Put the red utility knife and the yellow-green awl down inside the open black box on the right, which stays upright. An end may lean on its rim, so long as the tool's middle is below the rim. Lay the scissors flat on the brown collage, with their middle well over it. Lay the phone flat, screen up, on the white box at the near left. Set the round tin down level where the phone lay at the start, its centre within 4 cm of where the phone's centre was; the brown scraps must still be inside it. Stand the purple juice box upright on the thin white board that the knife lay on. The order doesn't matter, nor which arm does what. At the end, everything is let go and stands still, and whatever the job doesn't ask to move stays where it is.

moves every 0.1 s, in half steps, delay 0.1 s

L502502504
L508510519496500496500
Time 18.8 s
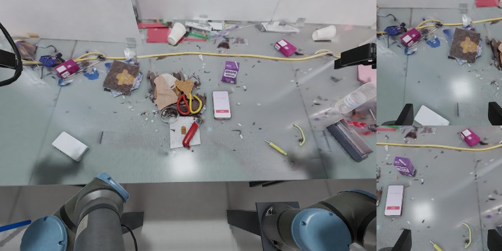C566 R601587328500588547600500501088 L395585323497588548600503502088

L518520542493500491500
L530534565487500485500
L548546585486498482500
L568564601482498482500
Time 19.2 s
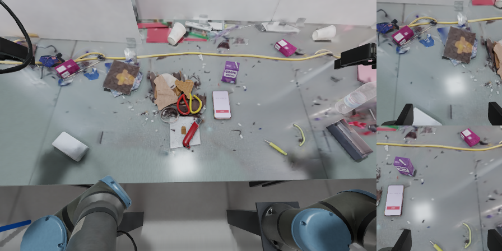C566 R601587328500588547600500501088 L400591334504591542600495502088

L597584614478498484500
L625602621473498487500
L655622618471496489500
L682638607470496495500
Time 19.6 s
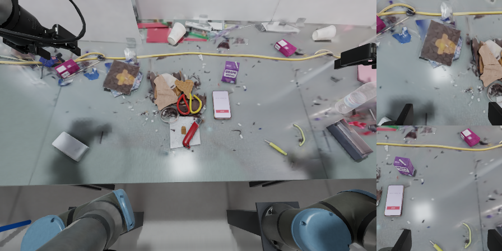C566 R601587328500588547600500501088 L417605352511595530599487505088

L707656585472496499500
L725666561474496503500
L730672531475496508500
L726670507479496510500
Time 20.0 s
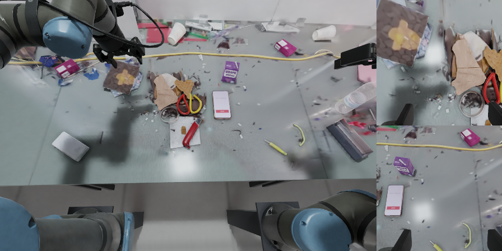C566 R601587328500588547600500501088 L460638367510599511599489511088

L711662481483498512500
L686648464487498513500
L653624457491498511500
L612596461495498510500
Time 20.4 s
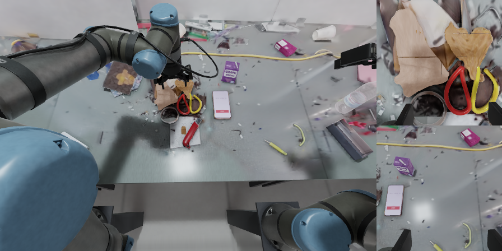C566 R601587328500588547600500501088 L492662362503600502599496512088

L569558475497500506500
L529526489
L508506499
hold
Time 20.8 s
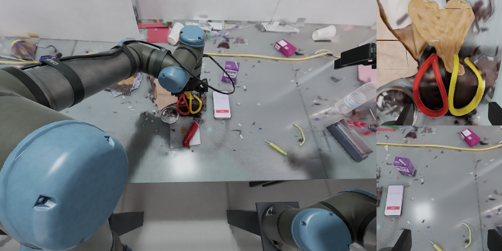C566 R601587328500588547600500501088 L503673358500600500599500513088

hold
hold
L500512498500496500462
L498524498500492500462
L498534496500490500463
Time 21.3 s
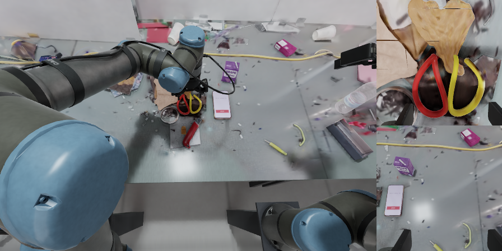C566 R601587328500588547600500501088 L504673358500600500599500514080

L498530496500492500478
L500530496500496500494
L500532498
L500534498
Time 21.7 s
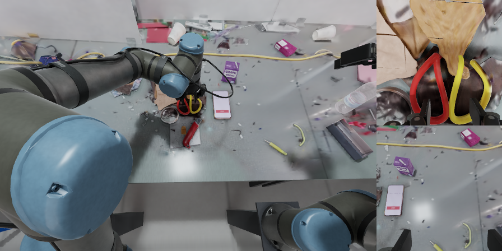C566 R601587328500588547600500501088 L503679358500600500598500518050

L500534500
L500532500
L500526500
L498518498
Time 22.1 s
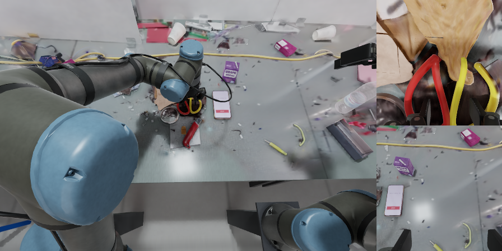C566 R601587328500588547600500501088 L503685358500600500598500518050

L498510498500500500460
L500506500498500500460
L500502500498500500460
L500500500500500500465
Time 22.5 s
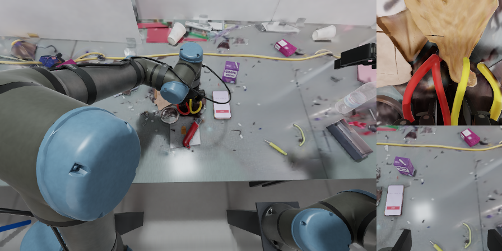C566 R601587328500588547600500501088 L503687357500600500598500518030

L498500500500500500475
L498498502500500500475
L500498500500500500475
hold
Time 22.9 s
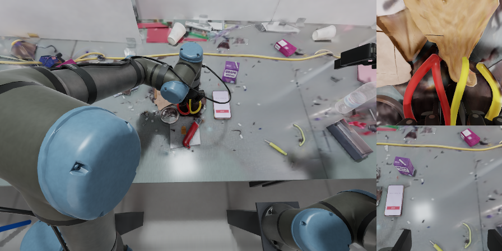C566 R601587328500588547600500501088 L503687357500600499598500518025

hold
hold
hold
L500488500
L500476500
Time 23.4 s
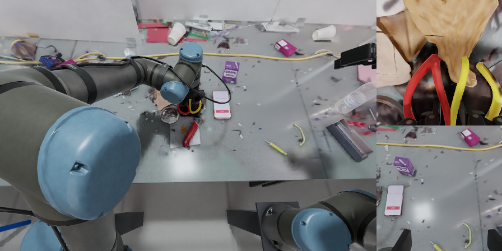C566 R601587328500588547600500501088 L503686357500600500598500518025

L500466500
L500464502
L500464502
L502464504
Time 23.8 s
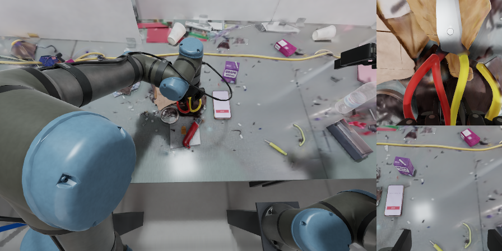C566 R601587328500588547600500501088 L503681357500600500598500518025

L502464504
L502464504
L500474502
L500486502
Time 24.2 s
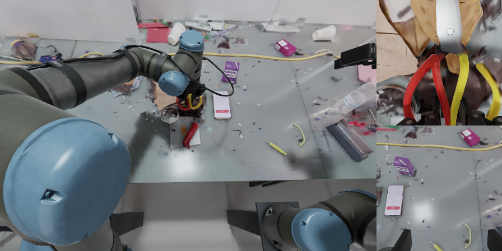C566 R601587328500588547600500501088 L503675357500600500598500518025

hold
hold
hold
L480498514
L427498543504496500490
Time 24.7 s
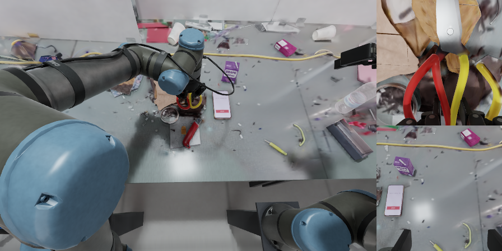C566 R601587328500588547600500501088 L503674357500600500598500518025

L350496577508492501490
L277496594514490503490
L234494592514488505490
L219494572513488507490
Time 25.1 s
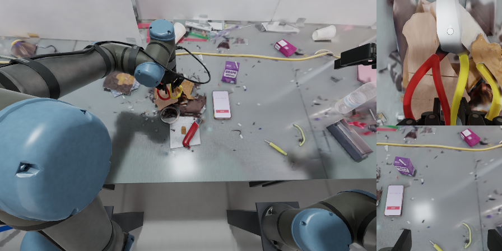C566 R601587328500588547600500501088 L475674371499600505597500522025

L234494546511488507490
L279496520509490507490
L355498506506494505490
L434500499
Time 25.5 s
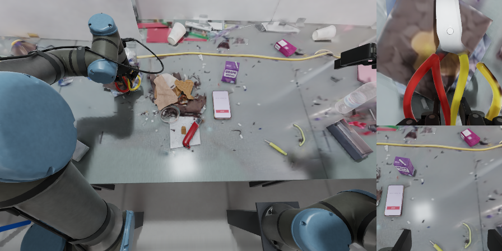C566 R601587328500588547600500501088 L427672379493599512595503530025

L482500498
L500500498
L500502500
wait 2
L500514500
L502526502
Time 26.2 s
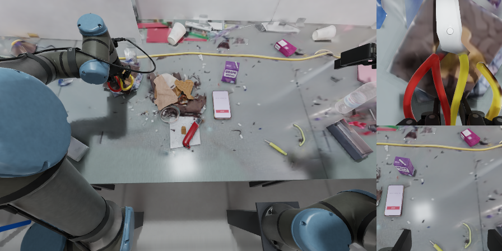C566 R601587328500588547600500501088 L425672379493599513595503530025

L502536504
L502534504
L502534502
L502534500
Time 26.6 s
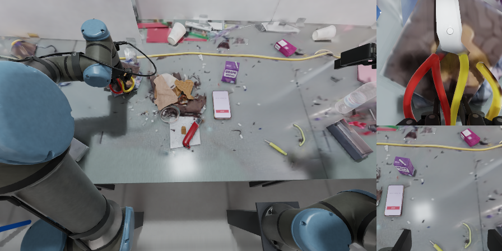C566 R601587328500588547600500501088 L425678380493599513595503530025

L500534500
L500526500
L500520500
L500512498500500500518
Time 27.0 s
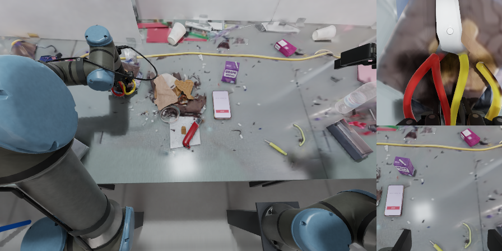C566 R601587328500588547600500501088 L425683380493599513595503530025

L500508498500500500518
L500502498500500500518
L500502500500500500513
hold
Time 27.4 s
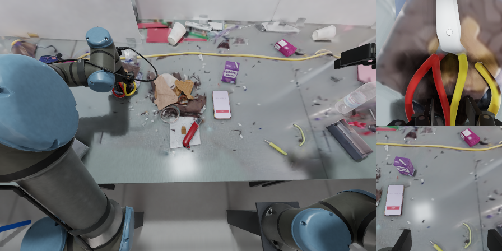C566 R601587328500588547600500501088 L425684380493599513595503530043

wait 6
L500488500
L500476500
L500464500
L500468504
L500468504502500500540
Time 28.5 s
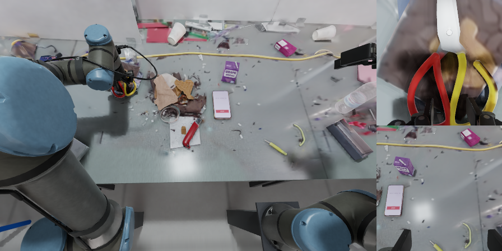C566 R601587328500588547600500501088 L425680379493599512595503530043

L500466504502500500540
L500460502502500500540
L500460502500500500532
L500464502500500500519
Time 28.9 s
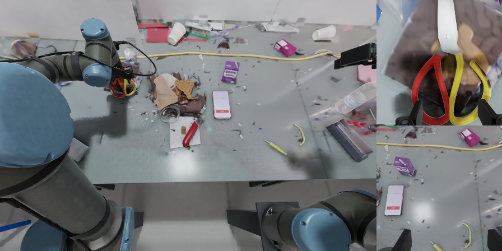C566 R601587328500588547600500501088 L425675379493599513595503530075

L500474504500500500507
L500486504
L500494504
L500496502
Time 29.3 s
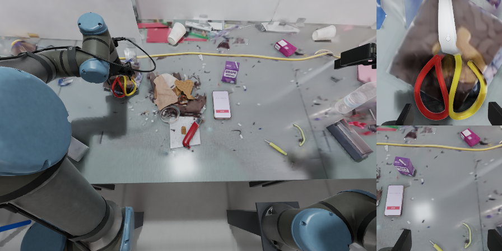C566 R601587328500588547600500501088 L425672379493599512595503530087

L500496502
L500496502
L500496502
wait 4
L518500504
L565500517498504498500
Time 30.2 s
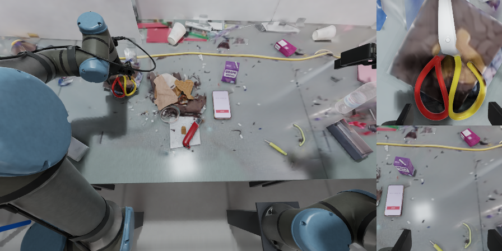C566 R601587328500588547600500501088 L425671380493599513595503530087

L636504530496510496500
L706508533492516495500
L761512520492520495500
L802516498490522495500
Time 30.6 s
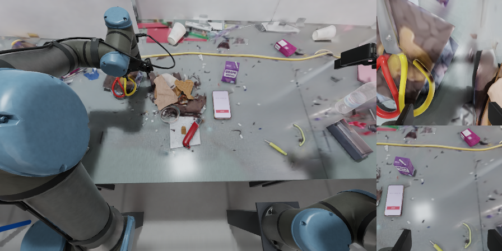C566 R601587328500588547600500501088 L451671385496599511597501523087

L702514488492514495500
L710516467492514497500
L731518439490516499500
L708516446492514499500
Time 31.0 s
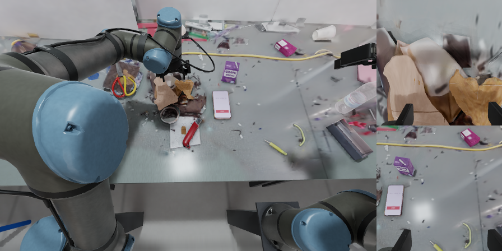C566 R601587328500588547600500501088 L494673382500600506599500513087

L684516432492512499500
L673518421494512499500
L703520400492514501500
L624516430494508501500
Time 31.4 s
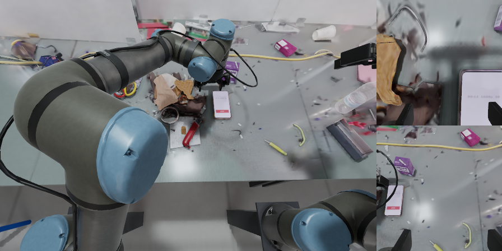C566 R601587328500588547600500501088 L531675368501600502600499504087

L554510467
L513506489
L500506498
L500506498
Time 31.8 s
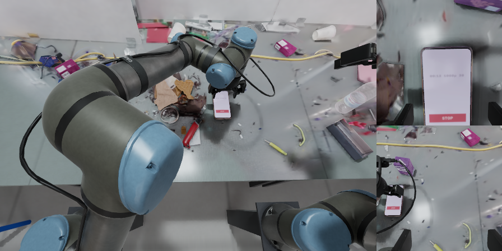C566 R601587328500588547600500501088 L542676362500600500600500502087

L500506498
L500506498
L500504498
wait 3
L500514498
L499524494
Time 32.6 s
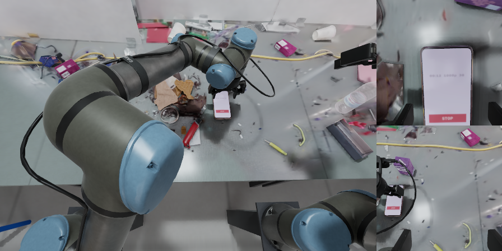C566 R601587328500588547600500501088 L543677362500600500600500502087

L499534492
L499530492
L500530496
L500530498
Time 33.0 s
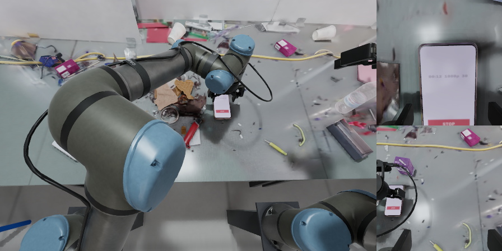C566 R601587328500588547600500501088 L542682360500600500600500502087

L500534500
L500534500
L500532500
L500524500
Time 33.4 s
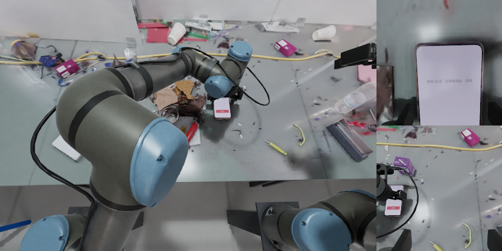C566 R601587328500588547600500501088 L542688360500600500600500502087

L500518500
L500508500500500500460
L500504500500500500460
L498500500500500500460
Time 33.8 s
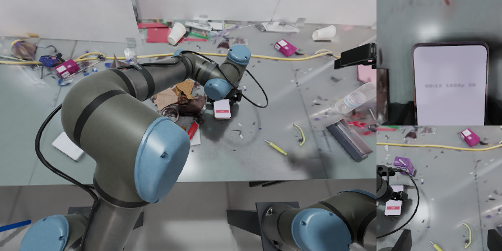C566 R601587328500588547600500501088 L542691360500600500600500502080

L498500500500500500460
L498500500500500500460
L498500500500500500460
hold
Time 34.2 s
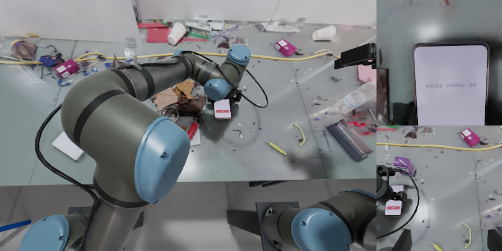C566 R601587328500588547600500501088 L542691360500600500600500502080

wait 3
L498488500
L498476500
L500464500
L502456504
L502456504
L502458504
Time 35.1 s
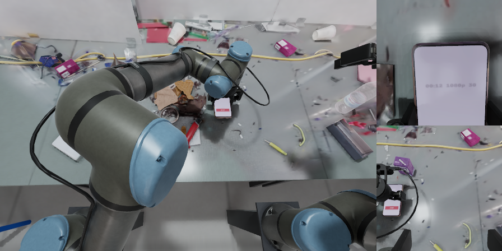C566 R601587328500588547600500501088 L542687360500600499600500502080

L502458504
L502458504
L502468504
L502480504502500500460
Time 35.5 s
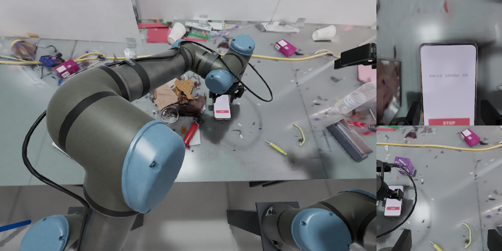C566 R601587328500588547600500501088 L542680360500600499600500502066

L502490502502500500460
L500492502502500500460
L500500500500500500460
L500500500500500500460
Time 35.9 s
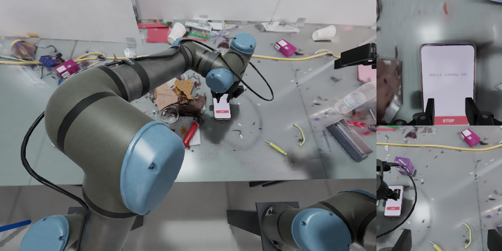C566 R601587328500588547600500501088 L542680360500600500600500502032

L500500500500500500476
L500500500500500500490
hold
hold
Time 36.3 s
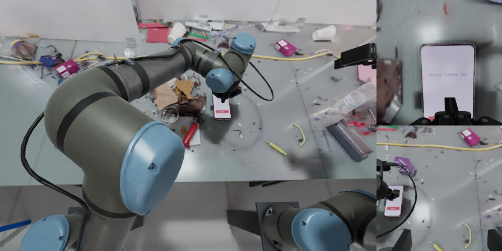C566 R601587328500588547600500501088 L542680360500600500600500502000

hold
L500500500500500500540
L500500500500500500540
L500500500500500500540
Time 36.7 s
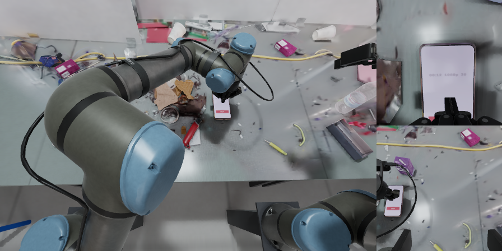C566 R601587328500588547600500501088 L542680360500600500600500502013

L500500500500500500540
L500500500500500500540
L500500500500500500540
L500500500500500500537
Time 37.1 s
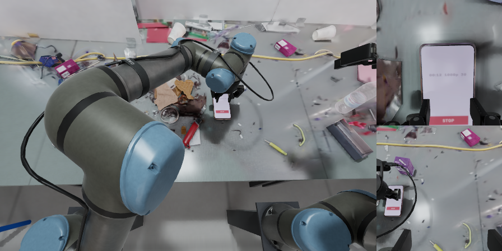C566 R601587328500588547600500501088 L542680360500600500600500502064

L500500500500500500524
L500500500500500500511
hold
hold
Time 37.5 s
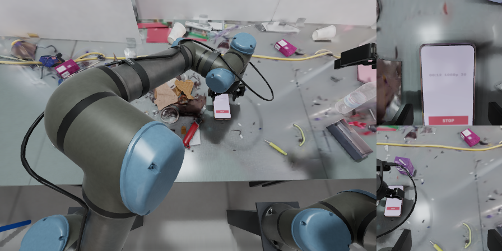C566 R601587328500588547600500501088 L542680360500600500600500502088

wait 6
L500512500
L498524498
L498528498
L498530498
L500532500
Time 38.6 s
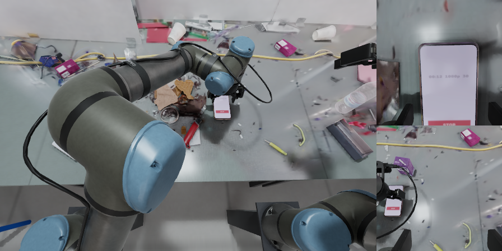C566 R601587328500588547600500501088 L542683360500600500600500502088

L500536500
L500536500
L500534500
L498528498
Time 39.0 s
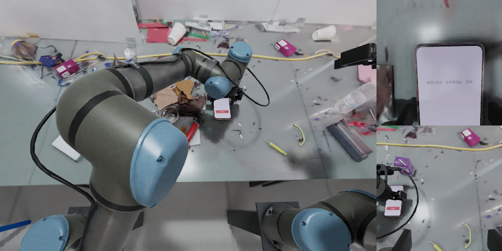C566 R601587328500588547600500501088 L542689360500600500600500502088

L498520498
L498510498500500500460
L500506500500500500460
L500502500500500500460
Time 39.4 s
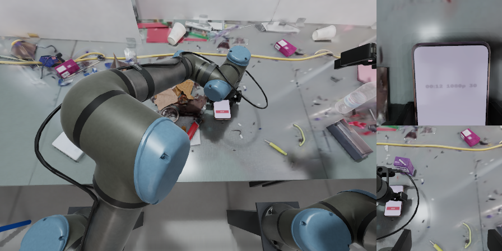C566 R601587328500588547600500501088 L542692360500600500600500502084

L500502500500500500460
L500502500500500500460
L500502500500500500460
hold
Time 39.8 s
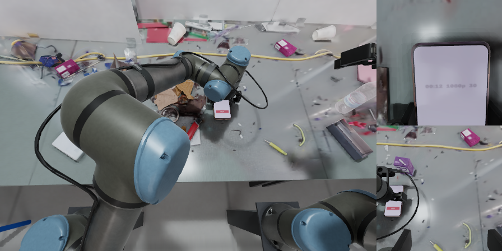C566 R601587328500588547600500501088 L542692360500600500600500502080

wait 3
L500490500
L500478500
L500466500
L502458502
L502458502
L502458502
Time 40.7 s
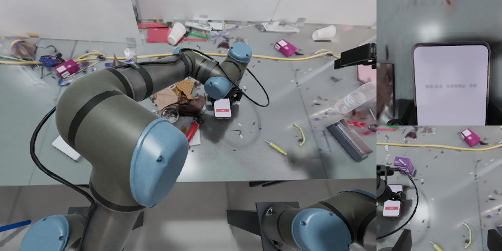C566 R601587328500588547600500501088 L542687359499600499600501502080

L504456504
L502456504
L502468504
L502480502
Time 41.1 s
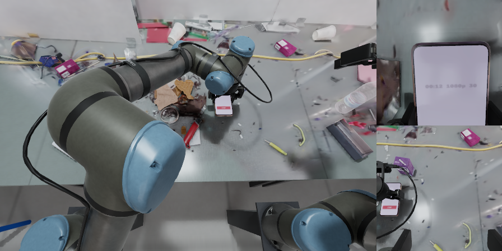C566 R601587328500588547600500501088 L542681360499600499600501502080

L502490502
L502490502
L502490502
L502492502
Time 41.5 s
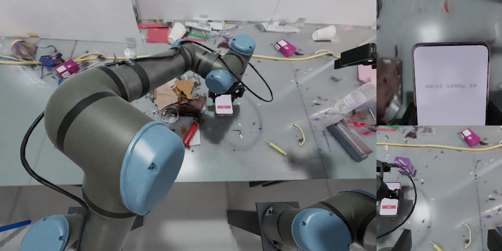C566 R601587328500588547600500501088 L542680360500600500600500502080

L500496502
hold
hold
hold
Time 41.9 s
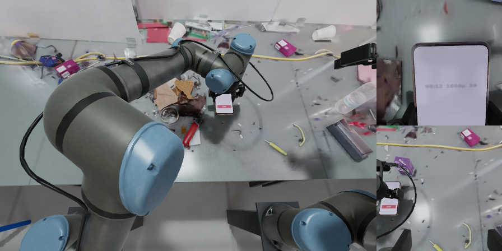C566 R601587328500588547600500501088 L542680360500600500600500502080

hold
L487498505
L454490521500494500490
L399482540500488500490
L342472556500480500490
L293464560500474500490
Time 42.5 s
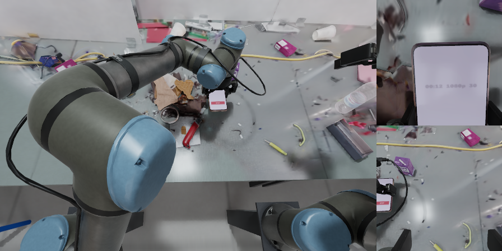C566 R601587328500588547600500501088 L531677365500600500600500507080

L251460553500468500490
L219460534500464500490
L196464506500460500490
L187466471500458500490
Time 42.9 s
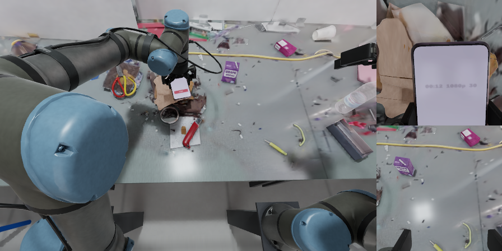C566 R601587328500588547600500501088 L478669373500600500596500530080

L300482470498472500490
L306486446498472500490
L295494419500468500490
L228494368500454500490
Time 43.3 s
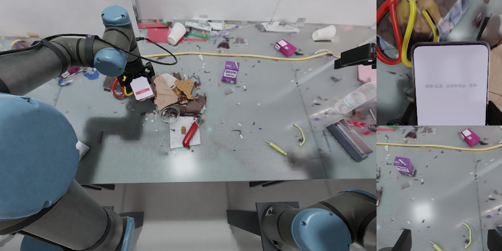C566 R601587328500588547600500501088 L443666366500600500589500546080

L266504348500454500490
L304514334500456500490
L344522330500458500490
L380528335500462500490
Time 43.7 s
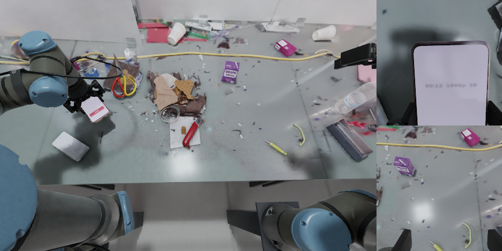C566 R601587328500588547600500501088 L402667339500600500573500569080

L412532351500466500490
L439534369500470500490
L460532394500476500490
L478526421498482500490
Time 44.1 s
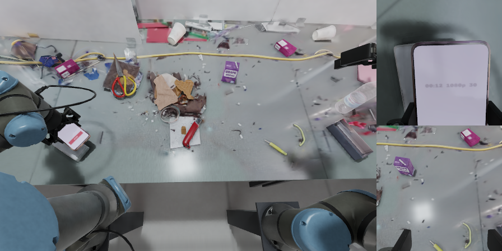C566 R601587328500588547600500501088 L386672313500600500556500583080

L489516453498490500490
L496508480
L501504494
L502504498
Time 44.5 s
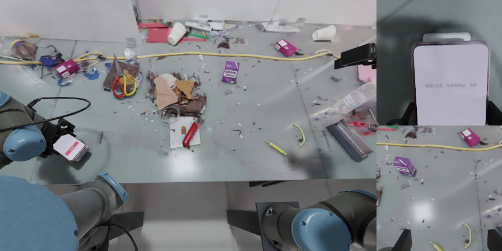C566 R601587328500588547600500501088 L383674305500600500551500586080

L502504498
hold
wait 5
L491508505
L485516509
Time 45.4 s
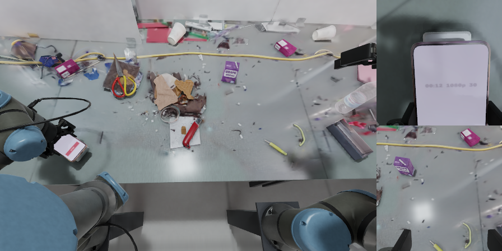C566 R601587328500588547600500501088 L384675305500600500551500586080

L479522512
L477520514
L477520514
L483524510
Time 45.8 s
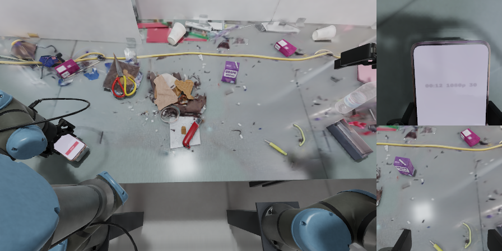C566 R601587328500588547600500501088 L380679307500600499551500586080

L491528505
L498530500
L500524498
L500516500
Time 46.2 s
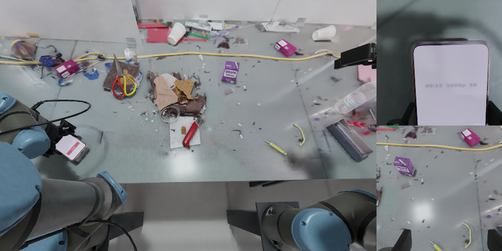C566 R601587328500588547600500501088 L379684307500600500551500586080

L498508500500500500514
L500504500500500500508
L500500500500500500508
L500500500500498500506
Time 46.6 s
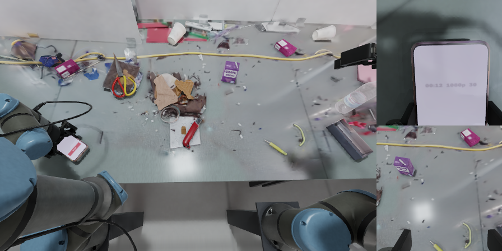C566 R601587328500588547600500501088 L379685307500600500551500586088

hold
hold
hold
hold
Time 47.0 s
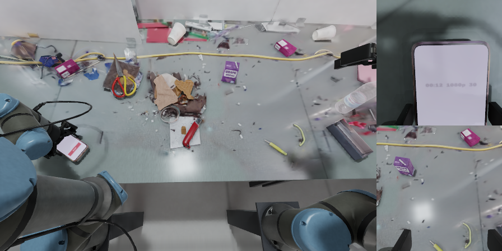C566 R601587328500588547600500501088 L379685307500600500550500586087

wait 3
L500488500
L500476500
L498464502
L498472502
L498472502
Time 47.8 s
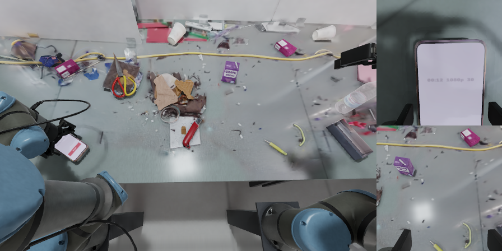C566 R601587328500588547600500501088 L379682307500600499550500586087

L498472502
L496464504
L498464502
L498466502
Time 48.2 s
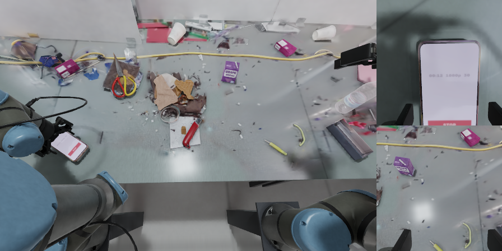C566 R601587328500588547600500501088 L379676307501600499550500586087

L498478502
L498490502
hold
hold
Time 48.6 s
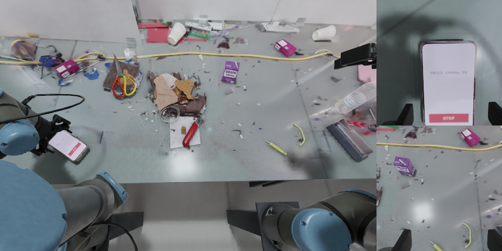C566 R601587328500588547600500501088 L379673307500600499550500586087

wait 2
R498512502498496498500
R493548507493488493500
R487600513485476488500
R483650512478464484500
R482688502472454481500
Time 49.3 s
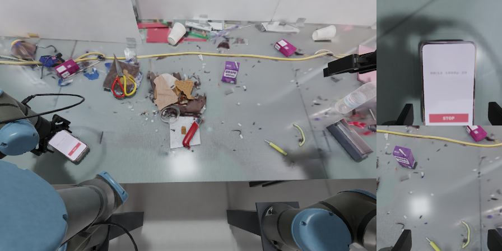C566 R599601330500592540599494514088 L379673307500600500550500586087

R485714486468446481500
R491726465466442482500
R498724443465440484500
R504710424467442489500
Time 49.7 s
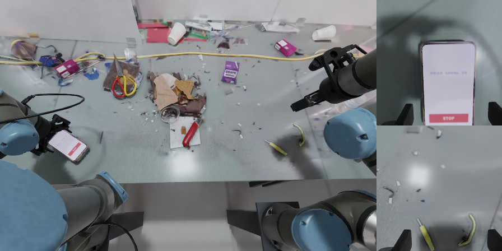C566 R597641325500598520586490549088 L379673307500600500550500586087

R507688412469446493500
R511654413472454495500
R512614425478464498500
R507568450486478499500
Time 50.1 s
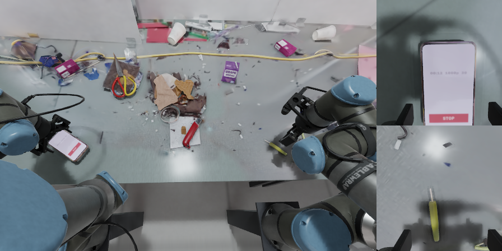C566 R599668311500600504569497572088 L379673307500600500550500586087

R502530476494490501500
R501508494
hold
hold
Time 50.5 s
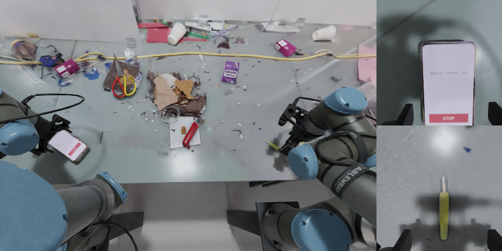C566 R599674307500600500564500577088 L379673307500600500550500586087

hold
R498512498500500500460
R496524496500502500460
R495534493500502500460
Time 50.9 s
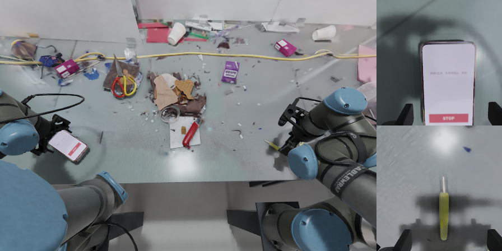C566 R599675307500600500564500577079 L379673307500600500550500586087

R494528495500502500470
R496526498500500500486
R498528500500500500493
R500532500
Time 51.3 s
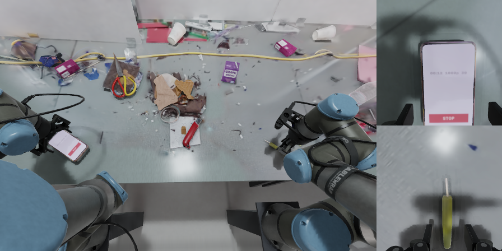C566 R599681306500600500565500576040 L379673307500600500550500586087

R500532500
R500528500
R500520498
R500516498
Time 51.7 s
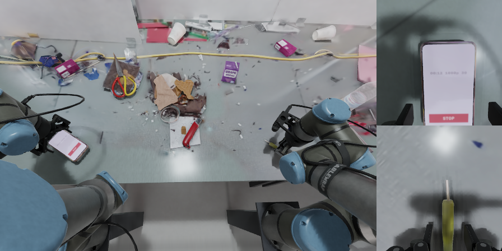C566 R599686306500600500564500576040 L379673307500600500550500586087

R500512500
R500510500500500500460
R500504500500500500460
R500500500500500500461
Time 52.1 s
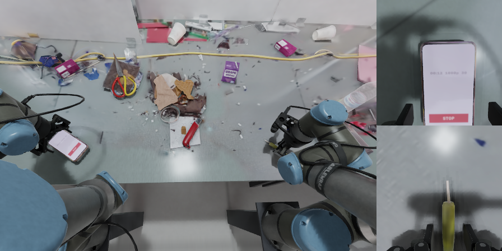C566 R599688306500600500564500576031 L379673307500600500550500586087

R500500500500500500478
R500500500500500500489
R500500500500500500489
R500500500500500500489
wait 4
R500488500
R500476500
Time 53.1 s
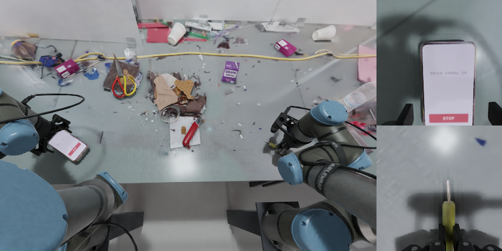C566 R599688306500600500564500576012 L379673307500600500550500586087

R500466502
R500466502
R500466502
R500468502
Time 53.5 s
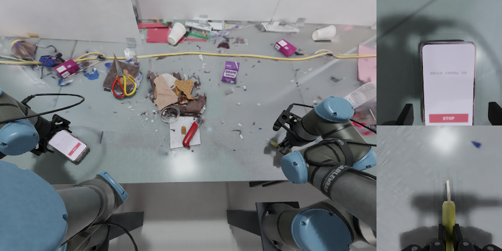C566 R599682306500600500564500576012 L379673307500600500550500586087

R500478502
R500490500
hold
hold
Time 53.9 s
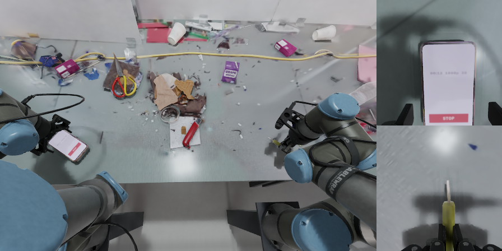C566 R599679306500600500564500576012 L379673307500600500550500586087

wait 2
R506498505500502500490
R526492519500506500490
R557482538500514500490
R591476553500520500490
R625472559500526500490
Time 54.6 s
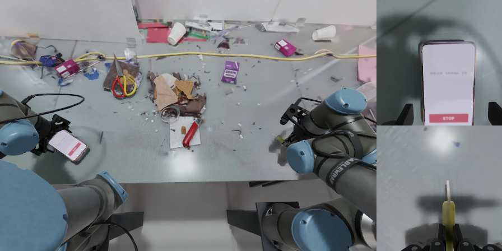C566 R605677310500600500568500573012 L379673307500600500550500586087

R659474556500528500490
R686476545500532500490
R706482527500532500490
R713488505500532500490
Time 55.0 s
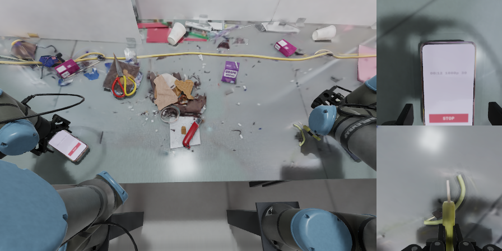C566 R634673319500600500581500559012 L379673307500600500550500586087

R705494484498528500490
R680500468498524500490
R642502464500518500490
R591502471500512500490
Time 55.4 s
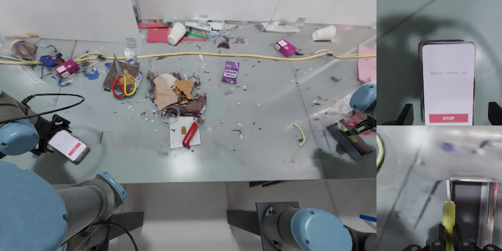C566 R669671316500600500590501544012 L379673307500600500550500586087

R541500488
R510500499
hold
hold
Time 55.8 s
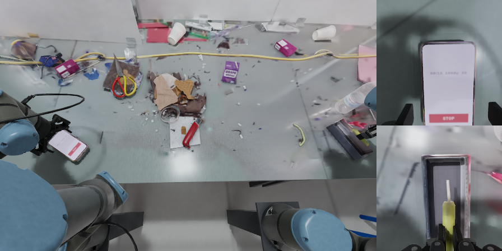C566 R677672314499600500591501541012 L379673307500600500550500586087

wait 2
R503512494
R505522490500498500490
R506528484
R503530490
R501532494
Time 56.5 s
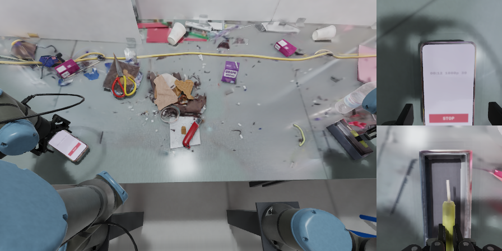C566 R678675313500600500591500542012 L379673307500600500550500586087

R498536498
R498534498
R498534498
R500534498
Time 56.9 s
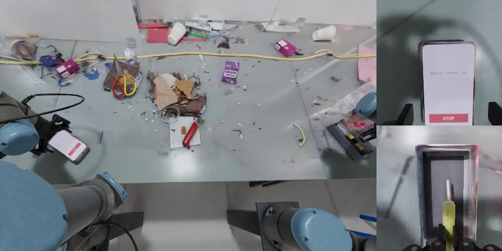C566 R678681312500600500591500542012 L379673307500600500550500586087

R498524498
R498518498
R498514498
R500512498500498500514
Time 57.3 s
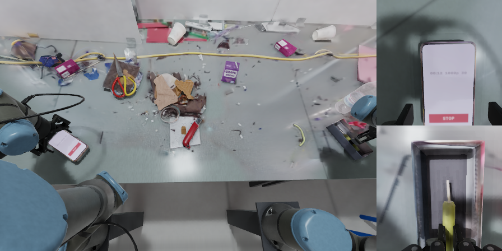C566 R678685312500600500591500542012 L379673307500600500550500586087

R500506498500498500509
R500500498500498500509
hold
hold
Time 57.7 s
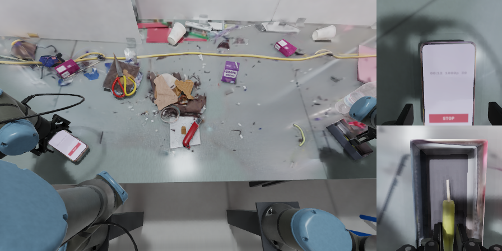C566 R678686312500600500590500543021 L379673307500600500550500586087

hold
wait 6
R500488500
R500476500
R500466502
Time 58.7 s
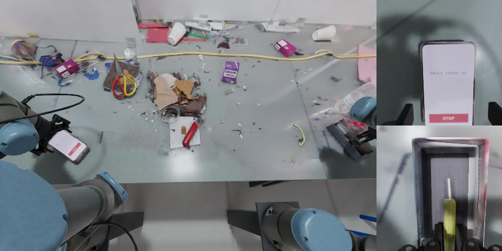C566 R678684312499600499590501543020 L379673307500600500550500586087

R502466502
R502466502
R502466502
R500472504
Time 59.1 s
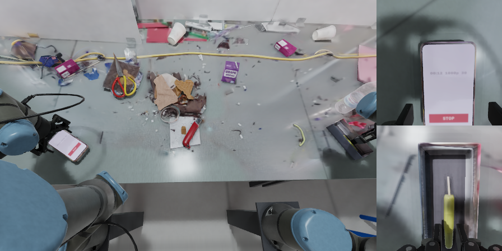C566 R678679312499600500590501543020 L379673307500600500550500586087

R500474504500500498536
R500474502500500498536
R502480502500500500535
R502490502502500500521
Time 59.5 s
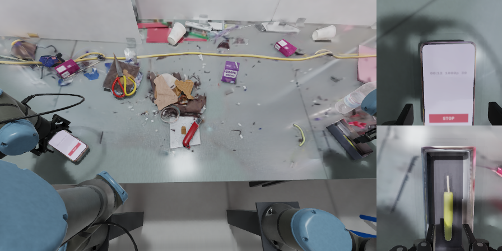C566 R678674312500600499590500543041 L379673307500600500550500586087

R502498504502500500508
hold
hold
hold
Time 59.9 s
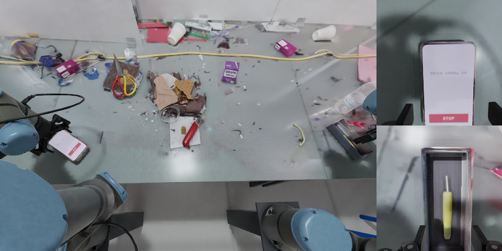C566 R678674312500600500590500543056 L379673307500600500550500586087

R498500504
R493500509500502500500
R486500517498504500500
R477500526498506498500
R468502535498508498500
R458502542500508498500
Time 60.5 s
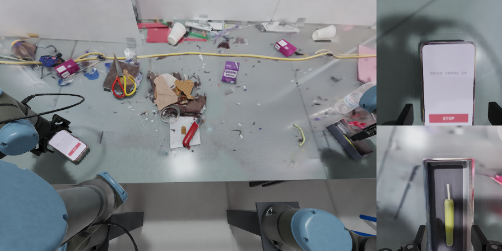C566 R675674316501600499592500540056 L379673307500600500550500586087

R451500549500510498500
R442500555500512496500
R434500560498514496500
R423500563499514494500
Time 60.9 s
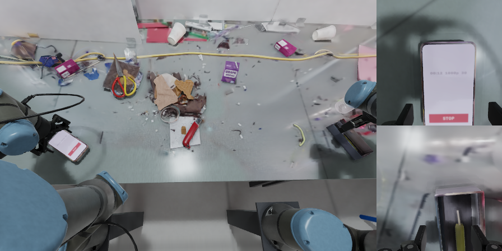C566 R664674326503600499594498533056 L379673307500600500550500586087

R415500564499516494500
R405502563501518494500
R397500562503518494500
R389500561503518494500
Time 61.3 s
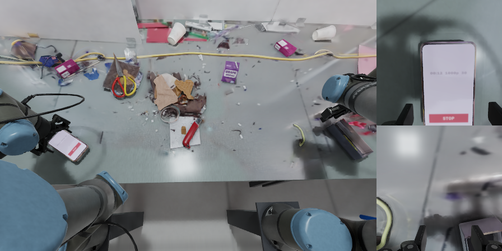C566 R650674336506600498597495524056 L379673307500600500550500586087

R382500558503518494500
R374500554505520494500
R368500549505522492500
R363500543505522492500
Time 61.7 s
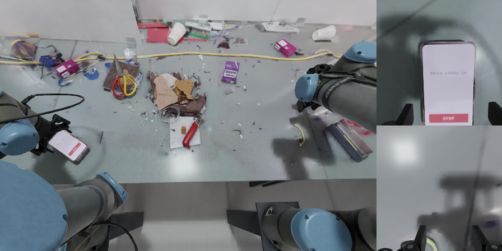C566 R628674347509600500599491512056 L379673307500600500550500586087

R358500536507522495500
R352500529509522495500
R349500521509522495500
R348498511509522495500
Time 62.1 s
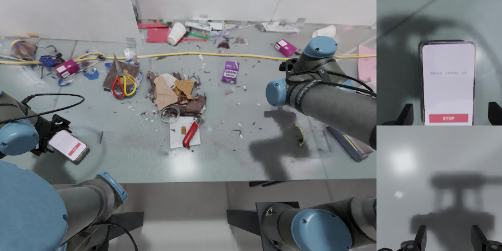C566 R602674353513599502599487498056 L379673307500600500550500586087

R349498503508522497500
R350498495510522497500
R351500485510522497500
R354500477512520499500
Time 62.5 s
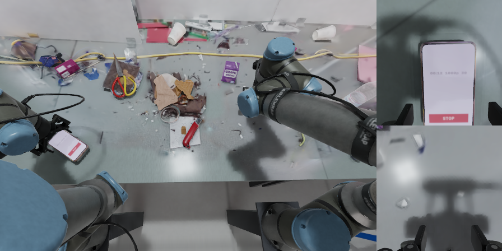C566 R574674354516599506597485483056 L379673307500600500550500586087

R358500470512520499500
R363500464512520501500
R368498457512520501500
R376498453512518503500
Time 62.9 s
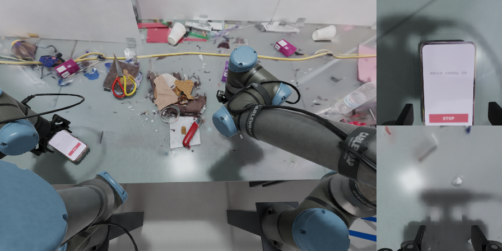C566 R546674347517598512594487468056 L379673307500600500550500586087

R385498448510518503500
R391500447510518503500
R399500444510516503500
R407500444510514505500
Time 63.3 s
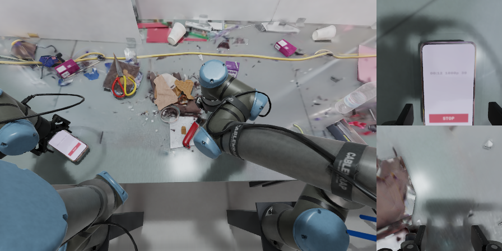C566 R527673339517597515590491458056 L379673307500600500550500586087

R419498446508512505500
R429498449508512505500
R437498451508512505500
R444498456506510505500
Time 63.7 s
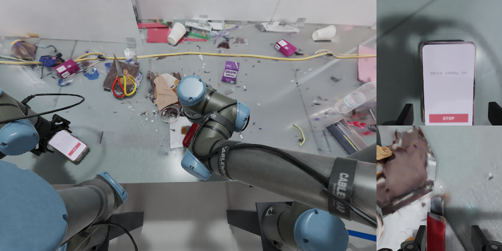C566 R513673329516597519587496451056 L379673307500600500550500586087

R456500461504508504500
R467500471504506502500
R476500478504504502500
R487500487
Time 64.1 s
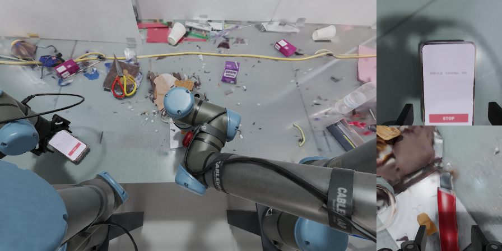C566 R505673323514597521584499446056 L379673307500600500550500586087

R495500493
hold
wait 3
R500512498500498500500
R503522494500494500500
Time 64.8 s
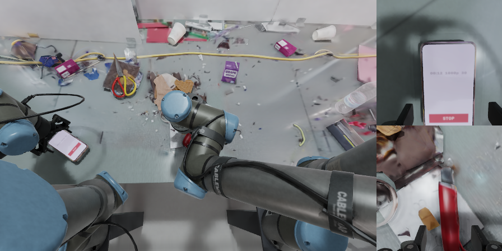C566 R503673321514597522584500446056 L379673307500600500550500586087

R503534490500492500500
R503530490500492500500
R502532496
R502532498
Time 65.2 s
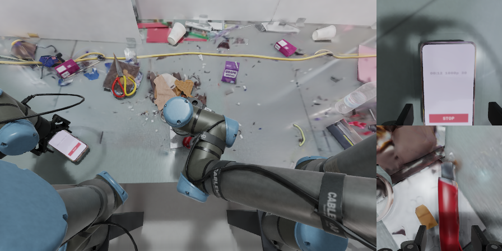C566 R504678320513597522586500450056 L379673307500600500550500586087

R502534500
R502532500
R502530500
R502524500
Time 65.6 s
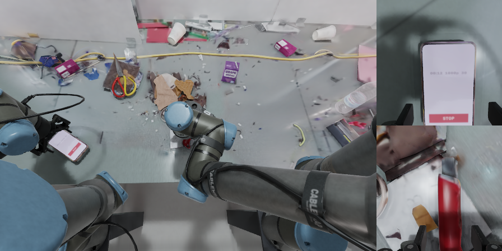C566 R503683320512597522587500450056 L379673307500600500550500586087

R502518498
R502516500
R502512498500500498460
R502506500500500498460
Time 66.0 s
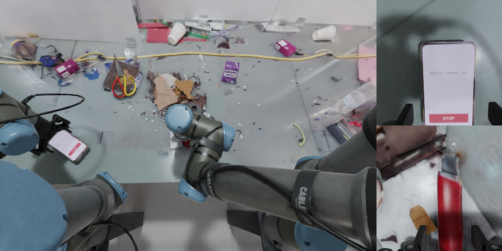C566 R503686320513597522587500450056 L379673307500600500550500586087

R502502500500500500460
R502500500500500500462
R500500500500500500470
R502502498500500500470
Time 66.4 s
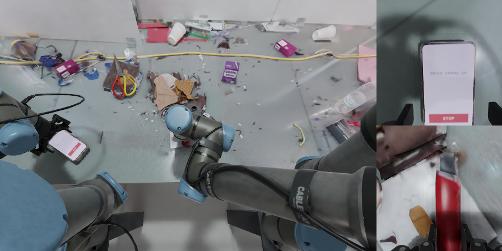C566 R504687320513597523587500450031 L379673307500600500550500586087

R500500500500500500470
hold
hold
hold
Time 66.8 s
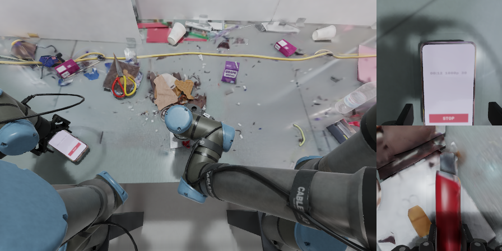C566 R504687320513597522587500450031 L379673307500600500550500586087

hold
R500488500
R500476500
R500466500
R498466502
R498466502
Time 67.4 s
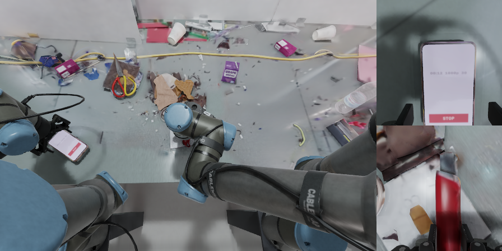C566 R504682320513597522587500450031 L379673307500600500550500586087

R498466502
R500478500
R500490500
hold
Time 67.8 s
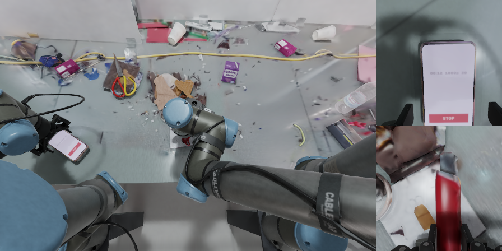C566 R504678320513597522587500450031 L379673307500600500550500586087

hold
R502500502
R509498509498498500490
R518498518
R531498527496496498490
R541496534496494496490
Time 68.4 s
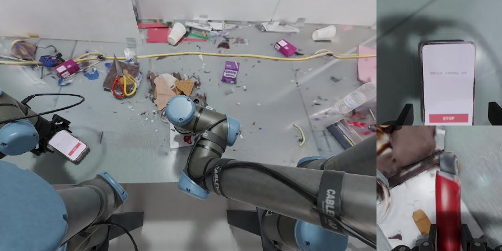C566 R506678322513597522587499451031 L379673307500600500550500586087

R552496543494492495490
R561494550494490495490
R571494555492490495490
R583494557492488495490
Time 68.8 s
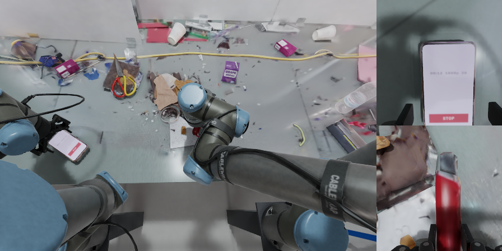C566 R517677331515597519590494457031 L379673307500600500550500586087

R593492560490488495490
R605492559490486497490
R615492558490484497490
R623492555490484497490
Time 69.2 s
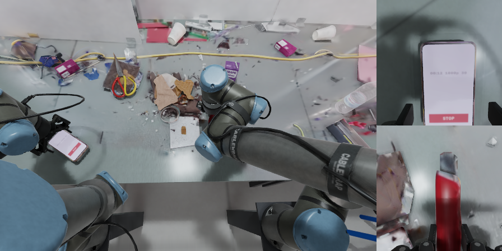C566 R533676341516597515593490464031 L379673307500600500550500586087

R632492551488484497490
R640490546488484497490
R647488541488482499490
R652488531490480501490
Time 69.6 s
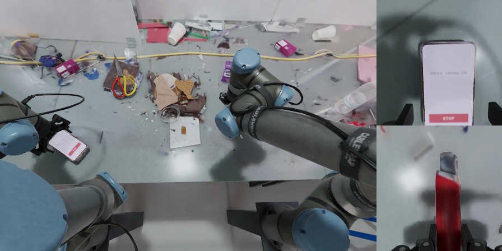C566 R561674351517598509596486476031 L379673307500600500550500586087

R657488522488480501490
R660490512490480503490
R663490502490480503490
R661488494491480505490
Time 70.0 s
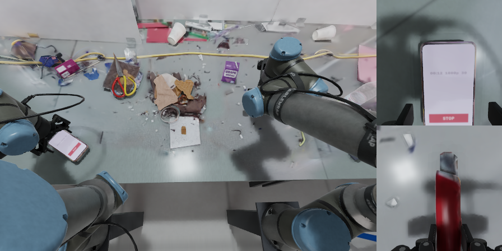C566 R586673353515599505598486488031 L379673307500600500550500586087

R660488484492480503490
R659488474491480505490
R656488463491480505490
R651486455493482507490
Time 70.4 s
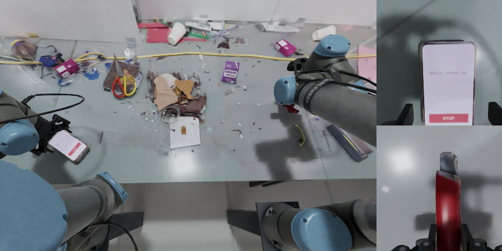C566 R615671350512599501599488501031 L379673307500600500550500586087

R644488448495482506490
R637488441497482508490
R629488437497482506490
R619488432497482508490
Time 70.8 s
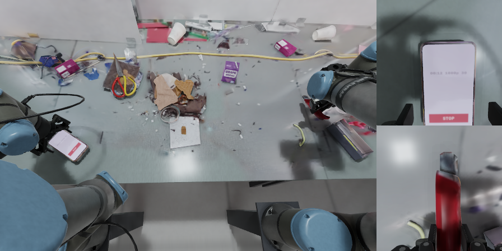C566 R641669340508600499599492513031 L379673307500600500550500586087

R610488429497484506490
R600488428499484506490
R592490429499486506490
R581490430501486506490
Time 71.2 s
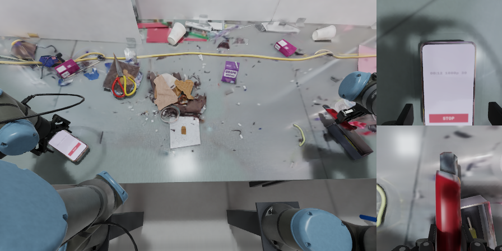C566 R663667326504600499597497524031 L379673307500600500550500586087

R571492435500488504490
R561494438502488504490
R552494445500490502490
R543494452502492502490
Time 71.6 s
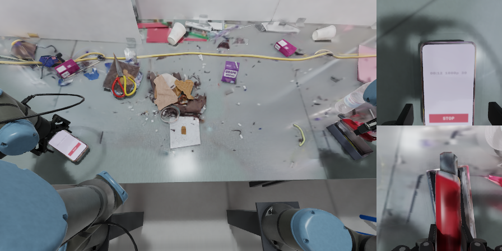C566 R675665314501600499595499531031 L379673307500600500550500586087

R532494463500494502490
R523496472
R514498485
R505500494
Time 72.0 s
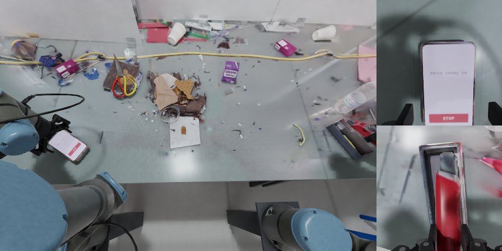C566 R679665309500600499594500534031 L379673307500600500550500586087

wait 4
R500512502
R497522506
R495532508
R495534508
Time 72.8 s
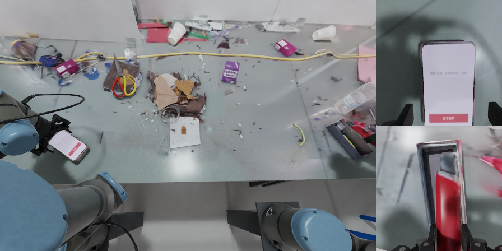C566 R680667309500600500594500534031 L379673307500600500550500586087

R495536508
R495536508
R495530506
R498528502
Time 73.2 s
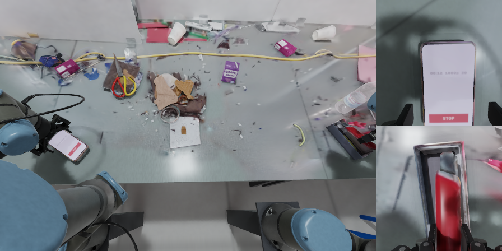C566 R679673311500600500594500534031 L379673307500600500550500586087

R498526500
R498522498
R498516500
R498514500
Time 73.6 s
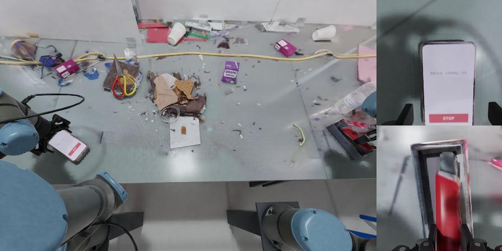C566 R679676311500600500594500534031 L379673307500600500550500586087

R498510500500500500514
R498506498500500500511
R500502498500500500511
R500502498500500500505
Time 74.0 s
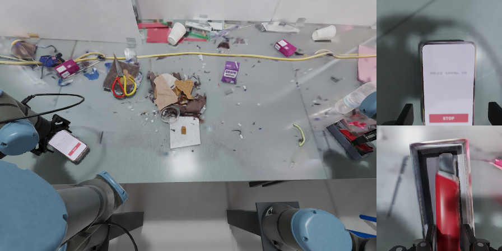C566 R679678311500600500594500534039 L379673307500600500550500586087

hold
hold
hold
hold
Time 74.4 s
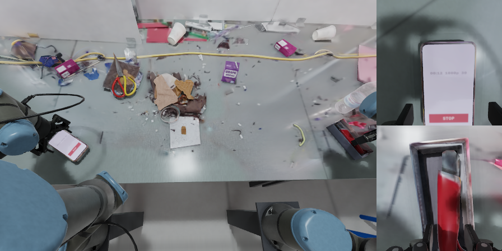C566 R679678311500600500594500534041 L379673307500600500550500586087

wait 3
R500492500
R500484500
R500472500500500500487
R502466502502500500487
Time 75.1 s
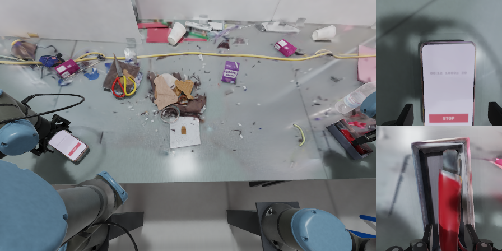C566 R678677310500600499594500534041 L379673307500600500550500586087

R502464502502500500488
R502464502
R500470502
R500482502
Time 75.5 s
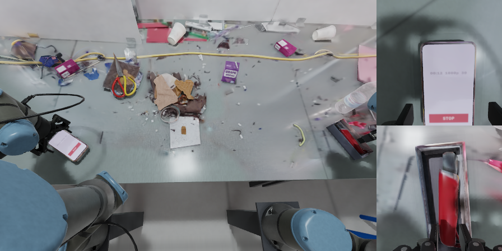C566 R679671310500600500594500534028 L379673307500600500550500586087

R500492502
R502496502
R500496502
R500496502
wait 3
R497500506
R490500519
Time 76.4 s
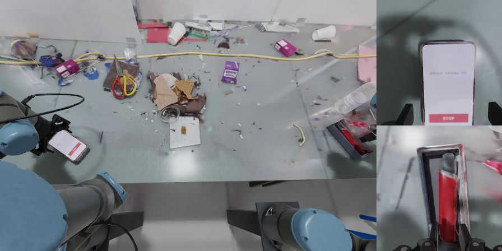C566 R679669311500600500594500534028 L379673307500600500550500586087

R478500540
R464500563500504500500
R447500583
R432500600500508500500
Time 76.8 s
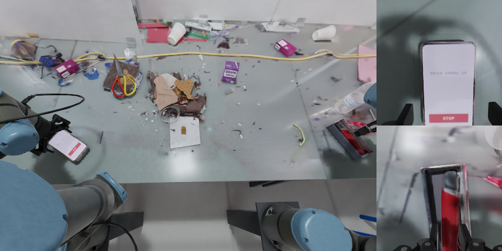C566 R673669321500600500595500532028 L379673307500600500550500586087

R412500612500508500500
R393502622500510500500
R373502628500508500500
R352502632500510500500
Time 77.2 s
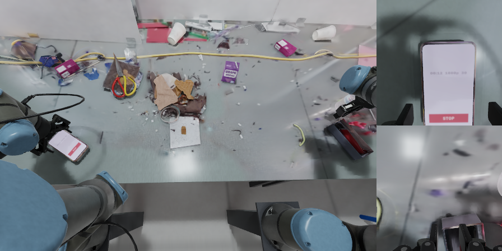C566 R658669339500600501596500528028 L379673307500600500550500586087

R330502628500510500500
R311504622500512500500
R292504610500512500500
R273506598500512500500
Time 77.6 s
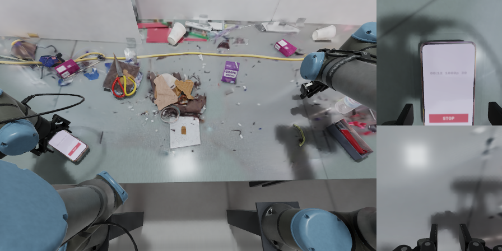C566 R626669362500600501598499521028 L379673307500600500550500586087

R259506580500512500500
R247508561500512500500
R241508538500512500500
R237508518500512500500
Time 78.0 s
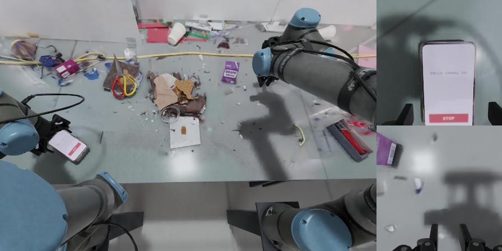C566 R582669376500600501599499514028 L379673307500600500550500586087

R239508494498512500500
R243508474498512500500
R253510455498510500500
R267512440500510500500
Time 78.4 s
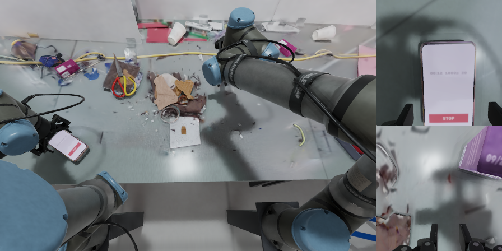C566 R529671374500600501600500505028 L379673307500600500550500586087

R284512426500510500500
R305510418500510500500
R327508416498508500500
R351508419498506500500
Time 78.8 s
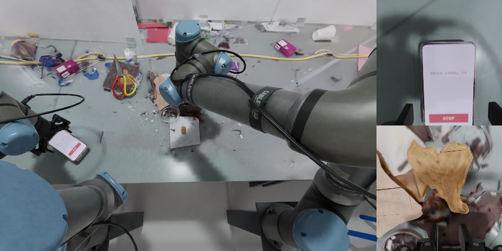C566 R497672362500600501600500500028 L379673307500600500550500586087

R377510425498506500500
R402508434
R431506451
R459504470500502500500
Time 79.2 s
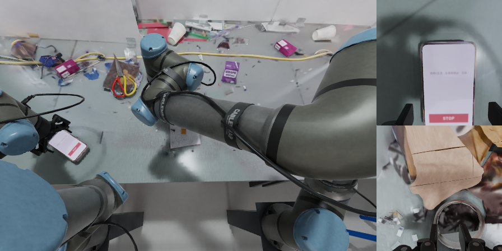C566 R475673349500600500600500497028 L379673307500600500550500586087

R483504488
R496504496
hold
hold
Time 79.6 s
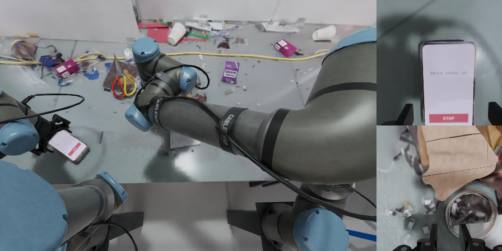C566 R471673346500600500600500496028 L379673307500600500550500586087

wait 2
R500514500
R502526498
R502536498
R502528496
R502528498
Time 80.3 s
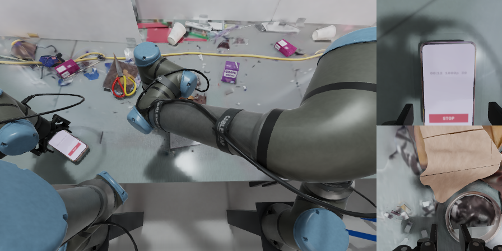C566 R471677346500600500600500496028 L379673307500600500550500586087

R502528498
R502536500
R500534500
R500534500
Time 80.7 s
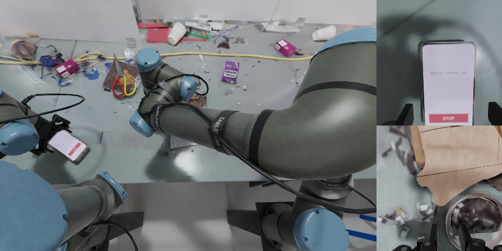C566 R472682346500600500600500496028 L379673307500600500550500586087

R500526500
R502520500
R502510500500500500472
R502504500500500500472
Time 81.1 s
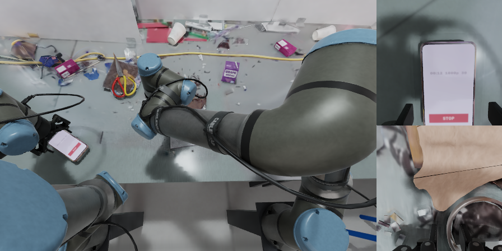C566 R471687346500600500600500496028 L379673307500600500550500586087

R500500500500500500473
R500500500500500500489
hold
hold
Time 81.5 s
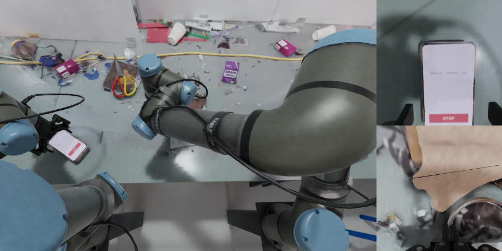C566 R472687346500600500600500496004 L379673307500600500550500586087

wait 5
R500488500
R500476500
R500466502
R498462502
R498464502
R498462502
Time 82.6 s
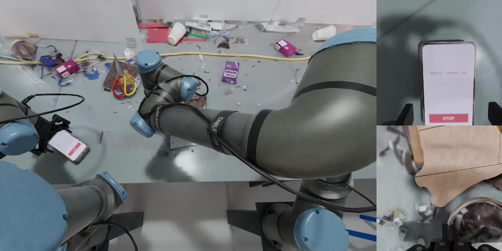C566 R472681346500600500600500496004 L379673307500600500550500586087

R498464502
R500462502
R500462500
R500462502
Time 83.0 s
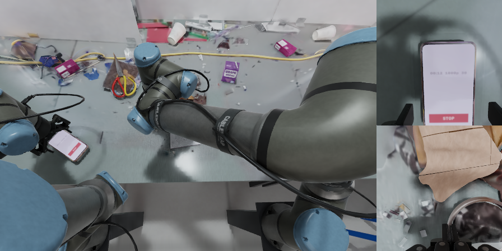C566 R472676346500600500600500496004 L379673307500600500550500586087

R498474502
R498488502
R498496500
hold
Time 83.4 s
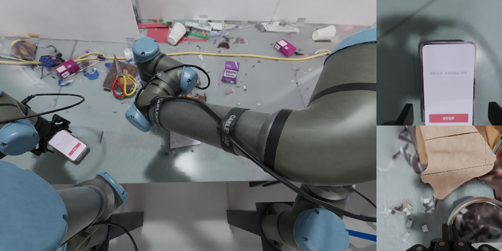C566 R472672346500600500600500496003 L379673307500600500550500586087

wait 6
R515500510500506500497
R553502533500524500497
R610506563500550500497
R664508585500574500497
R702510589500590500497
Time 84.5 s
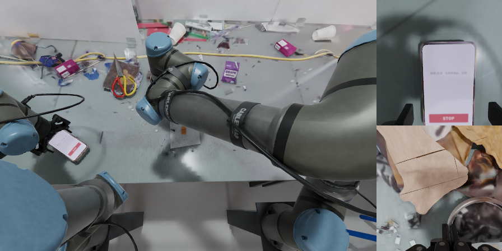C566 R487673355500600500596500471003 L379673307500600500550500586087

R721510580500596500497
R721512564498594500497
R701512544498586500497
R662510526500570500497
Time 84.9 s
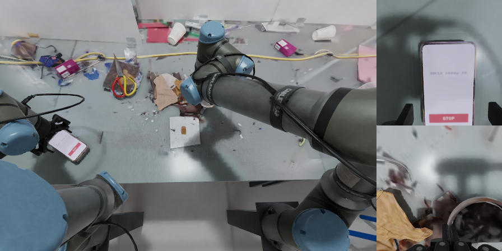C566 R526674368500600500563500422003 L379673307500600500550500586087

R605508511500546500497
R550504505500520500497
R514502499
hold
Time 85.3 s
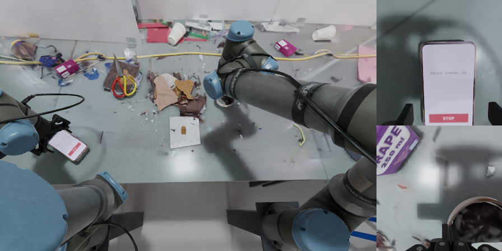C566 R539675369500600500546500411003 L379673307500600500550500586087

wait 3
R500514500
R500526500
R500536500
R500534498
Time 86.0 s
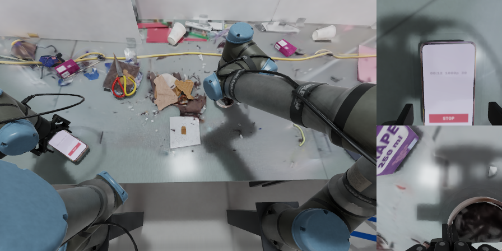C566 R539677369500600500546500411003 L379673307500600500550500586087

R500534500
R500534500
R500534500
R502526498
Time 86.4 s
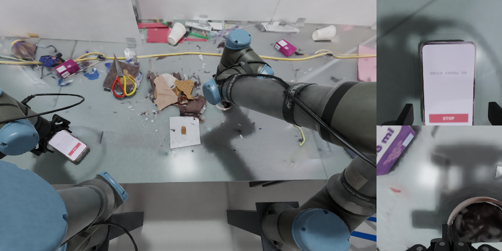C566 R539683369500600500546500411003 L379673307500600500550500586087

R502520498
R500512498500500498519
R500508500500500498519
R500504500500500500519
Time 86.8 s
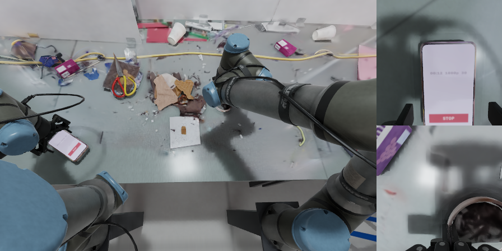C566 R539686369500600500546500411015 L379673307500600500550500586087

R502504500498500500507
hold
hold
hold
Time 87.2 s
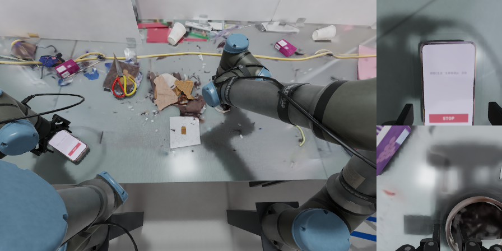C566 R540686369500600499547499411022 L379673307500600500550500586087

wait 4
R500488500
R500474500
R498464500
R498470500
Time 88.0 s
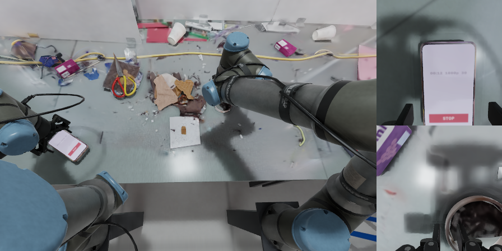C566 R540684369501600499546499411022 L379673307500600500550500586087

R498472500502500500540
R498470500502500500540
R498464502502500500540
R500464502500500500535
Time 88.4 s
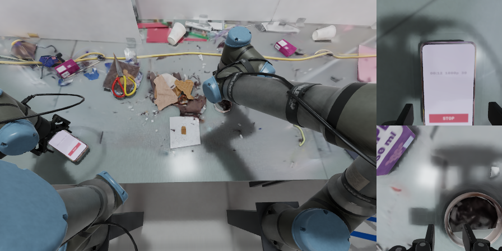C566 R540679369500600500546500411043 L379673307500600500550500586087

R500464502500500500522
R500464500500500500509
R500468500
R500468500
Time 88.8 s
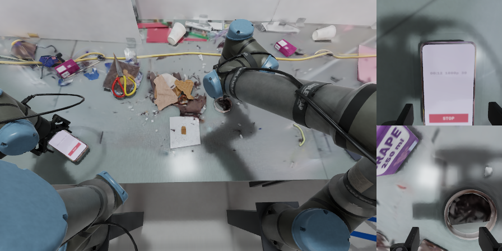C566 R540673369501600499546499411072 L379673307500600500550500586087

R498466502
R498464502
R498464502
R500464500
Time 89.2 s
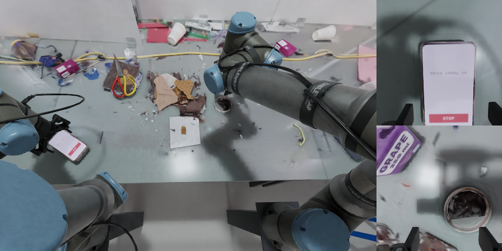C566 R540668369501600499546499411072 L379673307500600500550500586087

R500462500
R500468500
R500480500
R500492500
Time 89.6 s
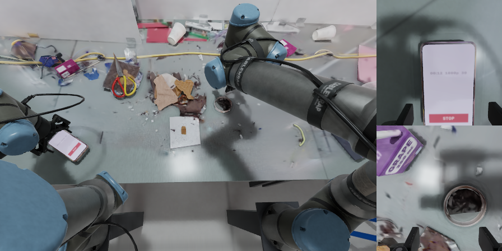C566 R540662369501600499546499411072 L379673307500600500550500586087

hold
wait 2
R503492514500508502500
R515480550500530500500
R533466594500556500500
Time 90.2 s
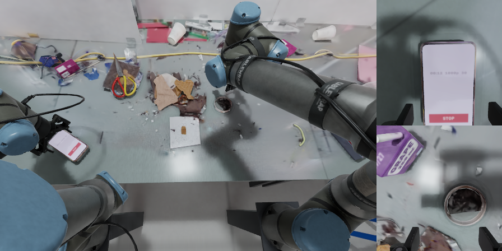C566 R540661371500600500543500410072 L379673307500600500550500586087

R554458626500576500500
R565456631500582500500
R567462615500574500500
R549476575500552500500
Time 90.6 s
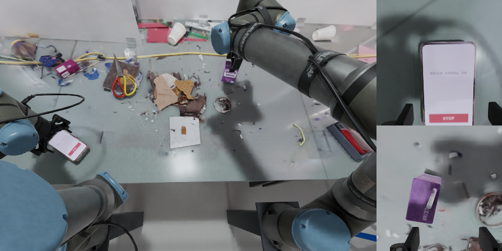C566 R549653392500600500500500400072 L379673307500600500550500586087

R525490535500524500500
R505500509500506500500
hold
hold
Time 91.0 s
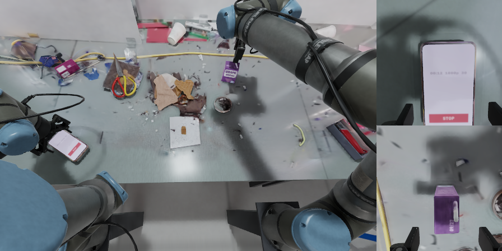C566 R554651399500600500484500401072 L379673307500600500550500586087

hold
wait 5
R500512500
R500524500
R500534498
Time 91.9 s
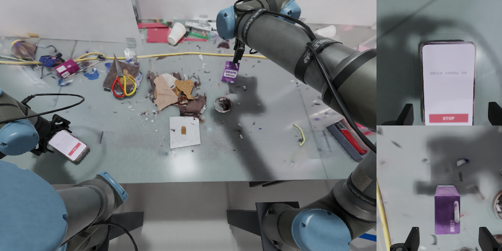C566 R554653399500600500484500401072 L379673307500600500550500586087

R500534498
R500534500
R500534500
R500522500
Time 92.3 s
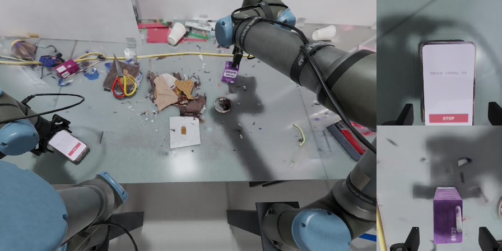C566 R554659399500600500484500401072 L379673307500600500550500586087

R500522498
R500524500
R500534500
R500534500
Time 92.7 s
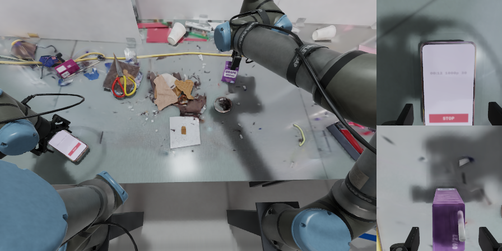C566 R554663399500600500484500401072 L379673307500600500550500586087

R500532498
R500524498
R500518498
R500510500500498500460
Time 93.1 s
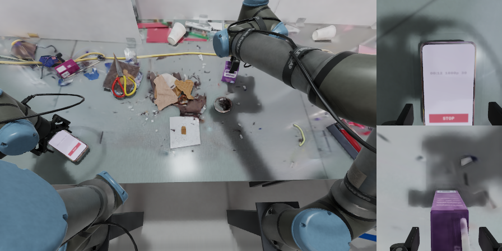C566 R554668399500600500484500401072 L379673307500600500550500586087

R500506500500498500460
R500500500500500500460
R500500500498500500460
R500500500498500500462
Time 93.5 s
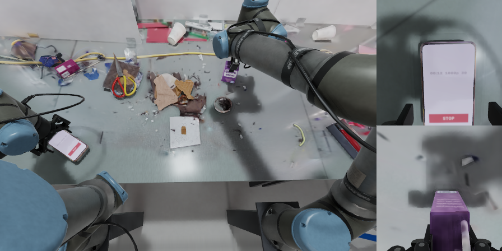C566 R554669399500600500484500401037 L379673307500600500550500586087

R500500500500500500463
R500500500500500500463
R500500498500500500463
hold
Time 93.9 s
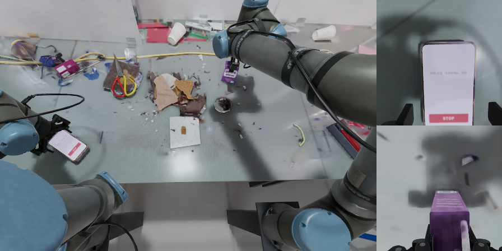C566 R554669399500600500484500401037 L379673307500600500550500586087

hold
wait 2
R500488500
R500476500
R500464502
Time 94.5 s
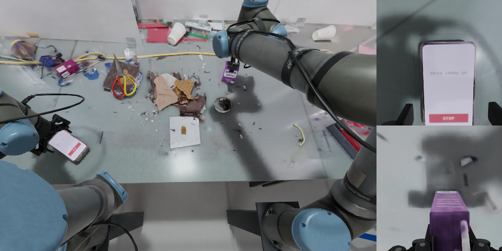C566 R554668399500600499484499401037 L379673307500600500550500586087

R500460502
R500462502
R500462502
R500462504
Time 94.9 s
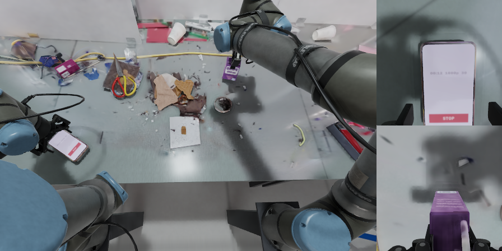C566 R554662398500600499484499401037 L379673307500600500550500586087

R500462502
R500472502
R500484502
R500492504
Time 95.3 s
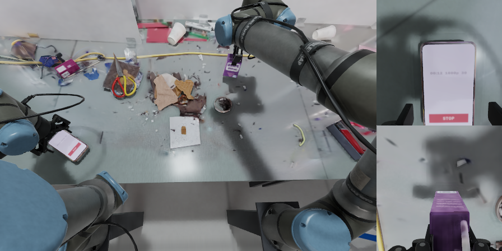C566 R554657399500600499485499401037 L379673307500600500550500586087

R500494502
R500496502
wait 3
R494496497500498500490
R481496486500488500490
R459496468500474500490
R439496448500458500490
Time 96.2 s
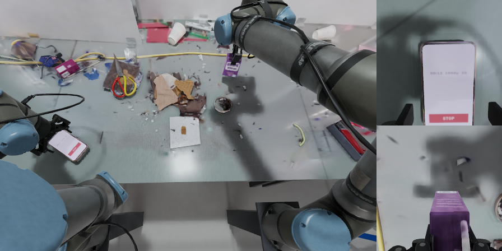C566 R552656397500600500489500401037 L379673307500600500550500586087

R422496432500446500490
R412496417500434498490
R405496402500426498490
R404496390500420500490
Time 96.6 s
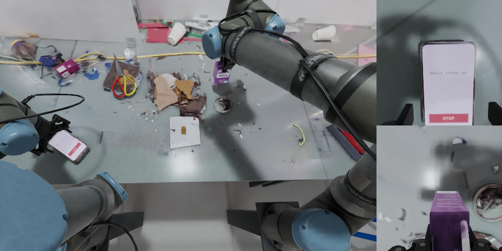C566 R538655385500600500524500403037 L379673307500600500550500586087

R407498382500416500490
R414500377500412500490
R420502371500410500490
R430504372500412500490
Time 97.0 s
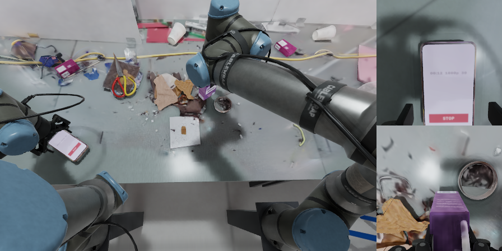C566 R522655364501600500570500429037 L379673307500600500550500586087

R440506375500416500490
R451508383500422500490
R462508394500428500490
R471510407498436500490
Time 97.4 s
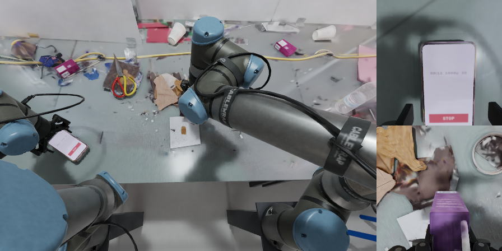C566 R510656339500600500598500479037 L379673307500600500550500586087

R480508424500448500490
R488508442500460500490
R494504463500476500490
R498502484500490500490
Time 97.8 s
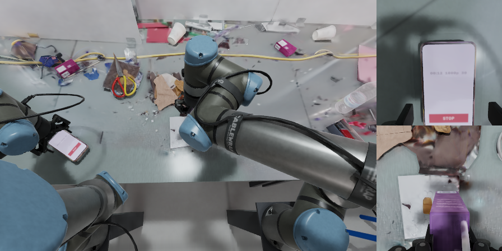C566 R507657329500600500600500504037 L379673307500600500550500586087

R499502494
hold
hold
hold
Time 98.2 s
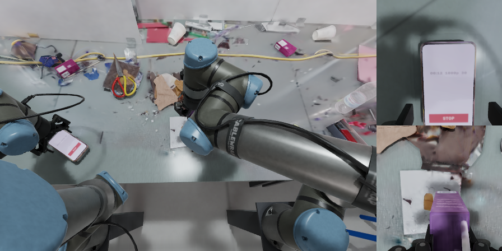C566 R507657327500600500600500507037 L379673307500600500550500586087

hold
R502514500
R500524500
R500534500
R500522500
R502524500
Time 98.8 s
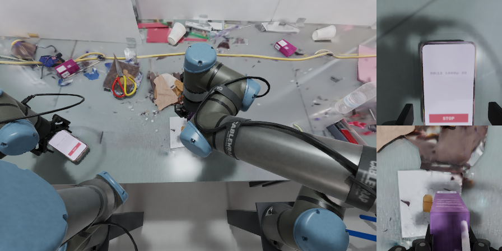C566 R507661327500600500600500507037 L379673307500600500550500586087

R500526500
R500532500
R500524500
R502518500
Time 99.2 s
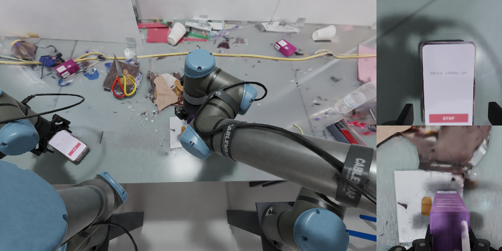C566 R507666327500600500600500507037 L379673307500600500550500586087

R502510500498500500528
R500506500498500500529
R500502500500500500528
R500500500500500500521
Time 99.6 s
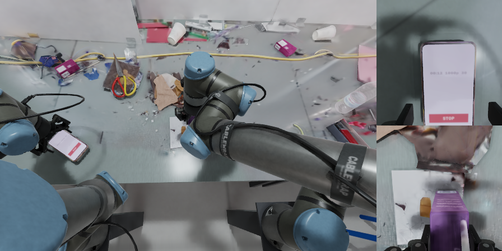C566 R507667327500600500600500507050 L379673307500600500550500586087

R500500500500500500508
hold
hold
hold
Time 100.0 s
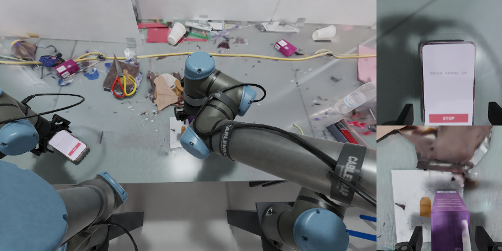C566 R507667327500600500600500507065 L379673307500600500550500586087

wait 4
R500490500
R500480500
R500470500500500500523
R500466500500500500523
R500466500500500500522
R500466498500500500509
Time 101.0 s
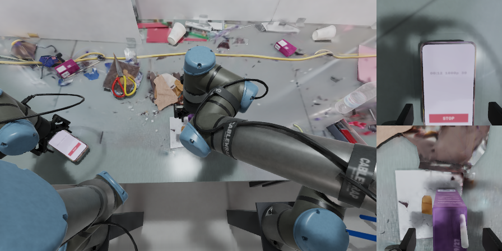C566 R507662327500600500600500507083 L379673307500600500550500586087

R500466498
R500472500
R500472500
R502470500
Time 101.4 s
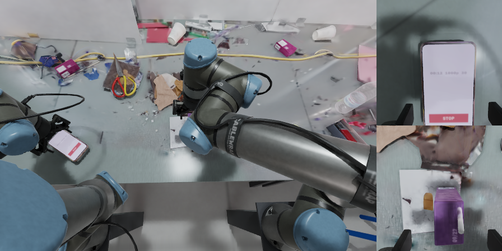C566 R507657327500600499600500507088 L379673307500600500550500586087

R502464500
R500464500
R500466500
R500472500
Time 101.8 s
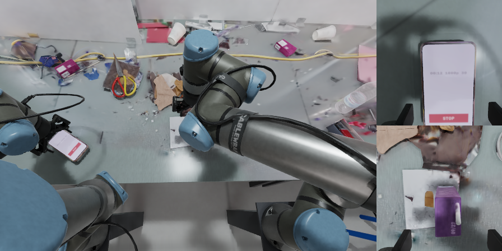C566 R507651327500600499600500507088 L379673307500600500550500586087

R502484500
R502494498
hold
hold
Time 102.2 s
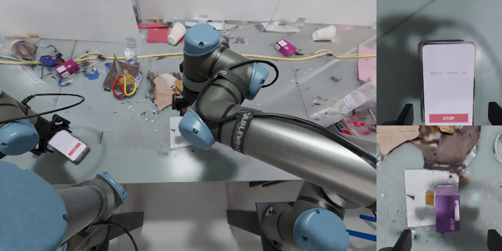C566 R507648327500600500600500507088 L379673307500600500550500586087

hold
hold
hold
hold
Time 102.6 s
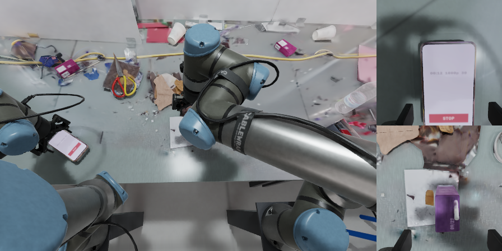C566 R507648327500600500600500507088 L379673307500600500550500586087

hold
hold
hold
hold
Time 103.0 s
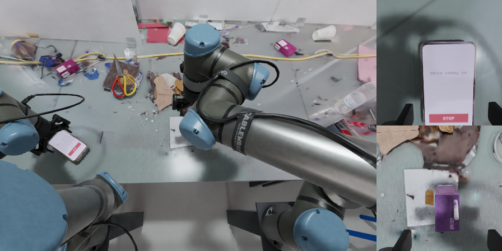C566 R507648327500600500600500507088 L379673307500600500550500586087

hold
hold
hold
hold
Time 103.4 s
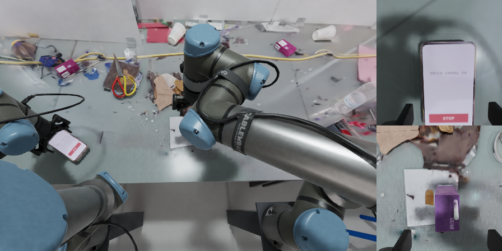C566 R507648327500600500600500507088 L379673307500600500550500586087

done
